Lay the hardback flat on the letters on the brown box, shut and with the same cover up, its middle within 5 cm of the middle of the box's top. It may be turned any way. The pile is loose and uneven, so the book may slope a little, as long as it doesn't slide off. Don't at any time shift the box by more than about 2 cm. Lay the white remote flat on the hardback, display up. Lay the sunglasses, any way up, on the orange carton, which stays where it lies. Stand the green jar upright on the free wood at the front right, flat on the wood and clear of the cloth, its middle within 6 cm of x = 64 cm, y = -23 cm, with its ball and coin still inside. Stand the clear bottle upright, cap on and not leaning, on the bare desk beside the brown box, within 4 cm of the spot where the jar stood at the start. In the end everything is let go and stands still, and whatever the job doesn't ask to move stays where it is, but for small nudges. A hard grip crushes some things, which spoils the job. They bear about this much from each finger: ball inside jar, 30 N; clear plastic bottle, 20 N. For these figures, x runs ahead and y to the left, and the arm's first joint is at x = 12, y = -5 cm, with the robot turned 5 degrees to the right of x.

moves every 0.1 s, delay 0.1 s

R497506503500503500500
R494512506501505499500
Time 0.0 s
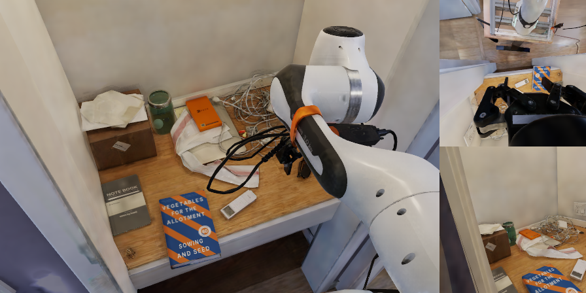C551 R551680375496598483404492475088e558613268

R488525513501511499500
R482536519502516498500
R474550525503522498493
R469560529503526497493
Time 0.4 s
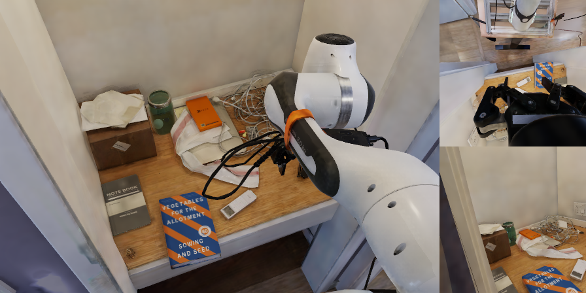C551 R548687379496599485401494485087e557612270

R467568532503529497490
R467572534503531497500
R467573536503533497492
R467573536503533497500
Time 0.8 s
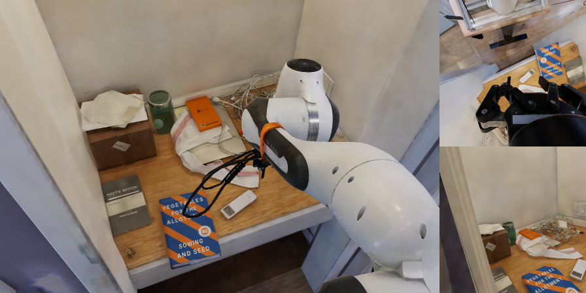C551 R537710390496599490401498516076e553609282

R466573537503533497494
R466573537503533498500
R466573537503533498493
R467574536503533498500
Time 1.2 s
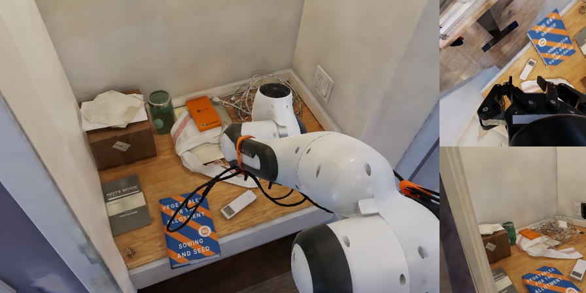C551 R526731400497600496412500547069e549609300

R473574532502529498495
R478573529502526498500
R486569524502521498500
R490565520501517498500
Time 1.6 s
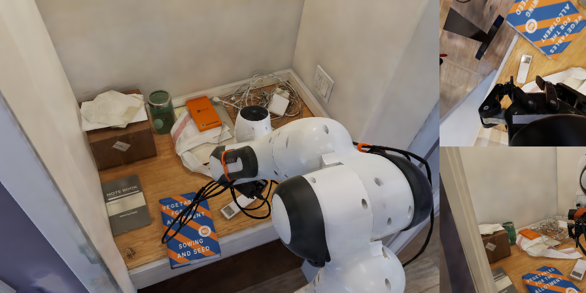C551 R520754406498600499428500569064e545613320

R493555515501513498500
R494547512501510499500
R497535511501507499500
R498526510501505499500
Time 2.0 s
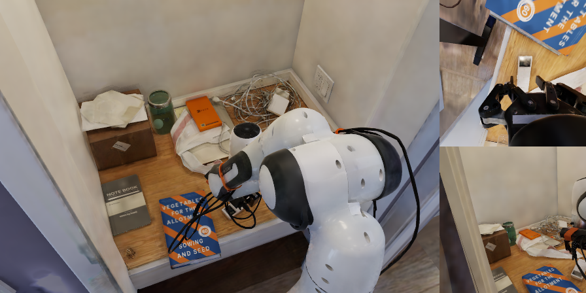C551 R518769408499600499436500577064e543618333

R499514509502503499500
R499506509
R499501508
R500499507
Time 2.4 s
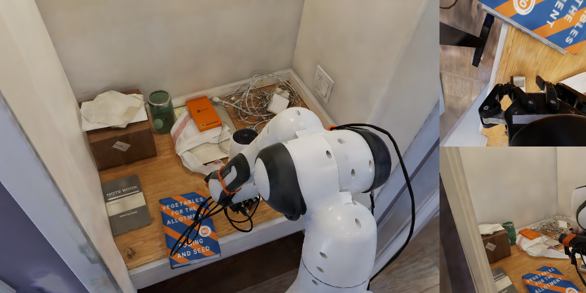C551 R518773408499600499438500578064e542621337

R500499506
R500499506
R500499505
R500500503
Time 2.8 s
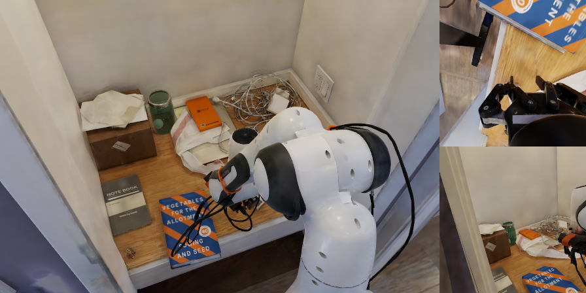C551 R518773410500600500438500578064e542621337

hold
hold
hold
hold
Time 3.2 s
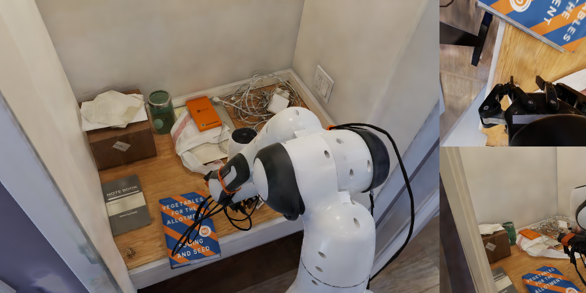C551 R518773410500600500438500579064e541621337

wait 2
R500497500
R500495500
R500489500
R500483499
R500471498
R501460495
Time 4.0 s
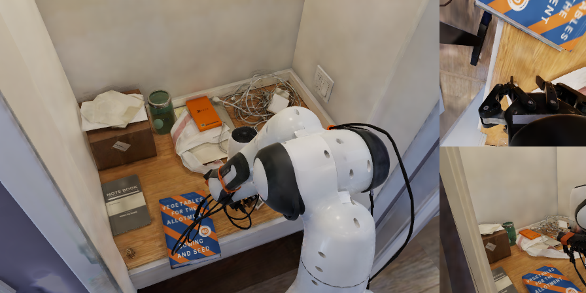C551 R518771412500600502438499579064e542620336

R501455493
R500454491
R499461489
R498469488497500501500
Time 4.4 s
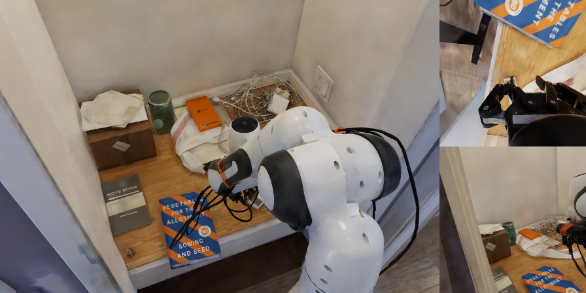C551 R518761413501600503439498579064e543617330

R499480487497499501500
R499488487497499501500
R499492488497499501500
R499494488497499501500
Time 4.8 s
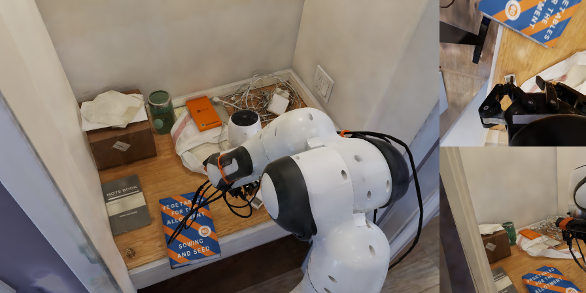C551 R518757413501600503439499579064e543615327

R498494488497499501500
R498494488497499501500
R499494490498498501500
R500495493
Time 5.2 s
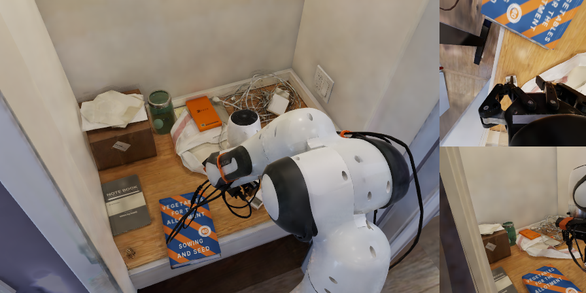C551 R517756411501600500439500579064e543615326

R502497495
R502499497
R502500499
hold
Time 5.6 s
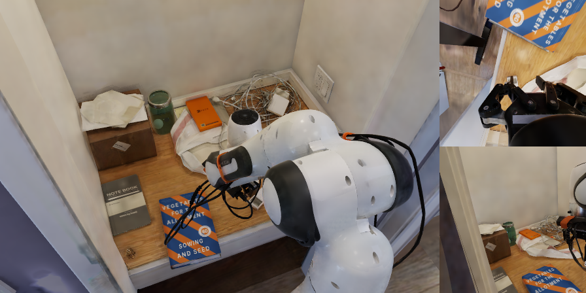C551 R518755410500600500438500578064e544614324

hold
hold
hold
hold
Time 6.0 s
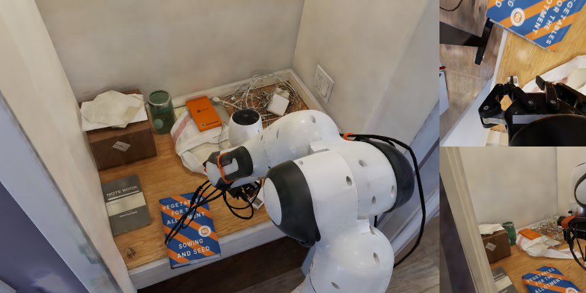C551 R518755410500600500438500579064e544614324

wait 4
R507503504500499500500
R513506506500497500500
R528512511500493500500
R539517515500490500500
R545526519500489500500
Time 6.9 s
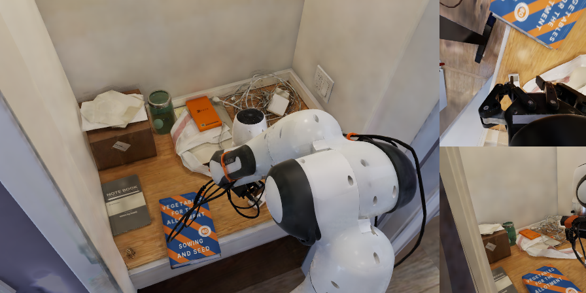C551 R522756411500600499435501576064e545614325

R546533521501489501500
R533540519501491501500
R521544517501494500500
R509539514500496500500
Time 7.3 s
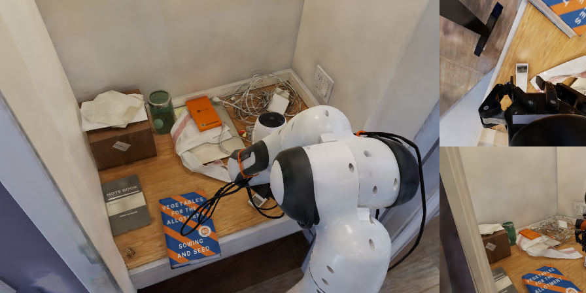C551 R537765414500600499427500569064e548617332

R502533512
R500522511
R501513511
R501508510
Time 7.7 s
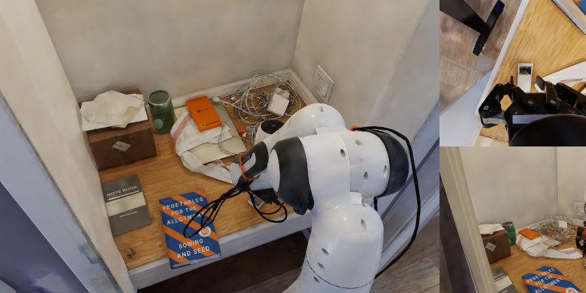C551 R537772414499600498426501567064e548621338

R502505509
R502505508
R502505508
R502505507
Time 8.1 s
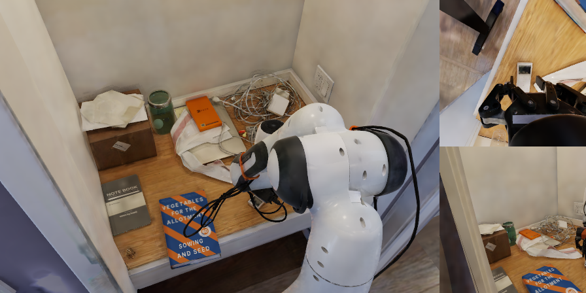C551 R537772416499600499426500567064e548621339

R501504505
R500503503
hold
hold
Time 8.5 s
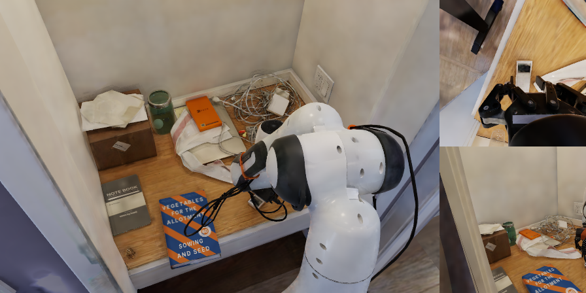C551 R537773417500600499426500567064e547622340

hold
hold
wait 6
R500503499500502500500
R500508498
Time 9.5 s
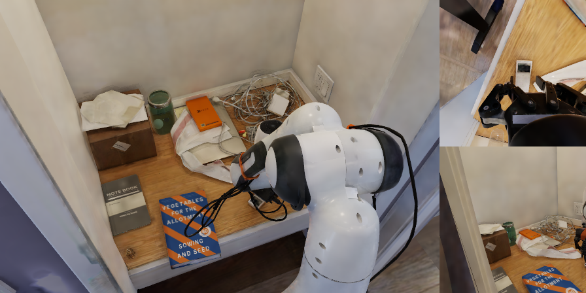C551 R537773417500600499425500567064e547623341

R500512498
R500517498
R500518498
R500517499
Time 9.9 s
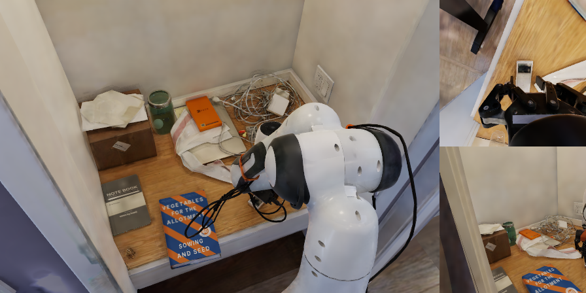C551 R537776417500600500426500567064e547623342

R500512499
R499508500
R499505501501501500460
R499503501501501500460
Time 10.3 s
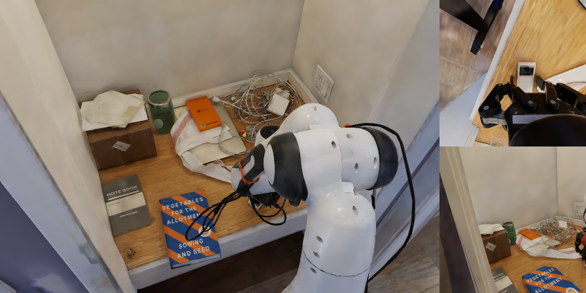C551 R537778416500600500426500567061e547625344

R499503501500501500460
R500504500500501500460
R500504500500501500460
R500504500500501500460
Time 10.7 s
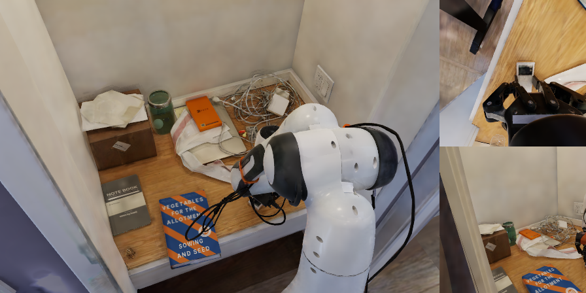C551 R537778417500600500427500568043e547625344

R500498500500500500460
R500491500
R500479500
R500467500
R500458499
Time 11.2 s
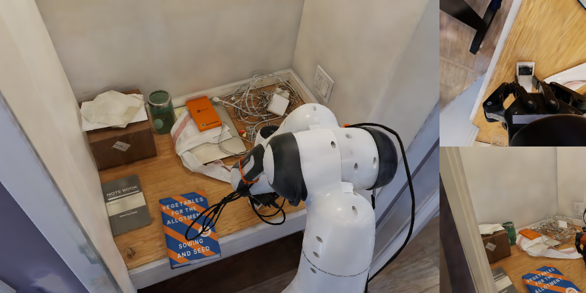C551 R537777417500600501427499568043e547624342

R500452497
R500456494
R499463492
R499474490
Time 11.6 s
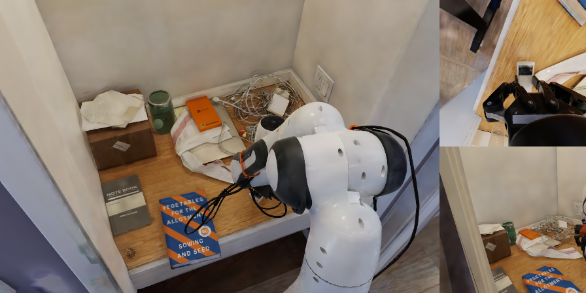C551 R538767419501600502427499568043e547620337

R498482489
R498488489
R498490489
R498490489
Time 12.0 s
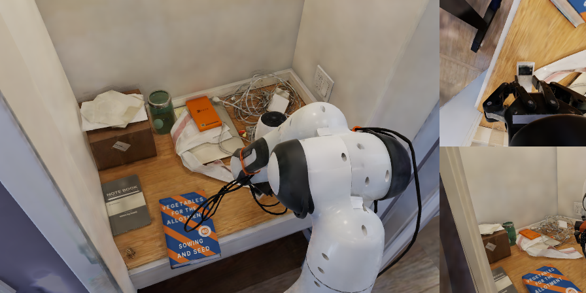C551 R538766419501600502427499568043e547619335

R498489490
R498489491
R498491494
R499495496
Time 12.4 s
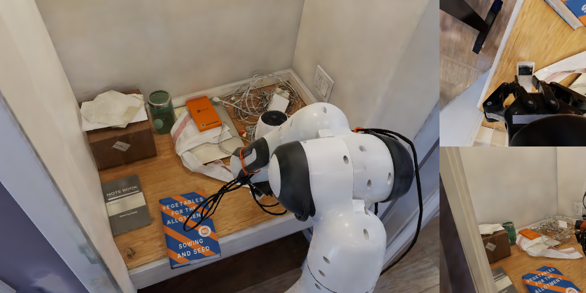C551 R537763417500600500427500569043e547618333

R500499498
hold
R501502501
R501502502
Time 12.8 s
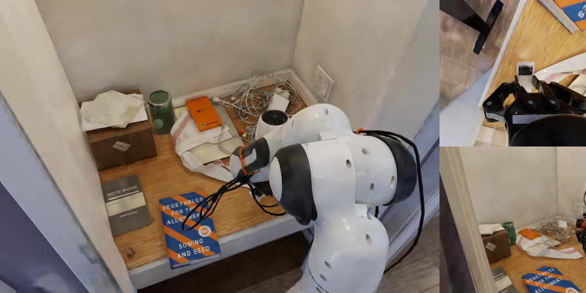C551 R537763416500600500427500568043e547617332

R501502502
R501502502
R501502502
R500502502
R500502502
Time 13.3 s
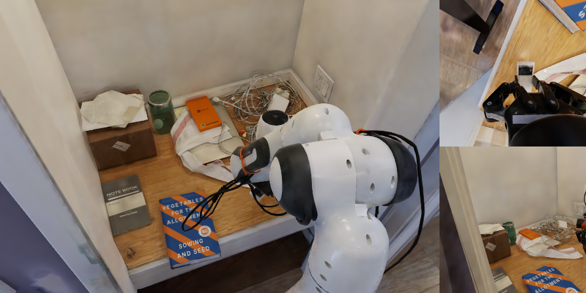C551 R537763416500600500427500568043e548617332

R499502502
R500502502
R493501499500498500490
R486501495500496500490
R471500488500492500490
R459499480500489500490
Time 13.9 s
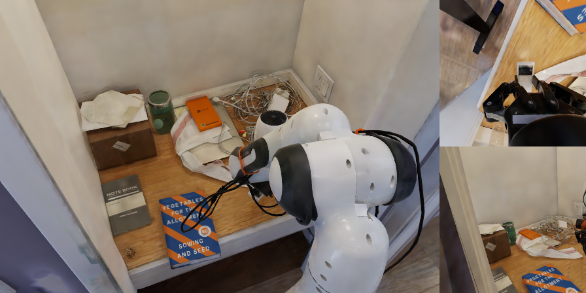C551 R535763416499600500425500566043e547617332

R446498472500485499490
R438495466501482499490
R435493463502481499490
R436491462503480499490
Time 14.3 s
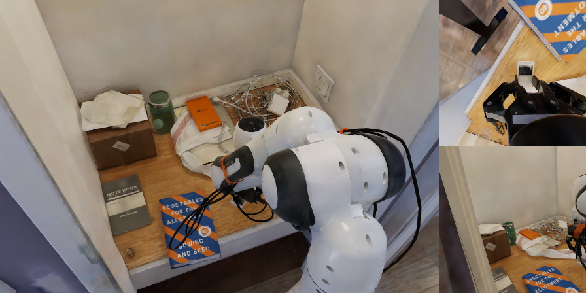C551 R515764407499600497415500552043e543617330

R438490463503480499490
R438490463503481499490
R440490465503481499490
R442491466503482499490
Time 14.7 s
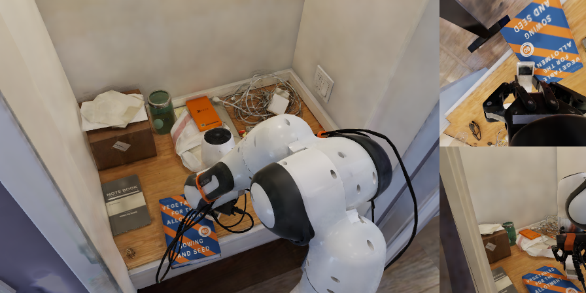C551 R493763396499600497405500533043e538616326

R450494471503484499490
R457496475503487499490
R469505483503491498490
R478514490503494499490
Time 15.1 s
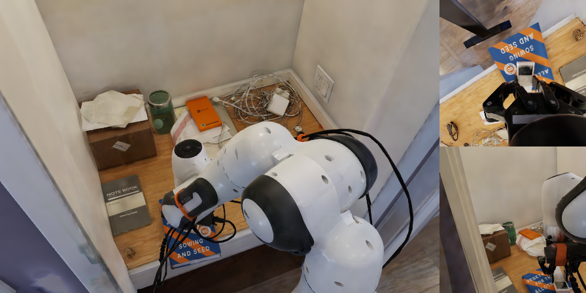C551 R478762386499600498401499516043e534616325

R487521497502497499490
R492525501
R495524504
R496521506
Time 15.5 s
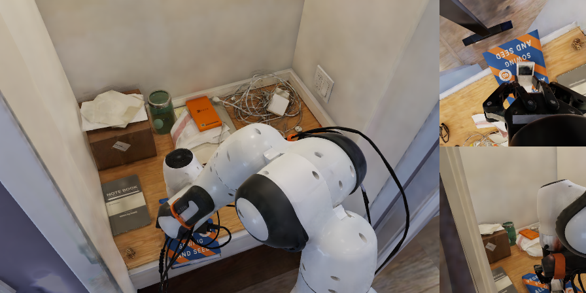C551 R476767384500600498401500512043e532617328

R496514506
R496508506
R496503506503501500490
R496502506503501500490
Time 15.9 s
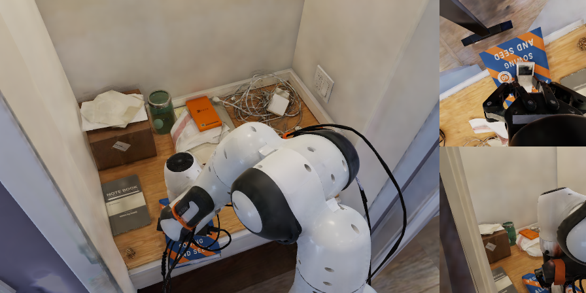C551 R476770384499600498401500512043e530619330

R496502506503501499490
R497502504
R497502502
R498501501
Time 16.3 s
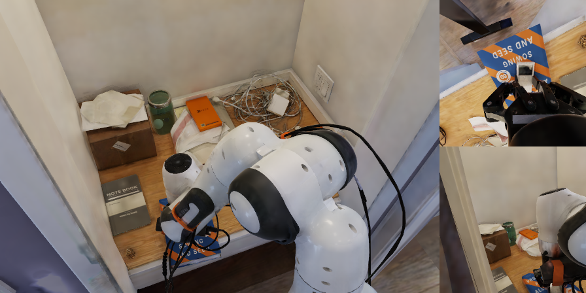C551 R475771385500600500401500513043e530619331

hold
hold
hold
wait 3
R500501500500500501528
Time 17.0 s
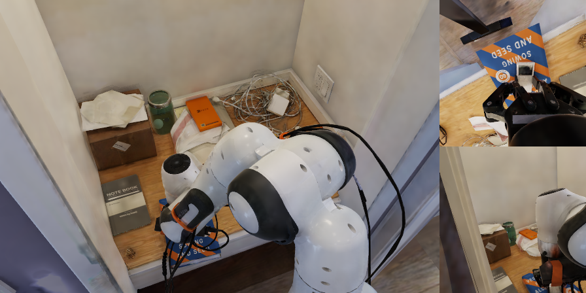C551 R475771386500600500401500513043e529619331

R500501500500500501528
R500501500499500500528
R502500500499500500521
R502490500500500500512
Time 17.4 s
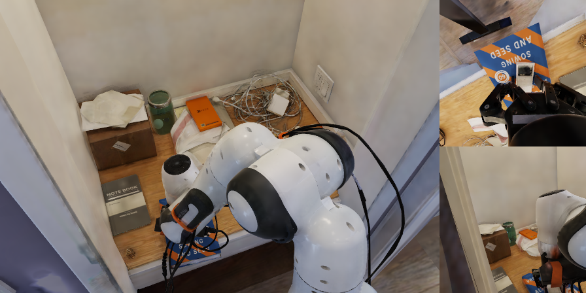C551 R475772386500600500401500513067e529620331

R502481500
R502468505
R502456508501498500500
R502451522504495499494
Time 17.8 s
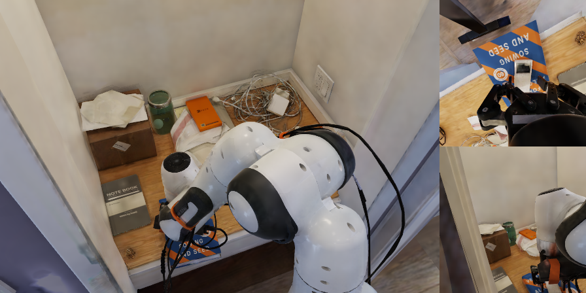C551 R474768388499600502401499514071e530619330

R502450533506492499494
R501451549509489498489
R501453561511487498493
R500454571512486497489
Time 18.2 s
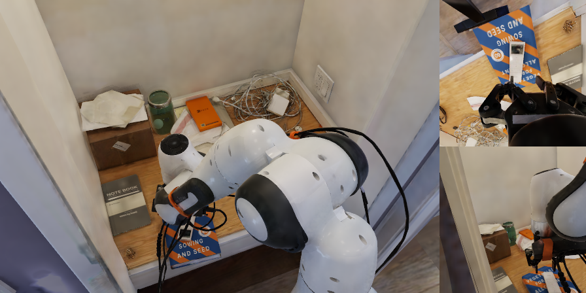C551 R471754403497599512400496507057e532617327

R500456575512485497494
R497460578512485497491
R494465580512485497495
R492470582511486497493
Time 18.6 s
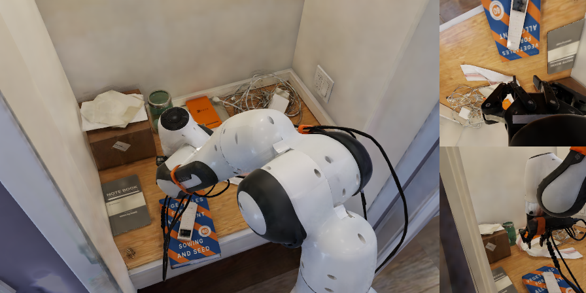C551 R470741426495596526400497493047e533618330

R489474585511486498500
R487478588511486498495
R485480590511486498500
R483483592511487498500
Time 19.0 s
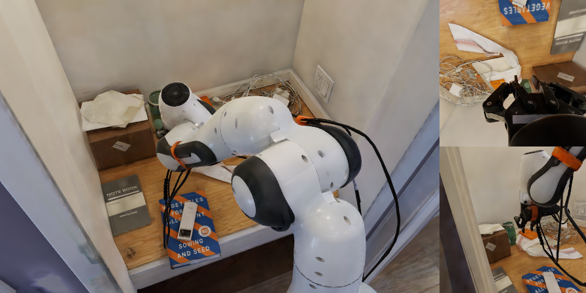C551 R468733448493593536401499483042e532623337

R482484594511487499500
R481485595511487499500
R481486596511487499500
R480494590509489499500
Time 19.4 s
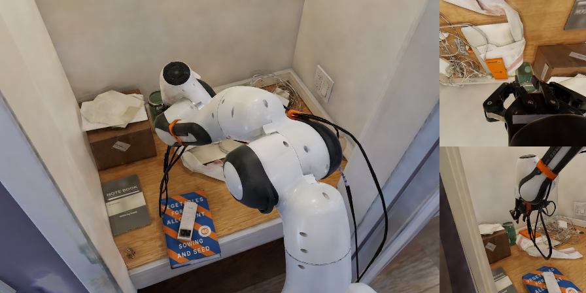C551 R464728477488588547404503471041e528636351

R479501583507491499500
R479509568504494500500
R479513556501496500500
R481512542500497501500
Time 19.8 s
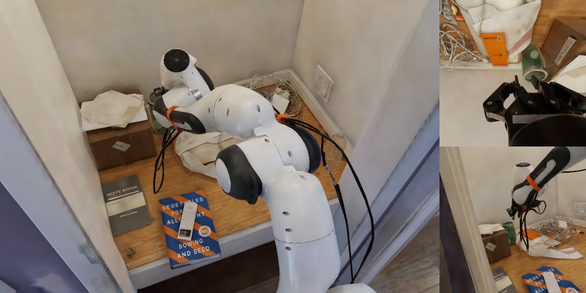C551 R461730497487585552406506466041e524652362

R483509533
R486504524
R488500517
R491496510
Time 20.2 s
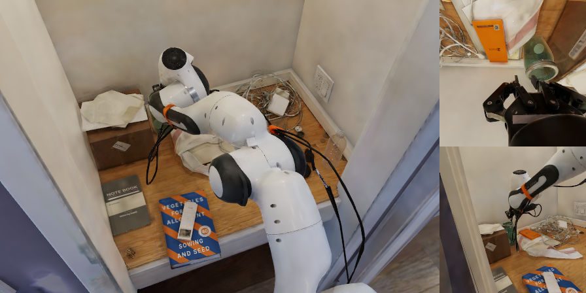C551 R458735505487584552406506466041e521666367

R493494506
R494493502498497500500
R495492500498497500500
R495493499498497500500
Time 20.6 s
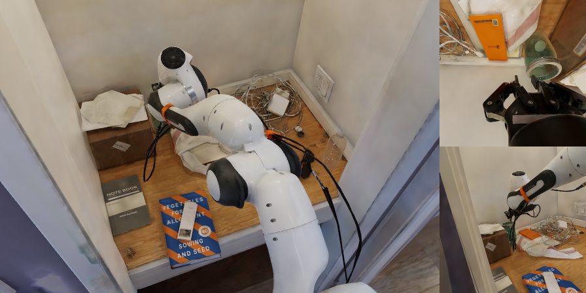C551 R457735507487584553406506466041e520670368

R496493498498498500500
R497495498
R498497499
hold
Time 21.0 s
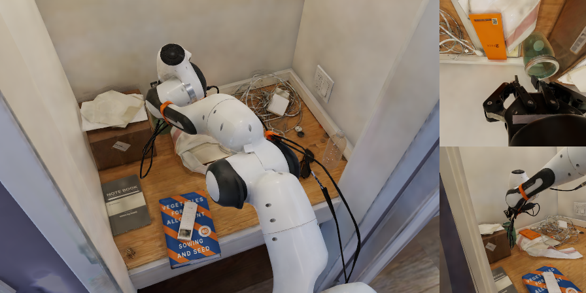C551 R456733507486585551407506465041e520671368

hold
hold
hold
hold
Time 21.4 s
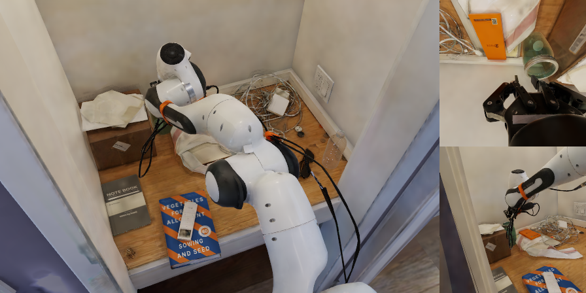C551 R456734507486585551407506464041e520671368

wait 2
R499505499
R497510499
R497516499
R497520499
R498520501
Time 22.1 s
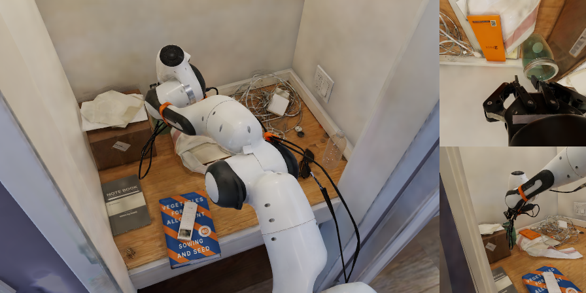C551 R455737505486586549407505464041e519673368

R499519503
R499517504
R500514505
R500508505503501501500
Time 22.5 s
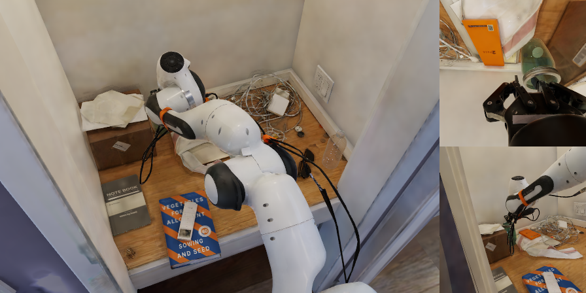C551 R455743505486586549407505463041e519675369

R500503505503501501500
R501499505503501501460
R501498505503501501460
R501498505503501501462
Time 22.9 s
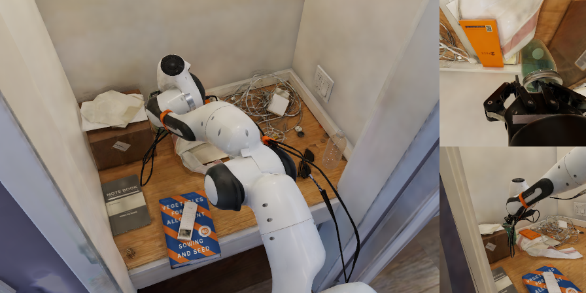C551 R455744505485586549407505463028e519676369

R502499505502501500472
R502500503502501500481
R501501502501501500486
R502496502501501500486
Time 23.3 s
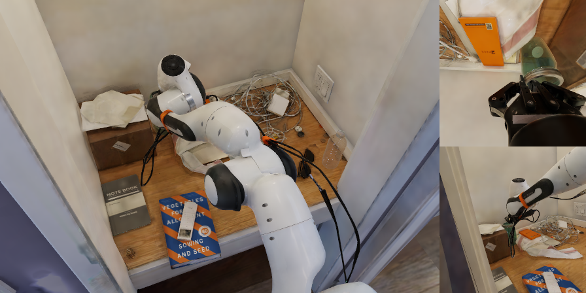C551 R455744506485585550407505463014e519676369

R503490501501501500486
R505479500
R507468499
R511454497
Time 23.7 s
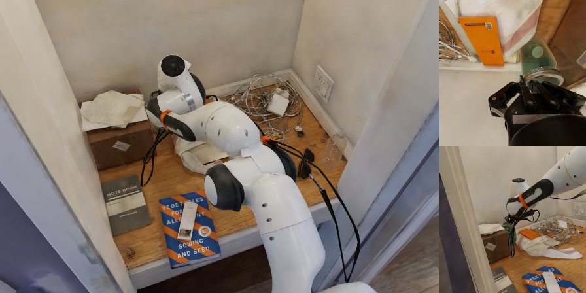C551 R455743506485585551407505464014e519675369

R514443494
R516442491
R515446486
R512458483496499499490
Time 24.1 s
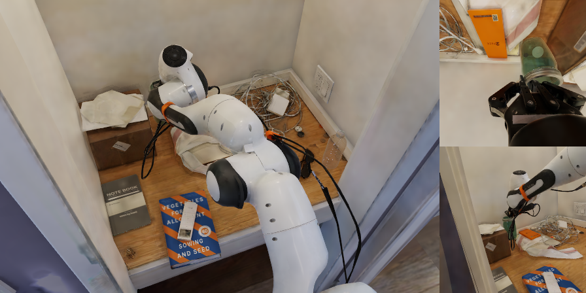C551 R458730508485583554406506465014e521669368

R509468482496499499490
R506478483496498499490
R503485484496498499490
R502489485496498499490
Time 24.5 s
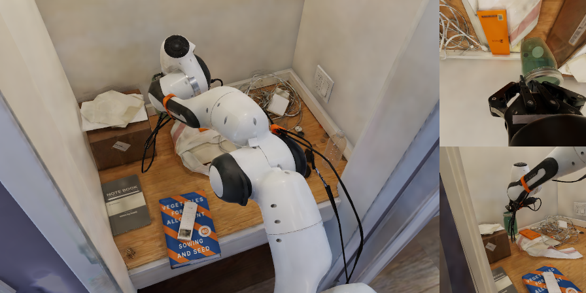C551 R460724507485583554406506466014e522664367

R501489486496498499490
R501488487497498499490
R501487488497498500490
R501487489497498500490
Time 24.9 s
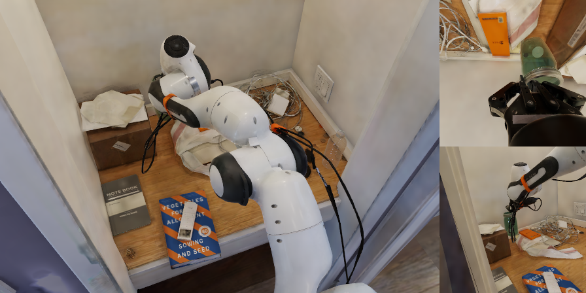C551 R460724506486584552406506465014e522662366

R501490491
R501494494
R500499497
R500503500
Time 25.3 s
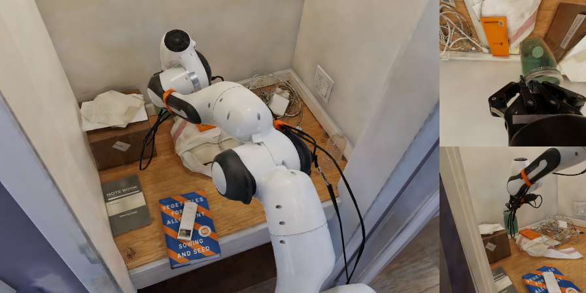C551 R460721503485585550407505464014e523658365

R499504502
R499502503
R499500504
R499499504
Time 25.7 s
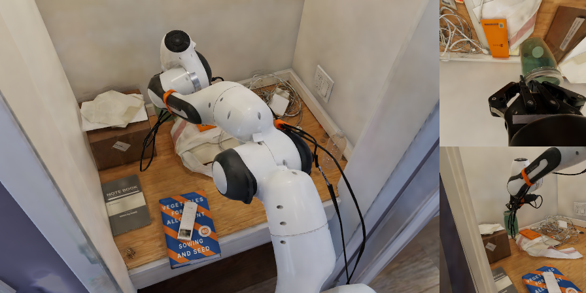C551 R460722503485585550407505464014e524658365

R499499504
R498499504
R498499504
R498499504
R503499499501502500490
R508500494501504500490
R517500485501506500490
R526499477501509500490
R540498463500513499490
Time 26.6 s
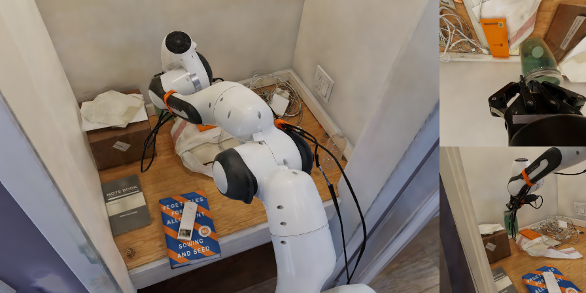C551 R461722502485585551406504466014e525654363

R551495451500517498490
R562494439500520498490
R568494430499521498490
R573495423499522498490
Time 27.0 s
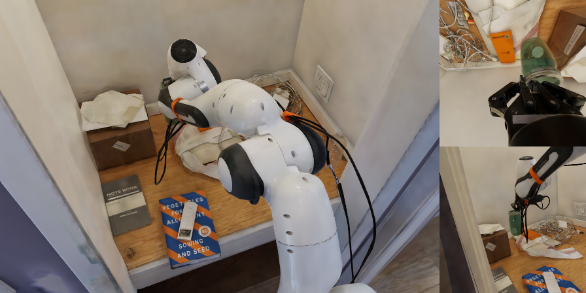C551 R474722493493584553402504481014e528641356

R575496420499523499490
R575497420499523500490
R573498420500523500490
R572499422500522501490
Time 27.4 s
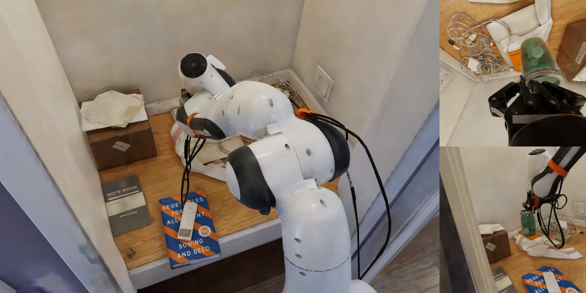C551 R493721477507585553400507503014e532627342

R571500423500522501490
R570502425500522502490
R569502427501522502490
R569503429501522502490
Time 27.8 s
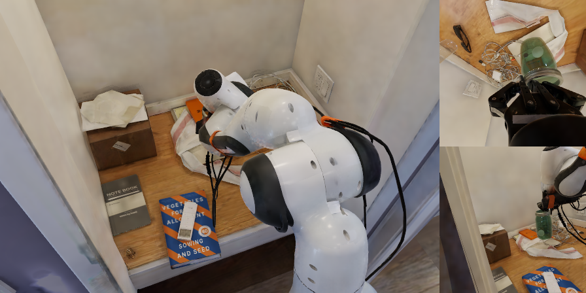C551 R513723460518585550403507524014e538617330

R568503429501521501490
R568503430500522501490
R567502430500522501490
R567501432501522501490
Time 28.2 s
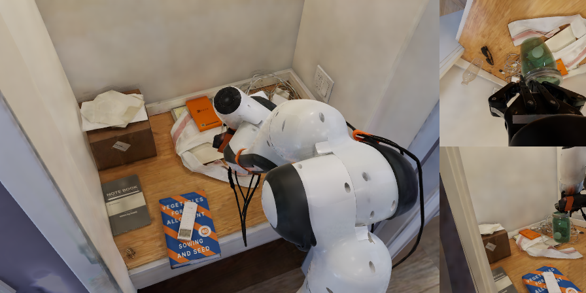C551 R530725446527585546409506541014e544613320

R567501433501521501490
R562507437501519501490
R556512441502517501490
R544522450502513500490
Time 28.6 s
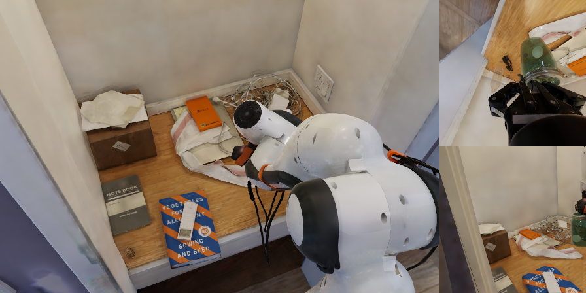C551 R549727431535585539419506558014e551610311

R535529458502510500490
R523530469502506501490
R514529477502504501490
R507525486502502502490
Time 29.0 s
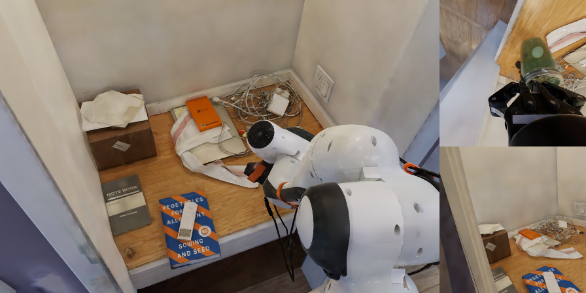C551 R560736419539585536425507566014e553609308

R504523491
R502520494
R502518495
R502512496
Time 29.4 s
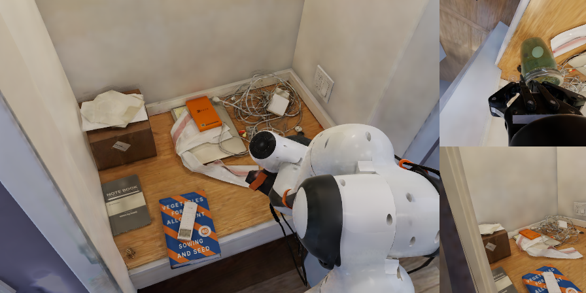C551 R560742418539585536425507566014e553610311

R502507497
R503503498
R503501498
R503501499
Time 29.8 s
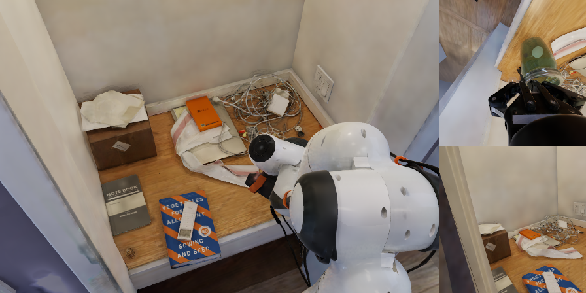C551 R560743418539585536425506566014e552610312

R503501498
R502502497
R500502497
R499502497
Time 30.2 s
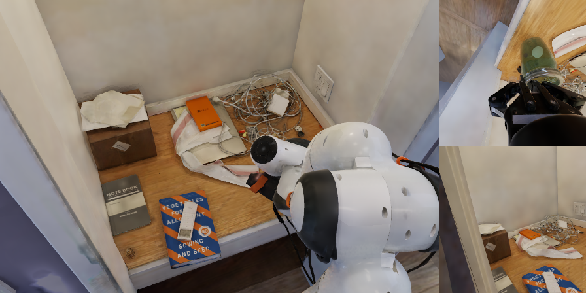C551 R561744418539585537425505567014e552610312

R499501497
hold
hold
hold
R500499499500500500526
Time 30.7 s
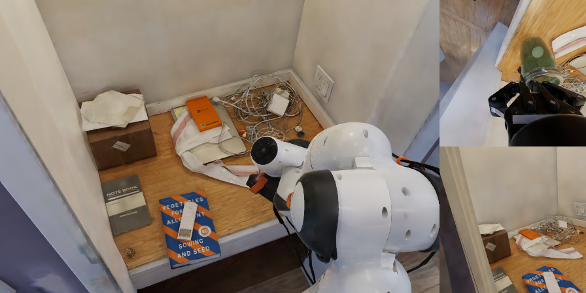C551 R561744417538585537426505567014e553610312

R500499499500500500526
R500499499500500500526
R500500499499500499517
R500494498499500499508
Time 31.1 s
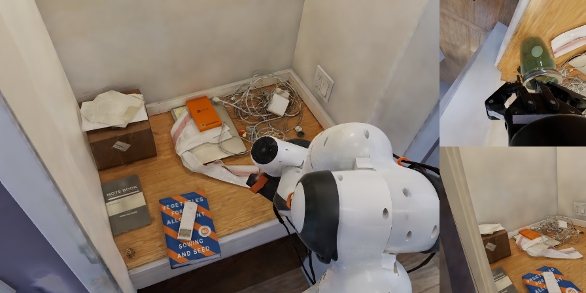C551 R561743418538585537425504567040e553610312

R500487498
R500475498
R501465496
R504463498498502499500
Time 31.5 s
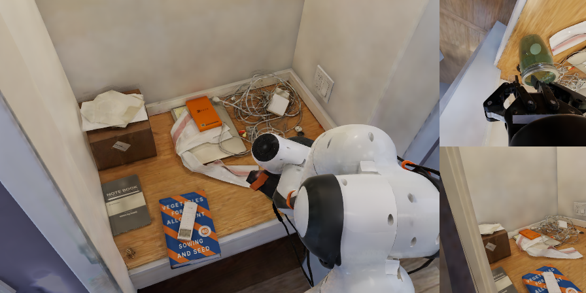C551 R561738419538584538426503567040e554609308

R506466500498504499500
R515475509498509499500
R524483518498514498500
R533487531497520498506
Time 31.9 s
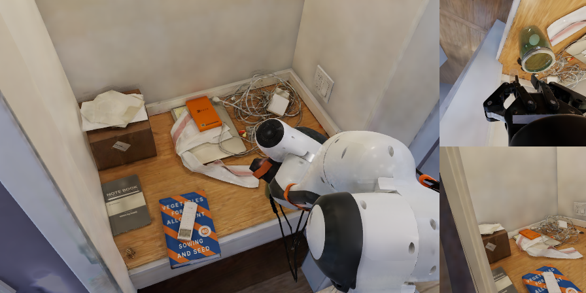C551 R564729420539584537430501572040e556609303

R541490541497523498506
R546493549497526499507
R547496553497527499500
R547498555497527498505
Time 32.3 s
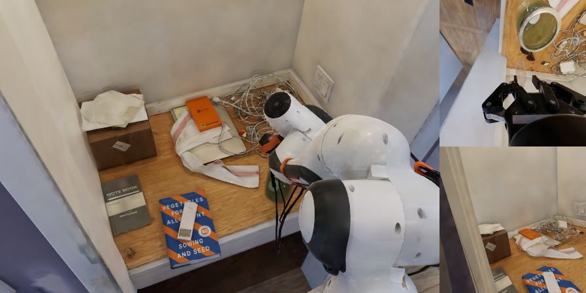C551 R578722431547584526452499588048e554610311

R546499556498527498500
R543501554498526498505
R541504551498526499500
R534513541498524499500
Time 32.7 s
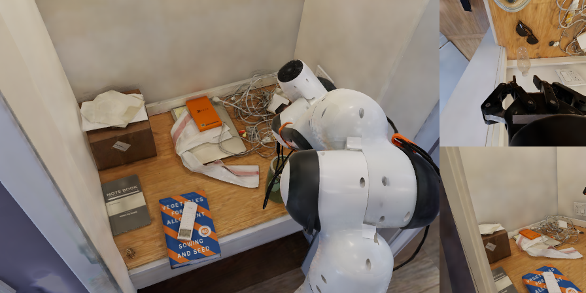C551 R593718445552584514477498597053e550615326

R529521533498521499500
R519526522497516499500
R512526515497512499500
R504520509497508499500
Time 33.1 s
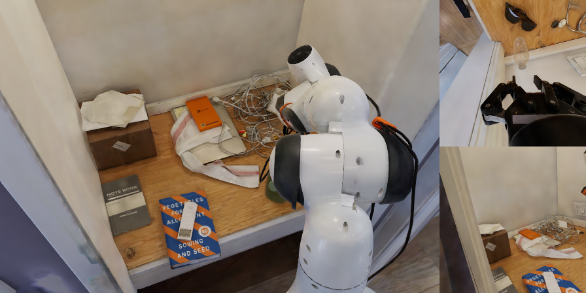C551 R601722451554584505494498600053e548621338

R499514506497505500500
R496510504497503501500
R496508502497503501500
R496508501497503501500
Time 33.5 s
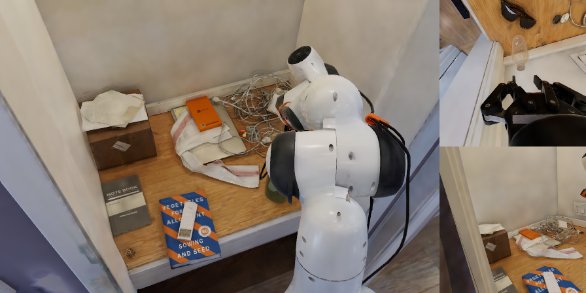C551 R602724453555583504496498600053e548623341

R496509501497502501500
R496508502
R496506502
R496503501
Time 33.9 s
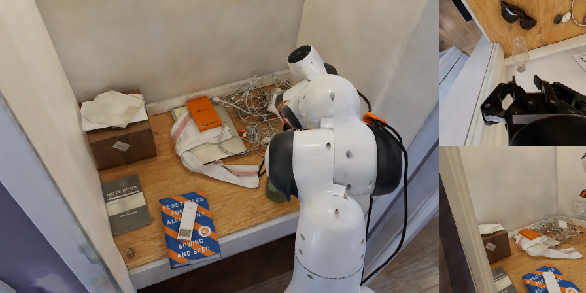C551 R602726453555584501499499600053e547624343

R497500501
R498498500
R499498499
R500499498
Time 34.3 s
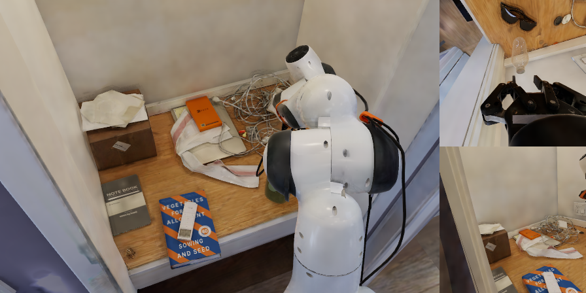C551 R601726453555584501498500600053e547625344

R500499498
R500499498
R500499498
R500499498
R500499498
R500499498
R498502496500497500500
R497504494500494500500
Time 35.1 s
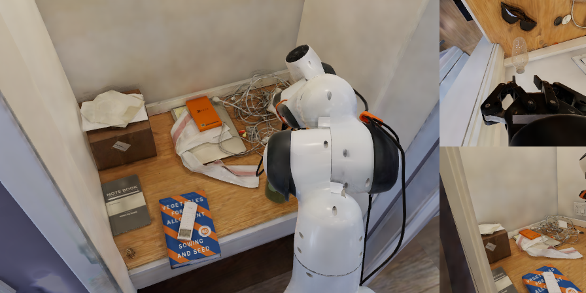C551 R601726453555584501498501600053e547625344

R498510493501493500500
R500514493502492500500
R503515495502493500500
R507515496502495500500
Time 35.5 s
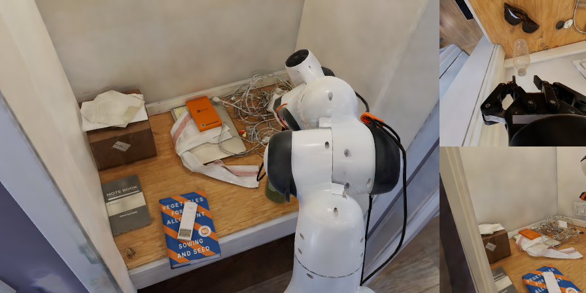C551 R601729452554584503493502600053e547624343

R509512498502496499500
R510511500502497499500
R508508502502497499500
R506506503502498499500
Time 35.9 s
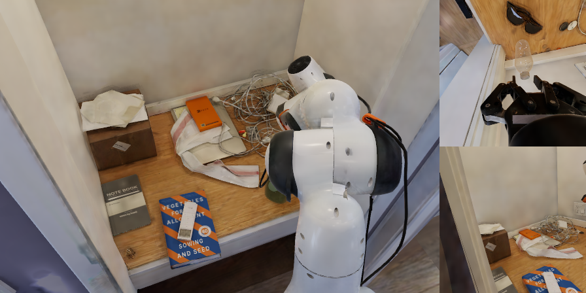C551 R602732451553584503491501600053e548624343

R505504504502498499500
R504504504502498499500
R504504504502498499460
R504504504502498499460
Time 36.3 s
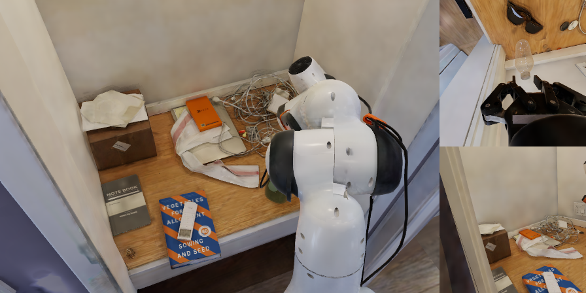C551 R602732451553585504491501600051e548624343

R504504503501498499460
R504503502501499499460
R502503501500500499468
R501502501500500499474
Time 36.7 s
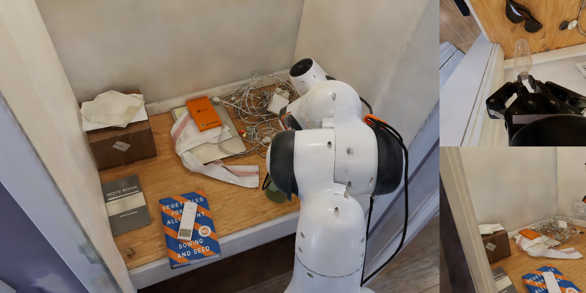C551 R603733451554584506489500599026e548624343

R500496500500500500474
R500491500500500500474
R498479500
R497467501
R494453500
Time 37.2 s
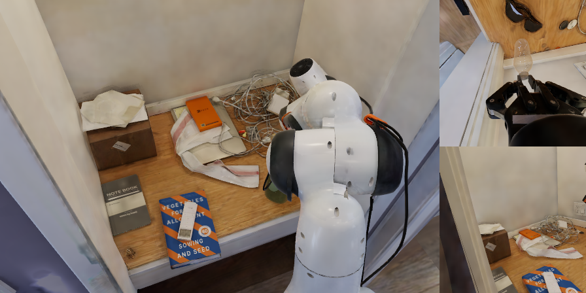C551 R604731452554584507489499599026e548623342

R492443499
R489444497
R488448496
R488460495
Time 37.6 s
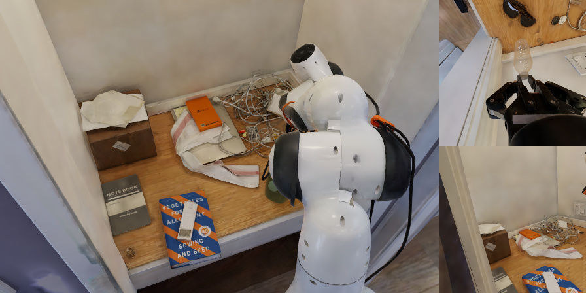C551 R603717453555583508488498599026e549621338

R489469494
R491480494497501501490
R492487495497501501490
R493491495497501502490
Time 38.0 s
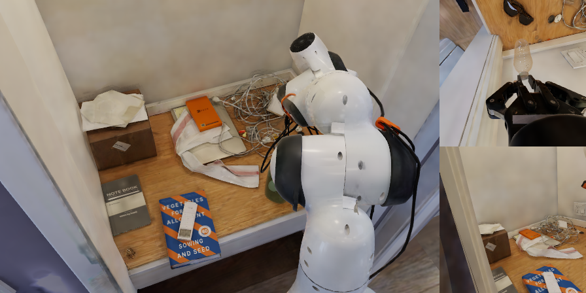C551 R602711453555583508488498599026e549619336

R493492495498501502490
R493492496
R493492496
R493492496
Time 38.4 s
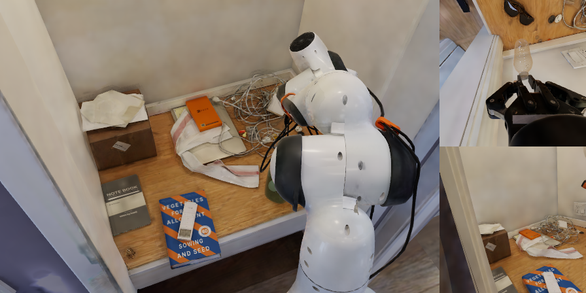C551 R601711453555583507489499599026e549619335

R495494497
R497497498
hold
hold
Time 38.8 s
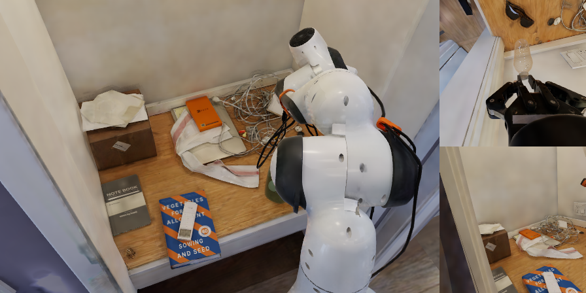C551 R600709452554584506489500599026e549619334

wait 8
R494500503500497500490
R486499507500495500490
R471495514500489500490
R459492520500484500490
R443487527501478499490
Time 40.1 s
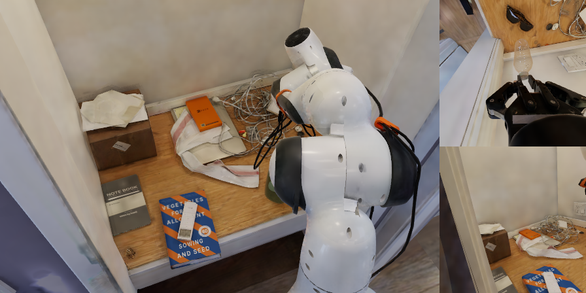C551 R593709454553584509482502598026e547618334

R434483532502473499490
R426481534502470499490
R423480534502468499490
R422482533502468499490
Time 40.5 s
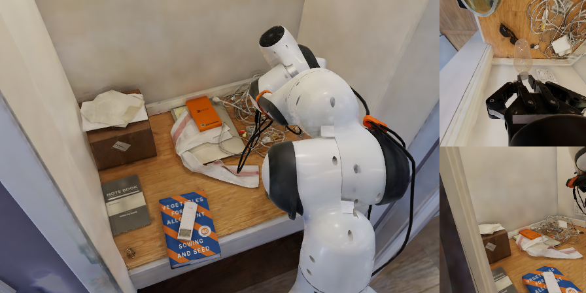C551 R570707463547585523455501589026e544618333

R422485532502467498490
R421489529502468498490
R419492528502468499490
R418495527502468499490
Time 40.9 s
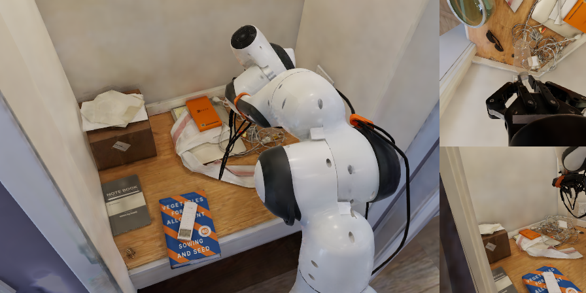C551 R544704471537585538428501569026e541618333

R416499528502469499490
R415502528502469499490
R414503529501469500490
R413504530501469500490
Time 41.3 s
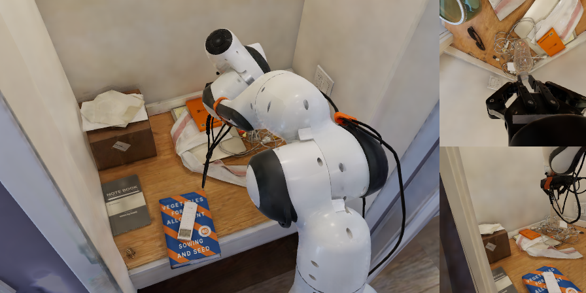C551 R521703475525585547411501546026e538619334

R413503531502469500490
R412503532502470500490
R412503533502470500490
R412504534502470500490
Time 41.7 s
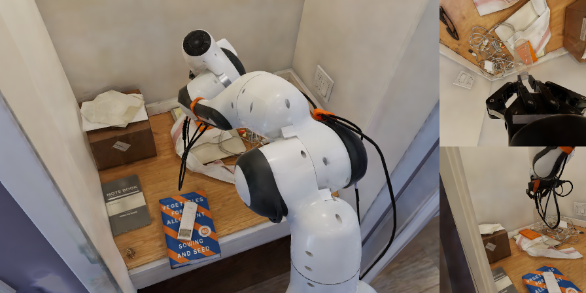C551 R491705480507585552401501512026e532625341

R413504535502470501490
R420510539503473501490
R427515542503475502490
R441523546503481502490
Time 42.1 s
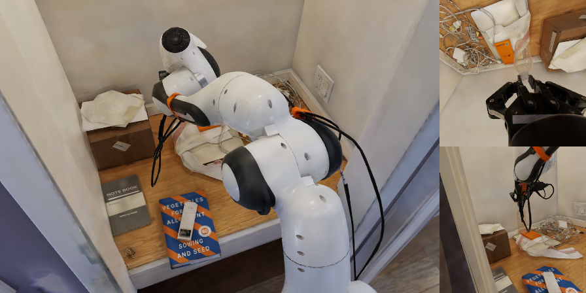C551 R465707486492585552402501483026e527634350

R451530548502485502490
R463534546502490501490
R471537542502493501490
R479536534502495501490
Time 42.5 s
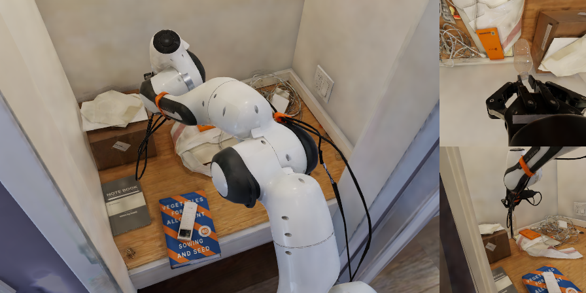C551 R453717495484585551405501470026e522649359

R485534526501497501490
R489530519
R492526514
R493520510
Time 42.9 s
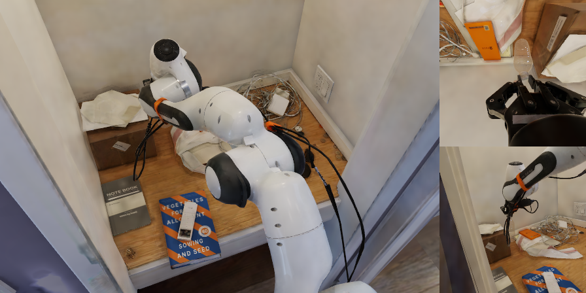C551 R451728500483585550405500467026e520660364

R494516508
R495512508
R496510508503500501490
R496506508503500501490
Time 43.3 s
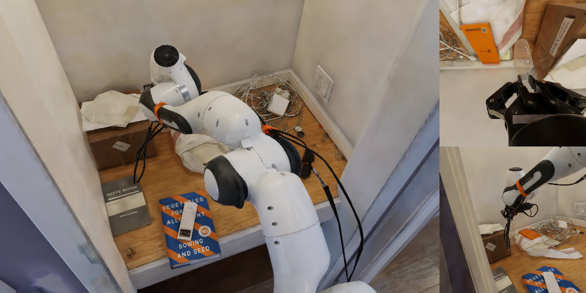C551 R450732500483586549405500467026e519663365

R496504508503500501490
R497504507503500501490
R497504507503500501490
R497504507
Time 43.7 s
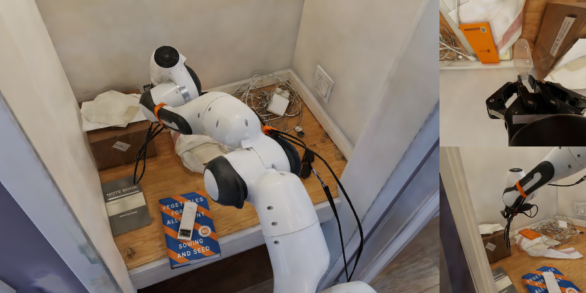C551 R450732500483585549405500467026e519664366

R497504507
R498504506
R499504505
R500504503
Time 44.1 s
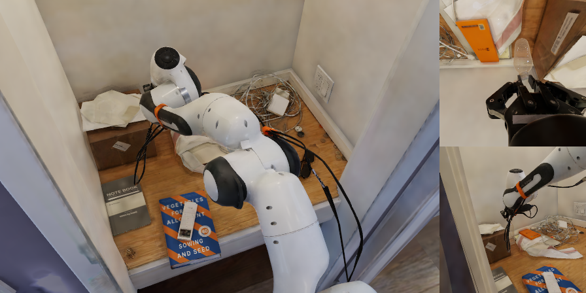C551 R449732501482584551406499467026e519665366

R501503501
R501503500
R502503499
R502503499
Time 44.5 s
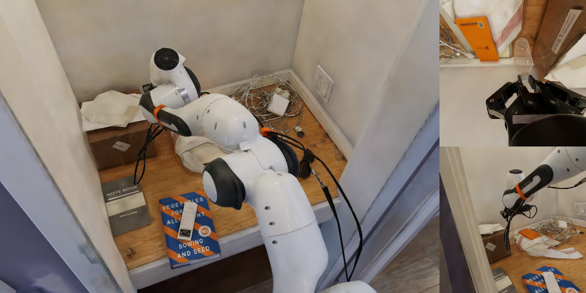C551 R449732502482584552406500467026e518666366

R502503499
R502503499
R501503499
R501503499
R501503499
R501503499499500500528
R501503499499500500528
R501503499499500500528
R501499499500500500520
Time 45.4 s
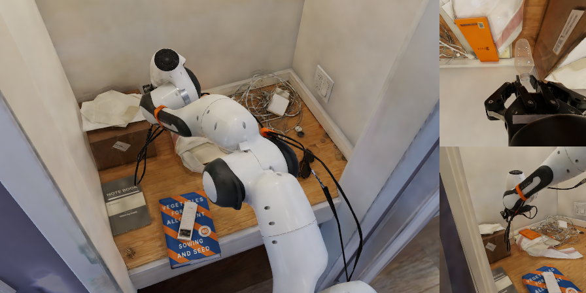C551 R450735502482584551406500467043e518666366

R501485496500500500511
R501475494
R505464487
R508457479
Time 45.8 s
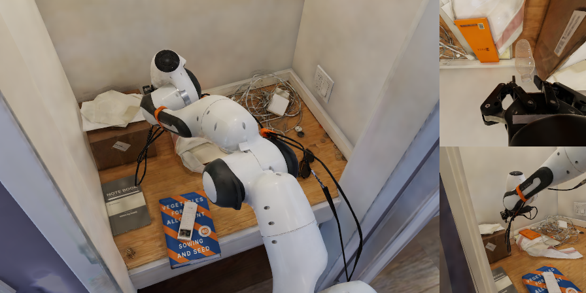C551 R449733502482583552406500467054e519664366

R519459473498502500500
R530463468496503500500
R549476467493506499500
R564486465492508499500
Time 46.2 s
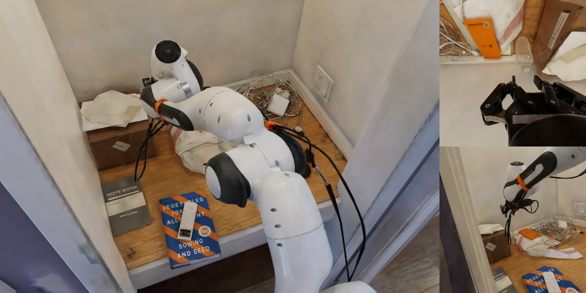C551 R454723499483584552405500469054e522655363

R578494463490510499505
R586497459489512499505
R589497457488512499506
R589497454488512499500
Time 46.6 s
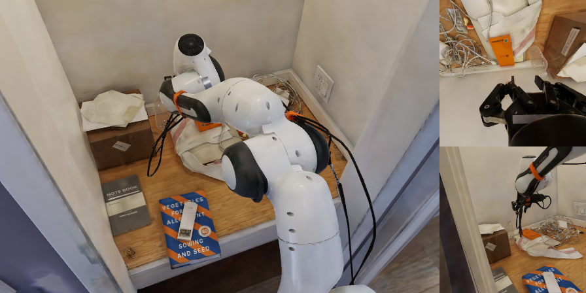C551 R478723495488588546402498480059e531643359

R588498452488512499500
R587499450487511499500
R585501450487510499500
R584503451488509499500
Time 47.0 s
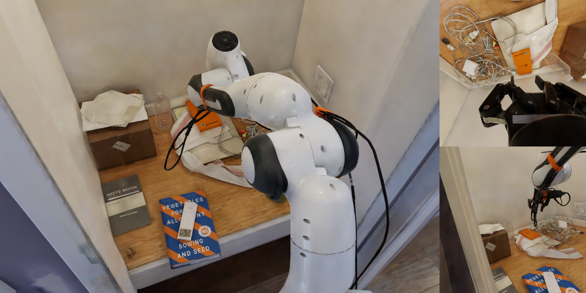C551 R505724488494592538400496495061e540635354

R582506452488509499500
R580508453489508499500
R579511454489508499500
R577513454489508499500
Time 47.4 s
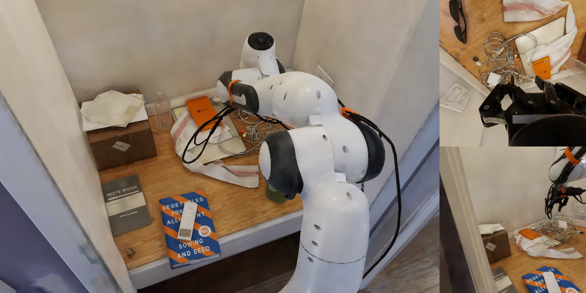C551 R532729481498596529400496507061e547630350

R576514455489507499500
R574515456490507500500
R573515458490507500500
R572516459490507500500
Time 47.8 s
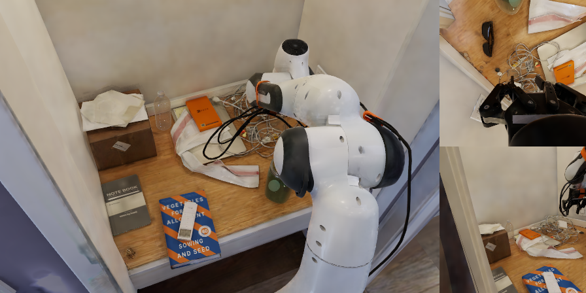C551 R558735472502598521402498517061e554629348

R564520462491506500500
R556525466492505501500
R540538473493503501500
R527548478494502501500
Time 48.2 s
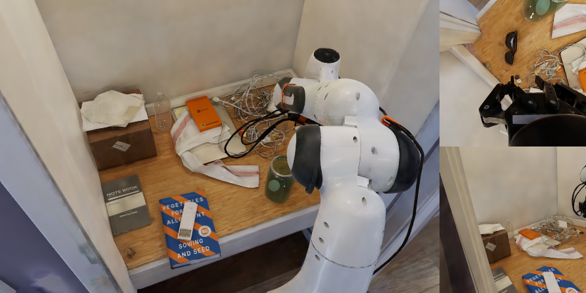C551 R580743464503599513403500525061e559630349

R513555485496500501500
R504557492
R499551495
R498544496
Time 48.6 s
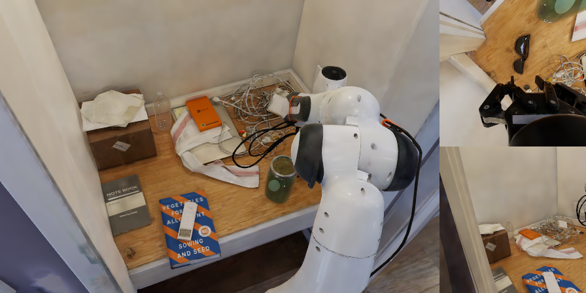C551 R584759461503600509404501527061e562635354

R498531497
R498521498
R498509499
R497501500
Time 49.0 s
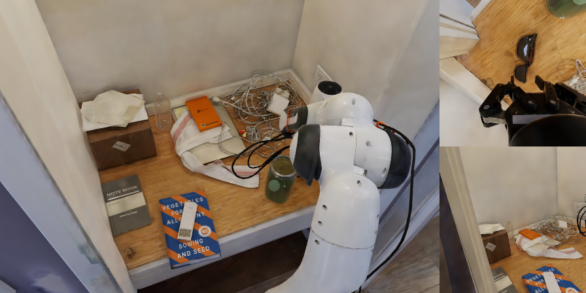C551 R584771460503600509404501527061e562640358

R497497500
R497495500
R497496499
R497496498
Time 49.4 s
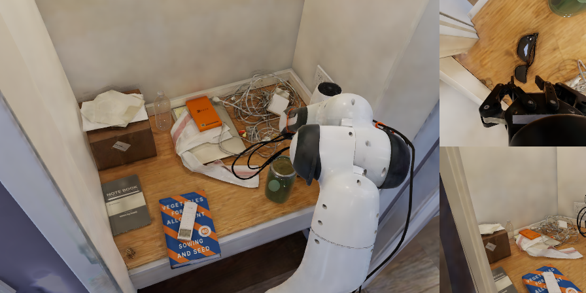C551 R584771461503599510403501526061e563641358

R497497498
R497497498
R498497498
R499498497
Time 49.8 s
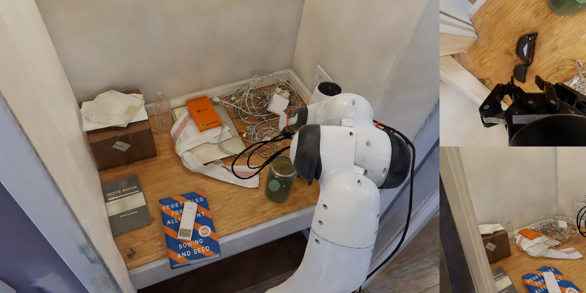C551 R584770461503599510403500525061e563641358

R499498497
R499499496
R499500496
R499500496
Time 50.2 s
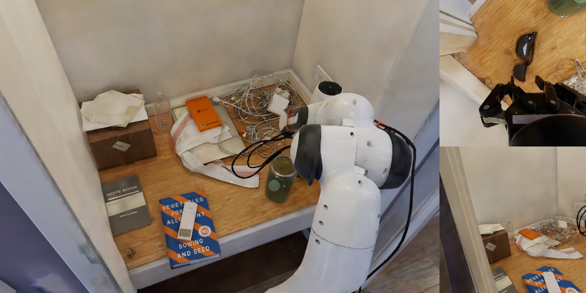C551 R584770461502599510403500525061e563640358

R500500497
hold
hold
hold
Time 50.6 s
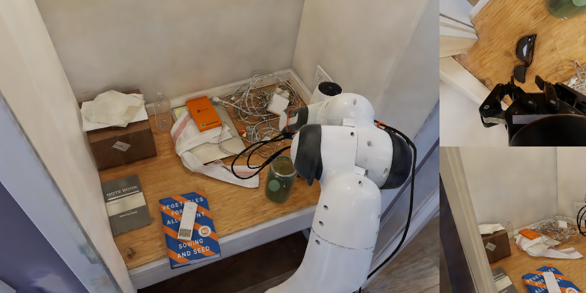C551 R584770460502599510403500525061e563640358

hold
R501501499500503500500
R502501497500506500500
R504502495500510500500
R506502493500514499500
R506507494500513499500
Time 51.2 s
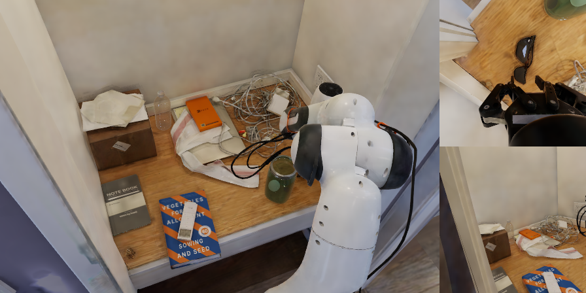C551 R584770459502600509404499530061e563640357

R505511495501512499500
R503515498501508498500
R502518501501506498500
R501519504501504498500
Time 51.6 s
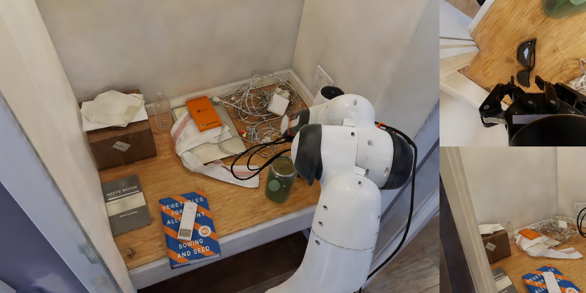C551 R585773456502600508407499538061e563640358

R501520506501503498500
R502516507501503498500
R502512507501503498500
R502509508502503498460
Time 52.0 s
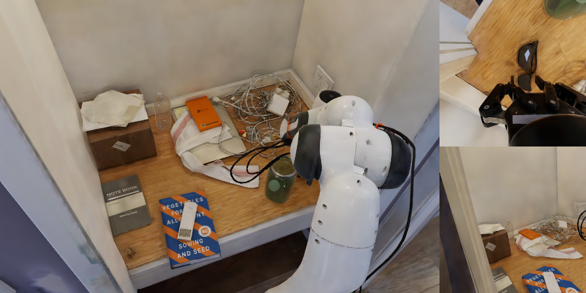C551 R585776455502600508408499538061e563641358

R502507509502503498460
R502507508501503498460
R502508507501503498460
R501507507501502498461
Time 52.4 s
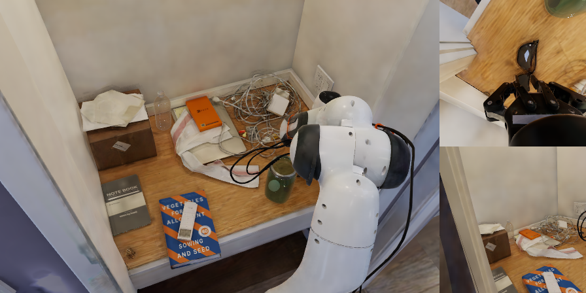C551 R585776456503600509408499540032e562641359

R501508506501501499468
R500506503500501500475
R500501502500501500478
R500488502500501500479
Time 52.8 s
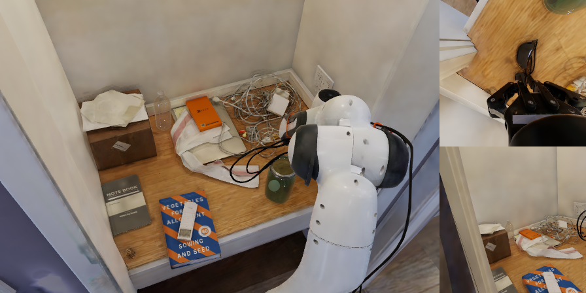C551 R586774457504599510408500540020e562640358

R499475501499500500480
R498463500499500500483
R497453499498500500486
R498450497498500500489
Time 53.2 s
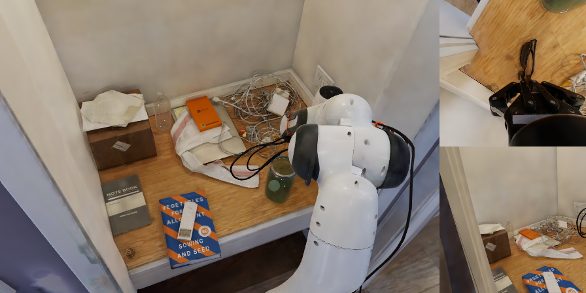C551 R586768459504599511408500540010e561638356

R499450496498500500489
R500459495498501500489
R500468494
R500478493
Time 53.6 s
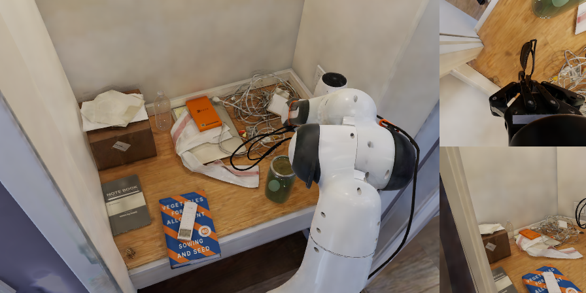C551 R585758459504599511409499540010e560634353

R500485493
R500489493
R501490493
R501490493
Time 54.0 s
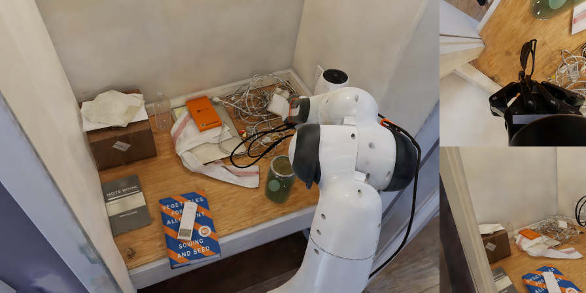C551 R585756459504599511409499541010e560633352

R500491495
R500493496
R500496497
R500499498
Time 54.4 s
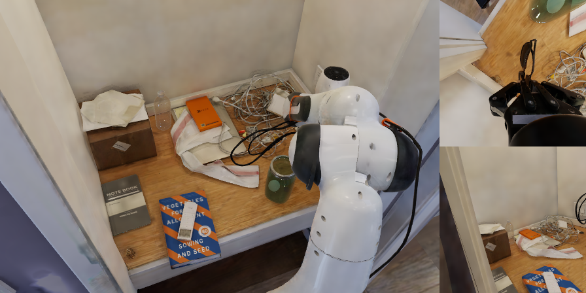C551 R585754458504599509409500541010e560632351

R501501498
R501502499
hold
hold
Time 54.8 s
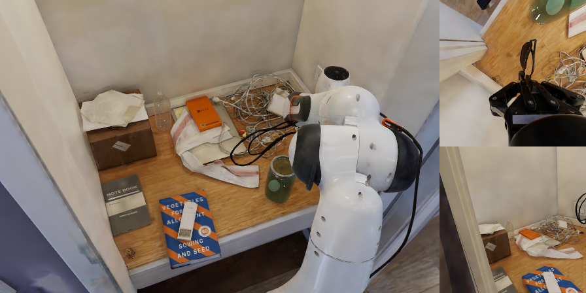C551 R585754457504600509409500541010e560631350

hold
hold
R494498503501498500490
R488495504502497500490
R476490507503494500490
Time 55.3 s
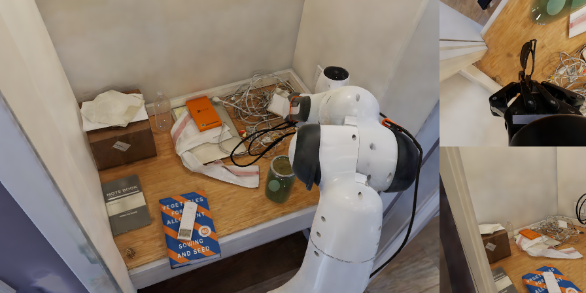C551 R585754458504600509408500540010e559631350

R466485508504492500490
R453479511506488500490
R444475513507486501490
R434470514508483501490
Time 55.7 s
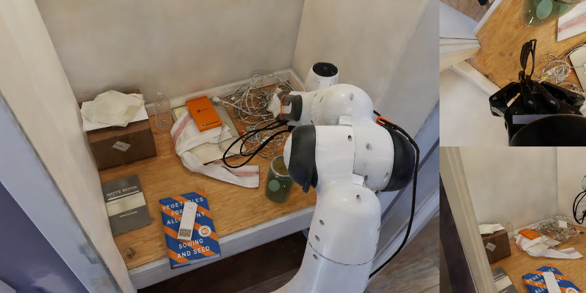C551 R572749461504599513405499532010e556629348

R429468515508481501490
R426466516509479500490
R425466517509479500490
R426471521509479500490
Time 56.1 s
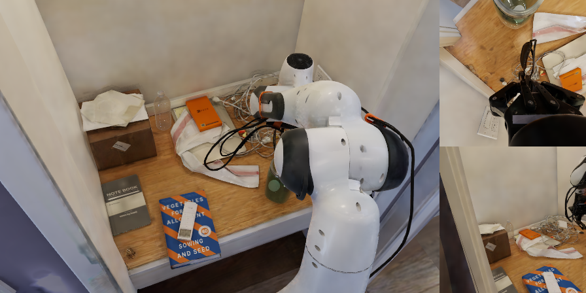C551 R549738466500598521401497515010e551626345

R427477525509479500490
R430486533509479500490
R433493540509479500490
R437504549508480500490
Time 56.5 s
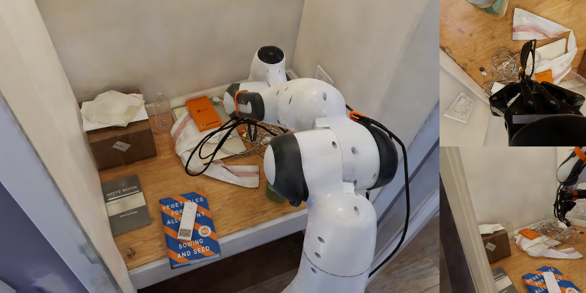C551 R526731470496596528400497495010e546626345

R440513556508481501490
R443522562508482501490
R445527565508483501490
R447529566508484501490
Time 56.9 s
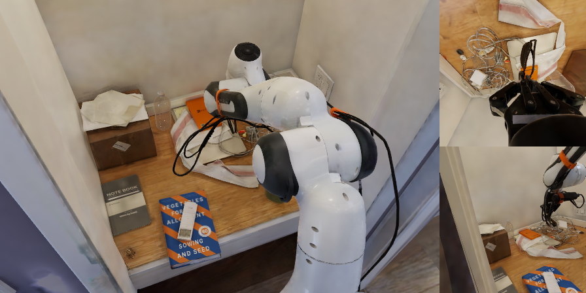C551 R509734481491594532403499478010e541634353

R448529566507484501490
R455530563507487501490
R462531560505489501490
R472532553504493501490
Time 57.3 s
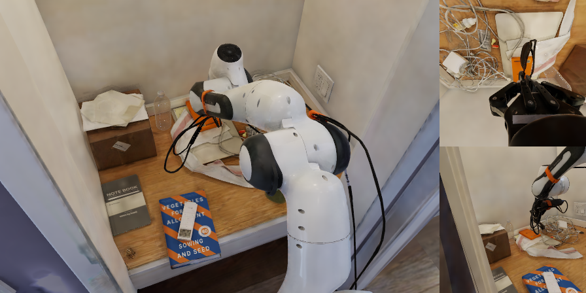C551 R494741495487592536406500466010e537648363

R479532549502495502490
R485531544502496502490
R489529541502497501490
R491526534502498501490
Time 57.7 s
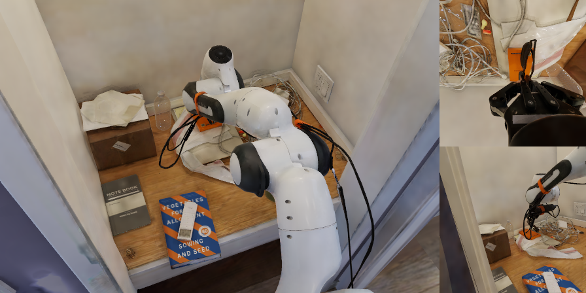C551 R489749504486592536407501463010e533663369

R493524528
R496522522
R498520518
R501515515
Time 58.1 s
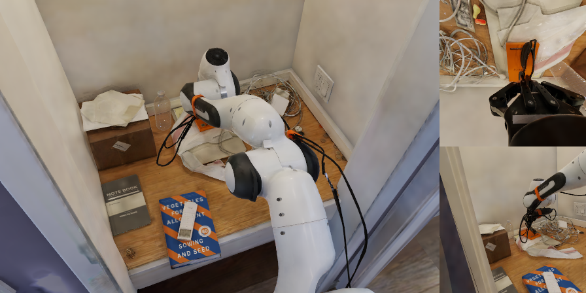C551 R487754509486592537407500463010e531674372

R502511512
R503507510
R503505508
R504505507
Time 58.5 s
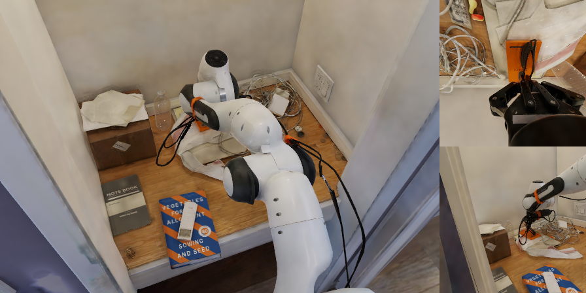C551 R486755510486592538407500463010e530679373

R504506506
R503504506
R502500507
R502496506
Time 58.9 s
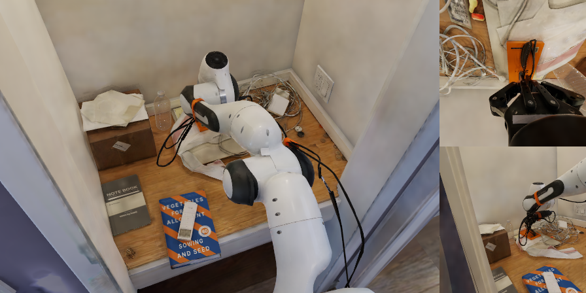C551 R487758511486592537408501462010e530682373

R501495503
R500497501
R499498499
R498498499
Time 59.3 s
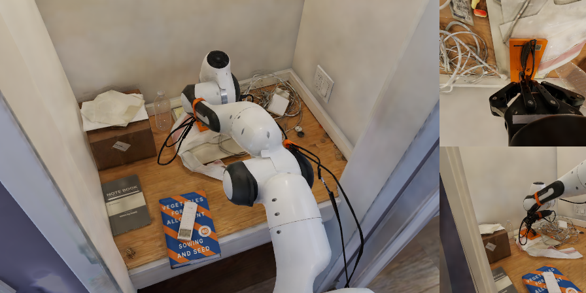C551 R488757512486591538408501462010e530683373

R498499498
R498499498
R499499498
hold
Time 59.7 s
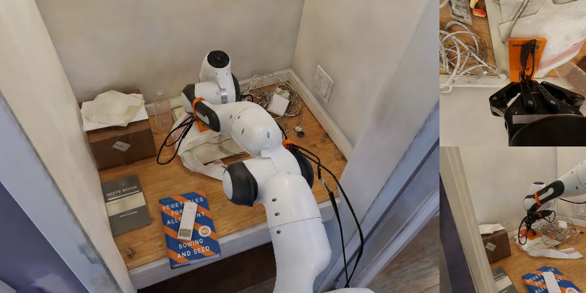C551 R487757512485591538408501462010e530683373

hold
hold
hold
R500500499499500500522
R500499499499500500522
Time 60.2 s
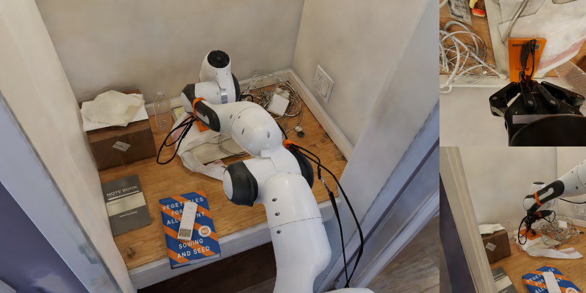C551 R487757512485591538408500462010e530683373

R500499499499500500522
R500499499500500500513
R501492497
R502485494
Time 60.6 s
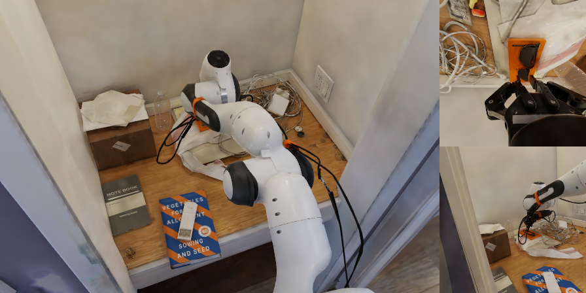C551 R487757512484591538408500462032e530681373

R504471488
R505459483
R506452472498500502500
R507449461497500504500
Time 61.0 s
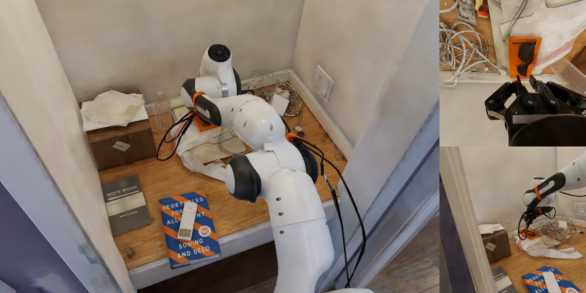C551 R487746510484591538408500461032e532671371

R508458443494500508506
R508468427491500512506
R509479411488500515510
R510486400486500517505
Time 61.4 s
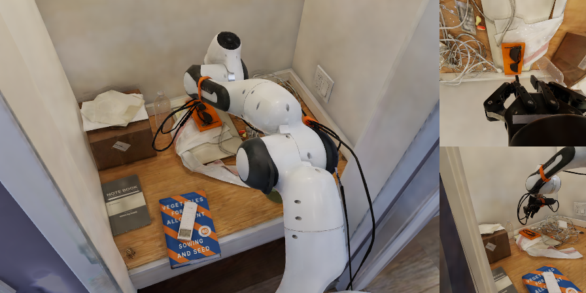C551 R486733496471591531409484461039e540650364

R512491394485500518509
R513492392486501517505
R515491395487502517509
R515489398488502517505
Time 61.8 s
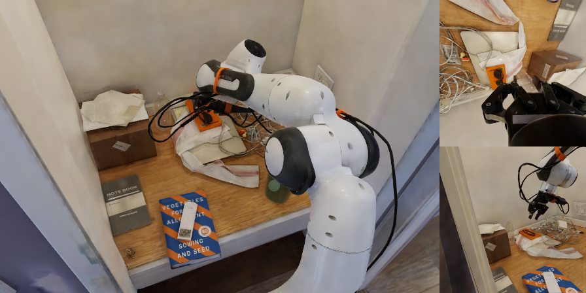C551 R486729471452586516416460464048e549634354

R517491400488503518509
R519493401488503518500
R521498403489504519506
R522501405490505519500
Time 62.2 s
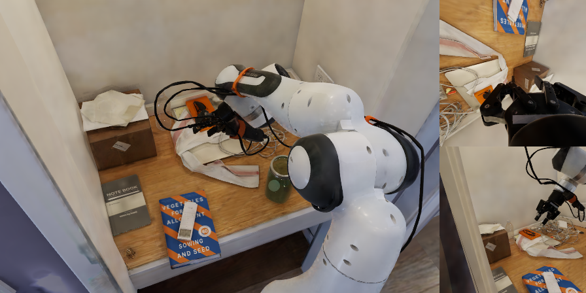C551 R487726439430572504430434473057e555620336

R524505408491506520505
R525508410492507521500
R526513413493509522500
R526517415493510522500
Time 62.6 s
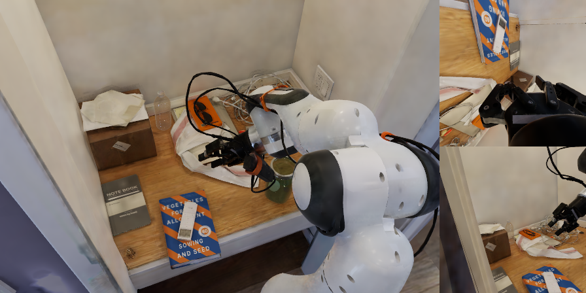C551 R490727414416554500447417482062e555614325

R528521418494511523500
R528523421494511524500
R527525424494512525500
R525527427494512526500
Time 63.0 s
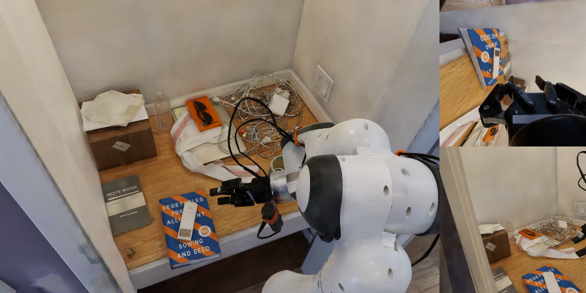C551 R497734388405531505469406491062e557613321

R521536438495511525500
R517545448495510523500
R512555464495507519500
R508562477496504515500
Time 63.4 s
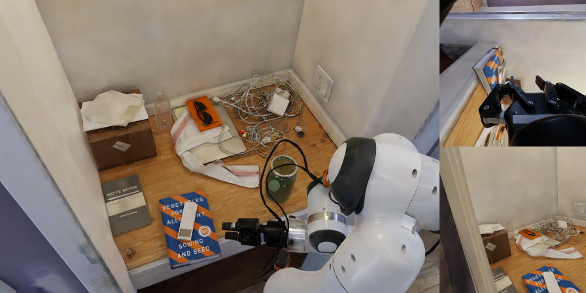C551 R503744367402511515489401497062e572620329

R504567491497501510500
R502572500497499506500
R501569503498498503500
R500565503498497501500
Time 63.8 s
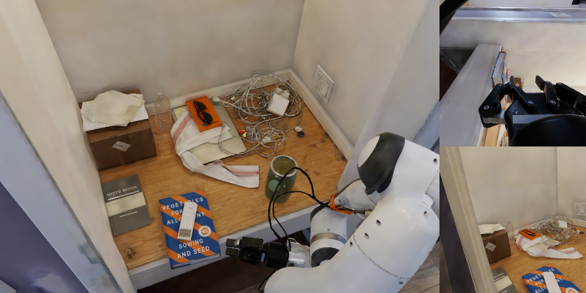C551 R505760364402500520500400498062e592641344

R500554500498496500500
R500545498498496499500
R501534496498496499500
R502525495498495498500
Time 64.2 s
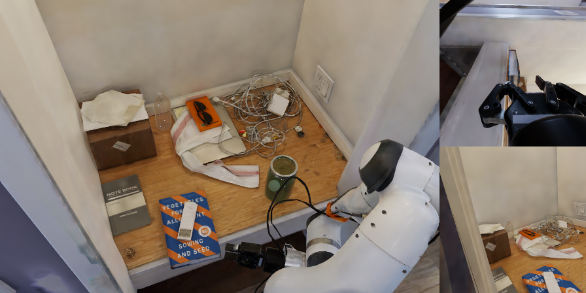C551 R504770365402498521502400498062e597654350

R502520494498495498500
R503517493498495498500
R503516493498496498500
R503515492497496498500
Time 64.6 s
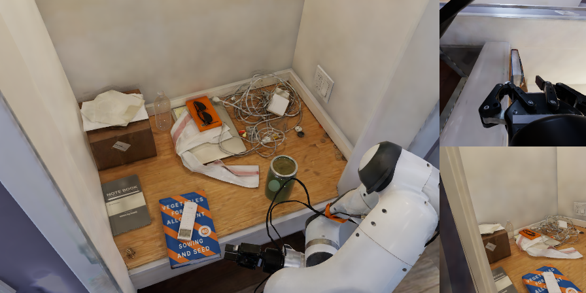C551 R504771366402498521502400497062e598656351

R502513494497497498500
R500509496497497499500
R500505499
hold
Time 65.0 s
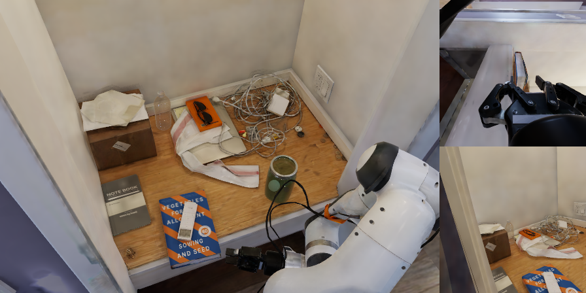C551 R504775364402500517500400499062e597658352

hold
hold
R501498500
R500498499
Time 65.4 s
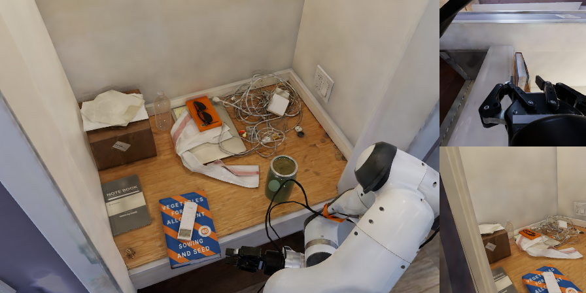C551 R504775364401500517500400500062e597659353

R500498499
R500498499
R500498500
R500498499
R500498499
R495498500
R490498501
R481498503
R473499505
R471500506
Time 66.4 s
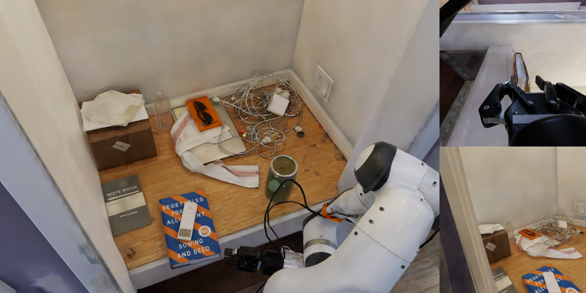C551 R502774364401499516501400501062e596659354

R471501506
R476502505
R480503505
R487503504502503499500
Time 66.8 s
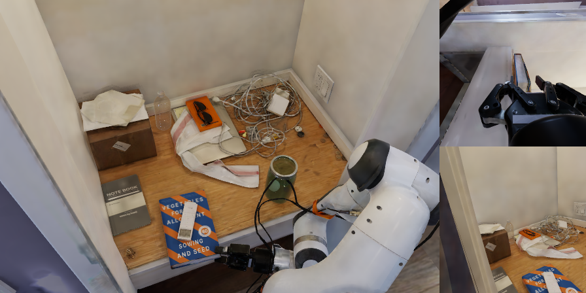C551 R495774365401499515501400502062e594659356

R491503504502503499500
R494503503502503499460
R495503503502502499460
R495503503502502499460
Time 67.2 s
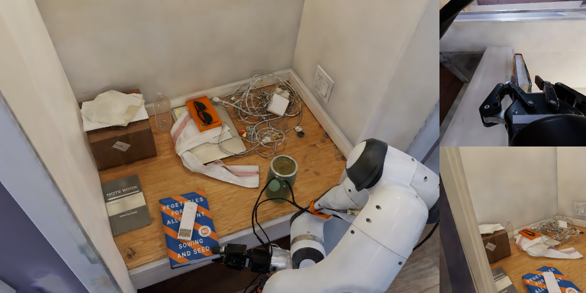C551 R494774365401500515501400502050e593659356

R495503503502502499460
R495501502502502500460
R495498502502501501468
R496491502501501501468
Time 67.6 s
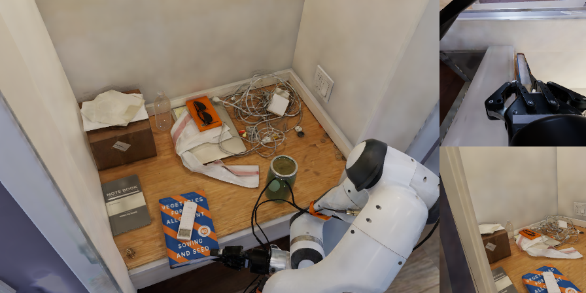C551 R494776365401501517499400501032e593660357

R497485502501500501468
R498473502
R499462502
R500448503
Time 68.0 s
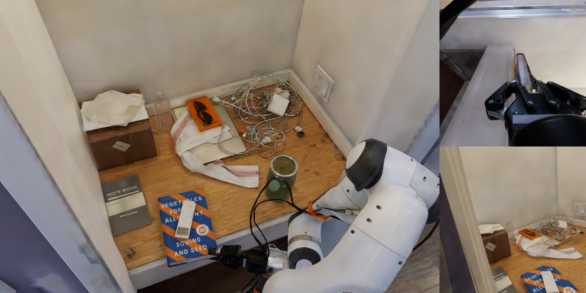C551 R492774366402501518499400501032e592657356

R501437504
R502433504
R504433503
R505442501
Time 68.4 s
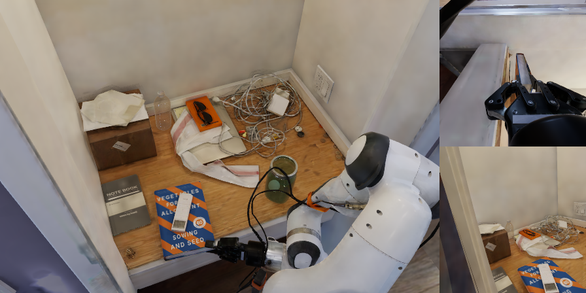C551 R490762368402502517498400500032e588646352

R505451500
R505463499
R505471500500501503490
R504476501500501504490
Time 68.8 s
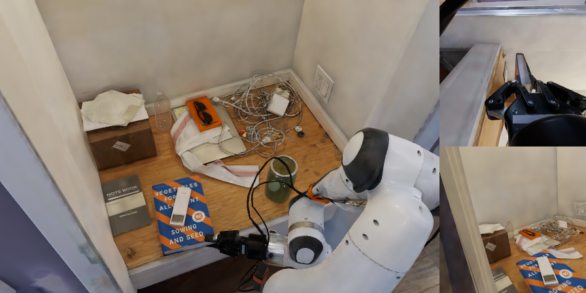C551 R490755368401504516496400500032e584637346

R504478502500501505490
R504479503500501505490
R504479504501501505490
R504482503501500504490
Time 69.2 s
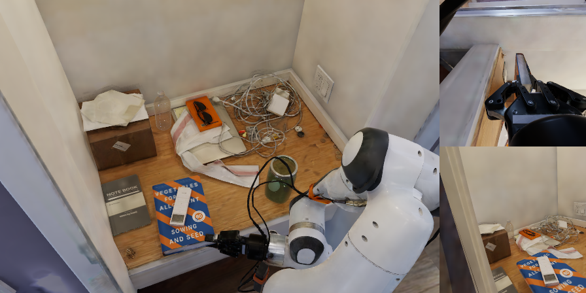C551 R491753368402502518498400501032e583635345

R503487501
R501492498
R500497497
R499499497
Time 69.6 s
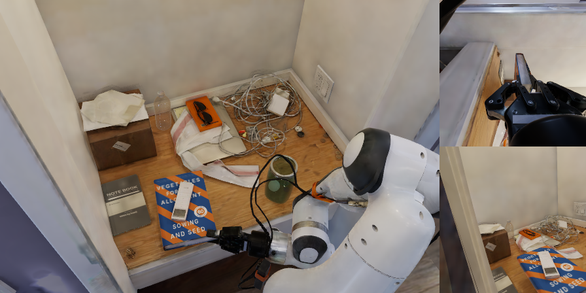C551 R492749368402500518500400500032e582633343

hold
hold
hold
R500502501
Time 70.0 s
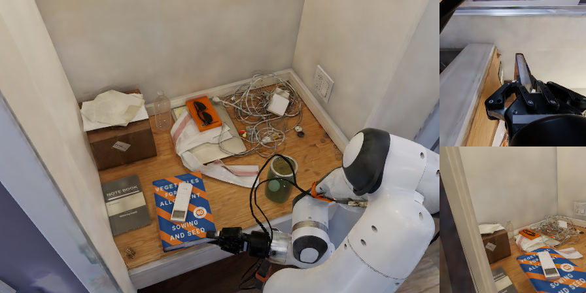C551 R492749368401500517500400500032e582632343

R500502501
R500502501
R500502501
R500502501
R500502501
R497497505
R494492508
R488481515
R482472522501500500490
R476461529
R473453533502499499490
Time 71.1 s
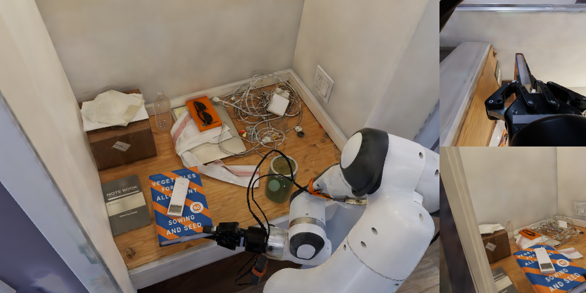C551 R487743372402497517503400500032e578630341

R469449536502498498490
R467449538502498498490
R464453542502498498490
R462457545502499498490
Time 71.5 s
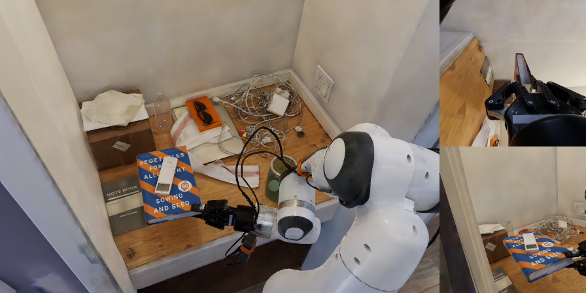C551 R480731382401495515505400498032e570623336

R460463551
R459469556501500499490
R458478560
R457486565500501498490
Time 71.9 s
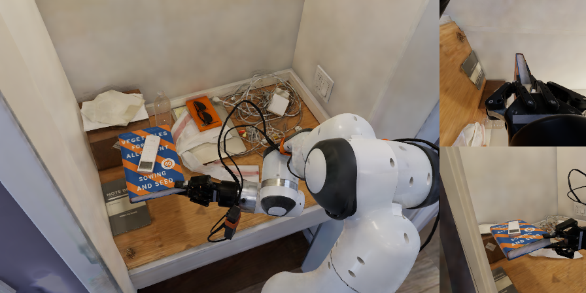C551 R467719395401495511504400496032e561619334

R455494568
R454499571499502500490
R453504573499502501490
R454507575498502502490
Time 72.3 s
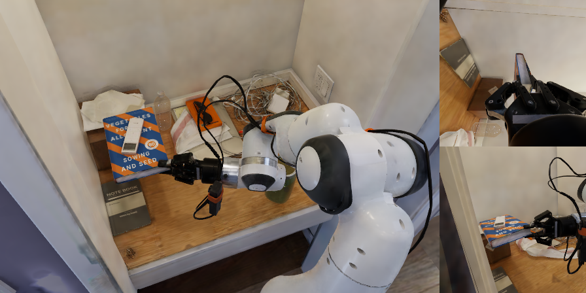C551 R456716408400497509502400495032e558623340

R455509576
R455511576498501501490
R455512574
R455512573
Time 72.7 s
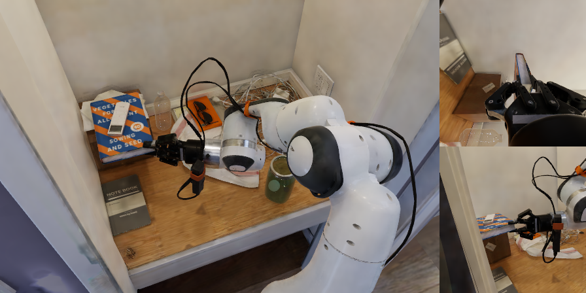C551 R442716427400496507504400496032e556634353

R459514567
R462515562499502499490
R467518554
R471519550499503499490
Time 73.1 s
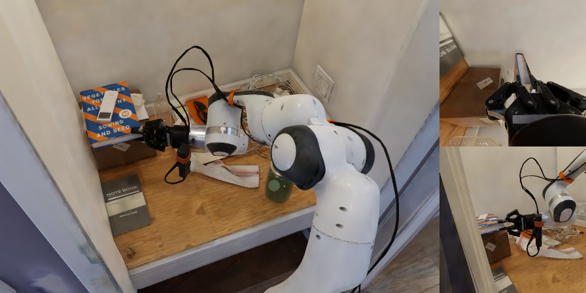C551 R433717440400496506504400496032e551643361

R476521543499503500490
R479522539499504500490
R484523532499504499490
R487523527499504499490
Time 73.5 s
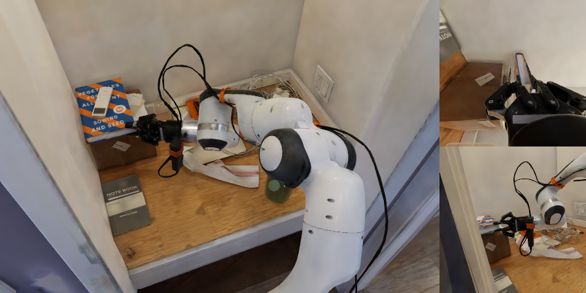C551 R426722448400495506505400496032e546653367

R490521522499503499490
R491520520499503499490
R493515518499503498490
R494511516499503498490
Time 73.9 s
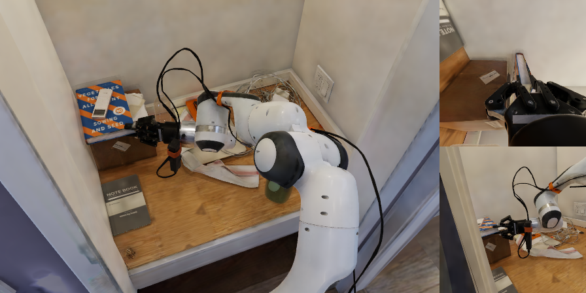C551 R425727451400495506505400496032e545657369

R495507514499503498490
R495507513499503498490
R495507512499503498490
R496507511499503498490
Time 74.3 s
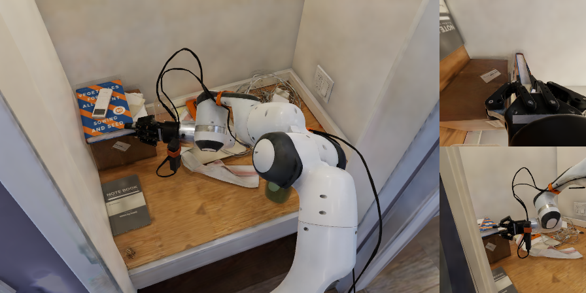C551 R424727452400495506505400496032e544659370

R497507508499503499490
R499506506499503499490
R500505504
R501505503
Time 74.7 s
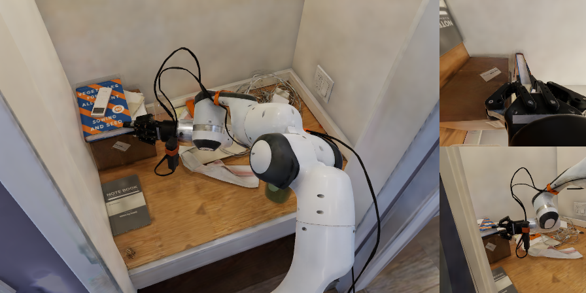C551 R423727454400495507504400497032e543660370

R502504502
R503504501
R503504501
R502504500
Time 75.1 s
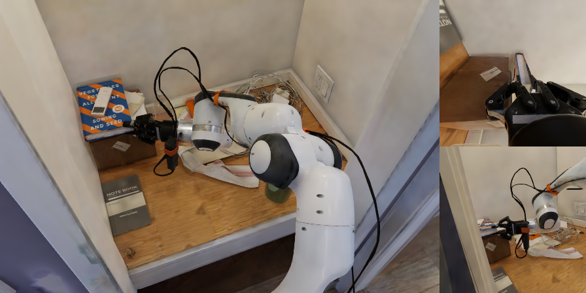C551 R423727454400495508504400497032e543660370

R502504500
R502504499
R502504499
R502503498
R501503498
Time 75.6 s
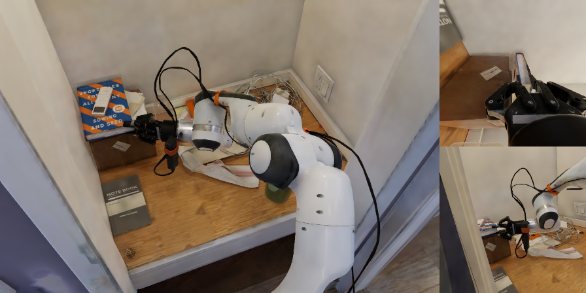C551 R423728455400496509504400497032e543660370

R501503498
R501503498
R501502498
R501502497
R500502497
R500501497
R500500497500499500522
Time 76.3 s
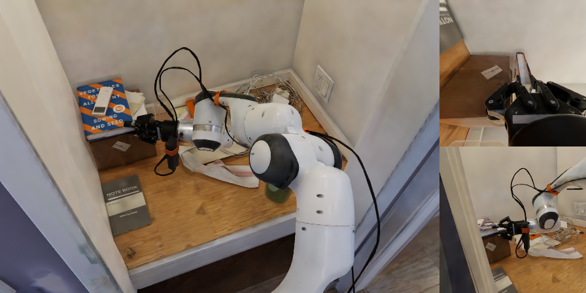C551 R423728455401496509504400497032e543660370

R500500497500499500522
R500499497500499500522
R498495496500499501516
R502492493500499501506
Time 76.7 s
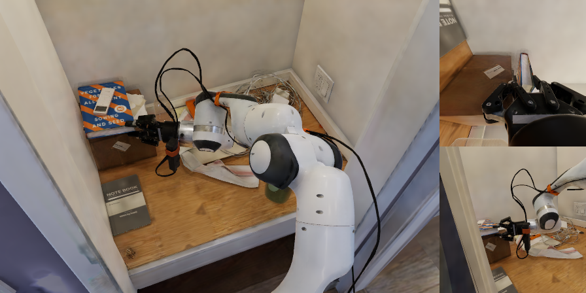C551 R424729455400497510502400497054e543660370

R507492489
R515491482
R523488477
R530485471
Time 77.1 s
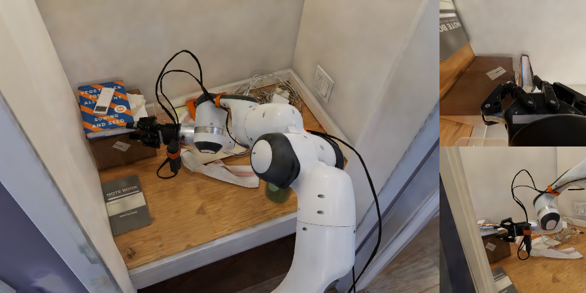C551 R426731452400499509501400497054e545657369

R534481466500499503500
R532480465500499503500
R529480466500499503500
R522480471499499503500
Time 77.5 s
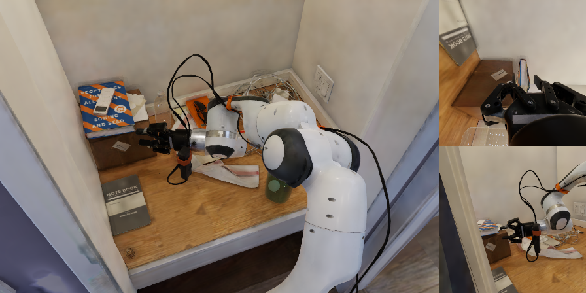C551 R436731445400499509501400496054e550651366

R516481475500499503500
R508481482500499503500
R503482488500499504500
R499482492500500504500
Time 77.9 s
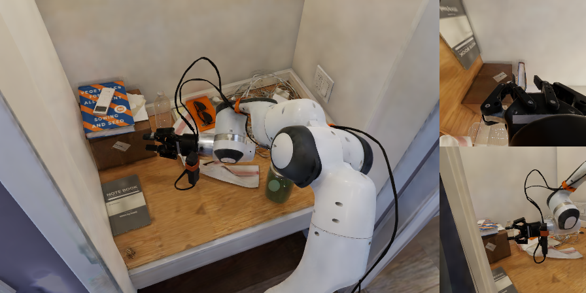C551 R440730440400500509500400497054e553647364

R498483494500500504500
R498483495500500504500
R499484496500499504500
R500486497500499503500
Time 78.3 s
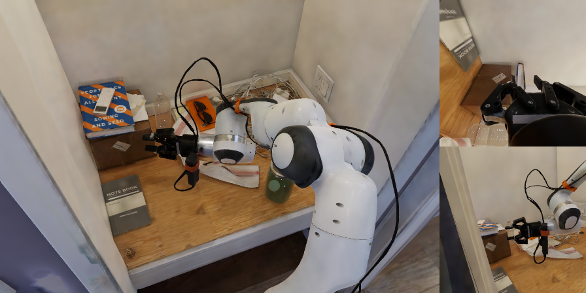C551 R440728439400498509502400497054e553646363

R501491498
R501495499
hold
hold
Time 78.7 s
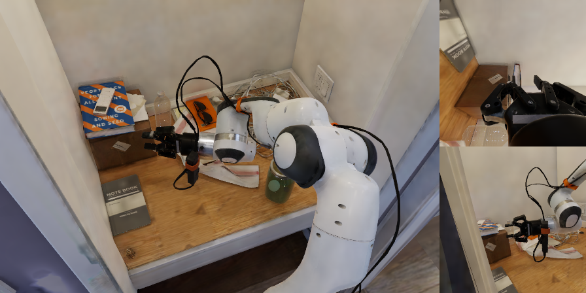C551 R440726439400497508503400496054e554645362

hold
hold
hold
hold
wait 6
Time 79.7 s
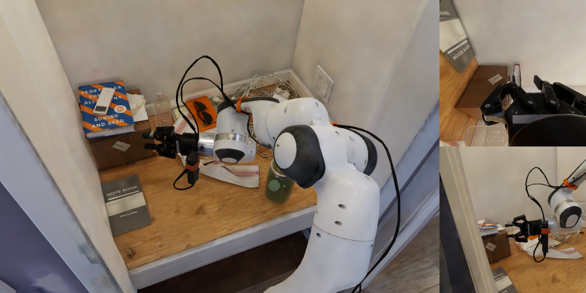C551 R440726439400496508503400497054e554645362

hold
hold
hold
hold
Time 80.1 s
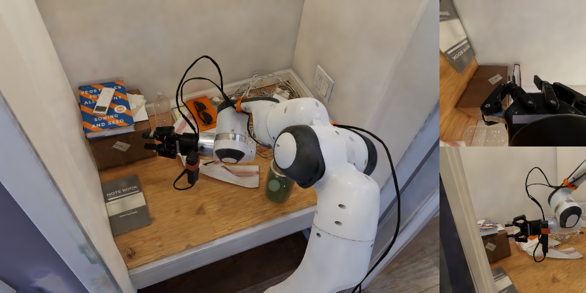C551 R440726439400496508503400497054e554645362

done
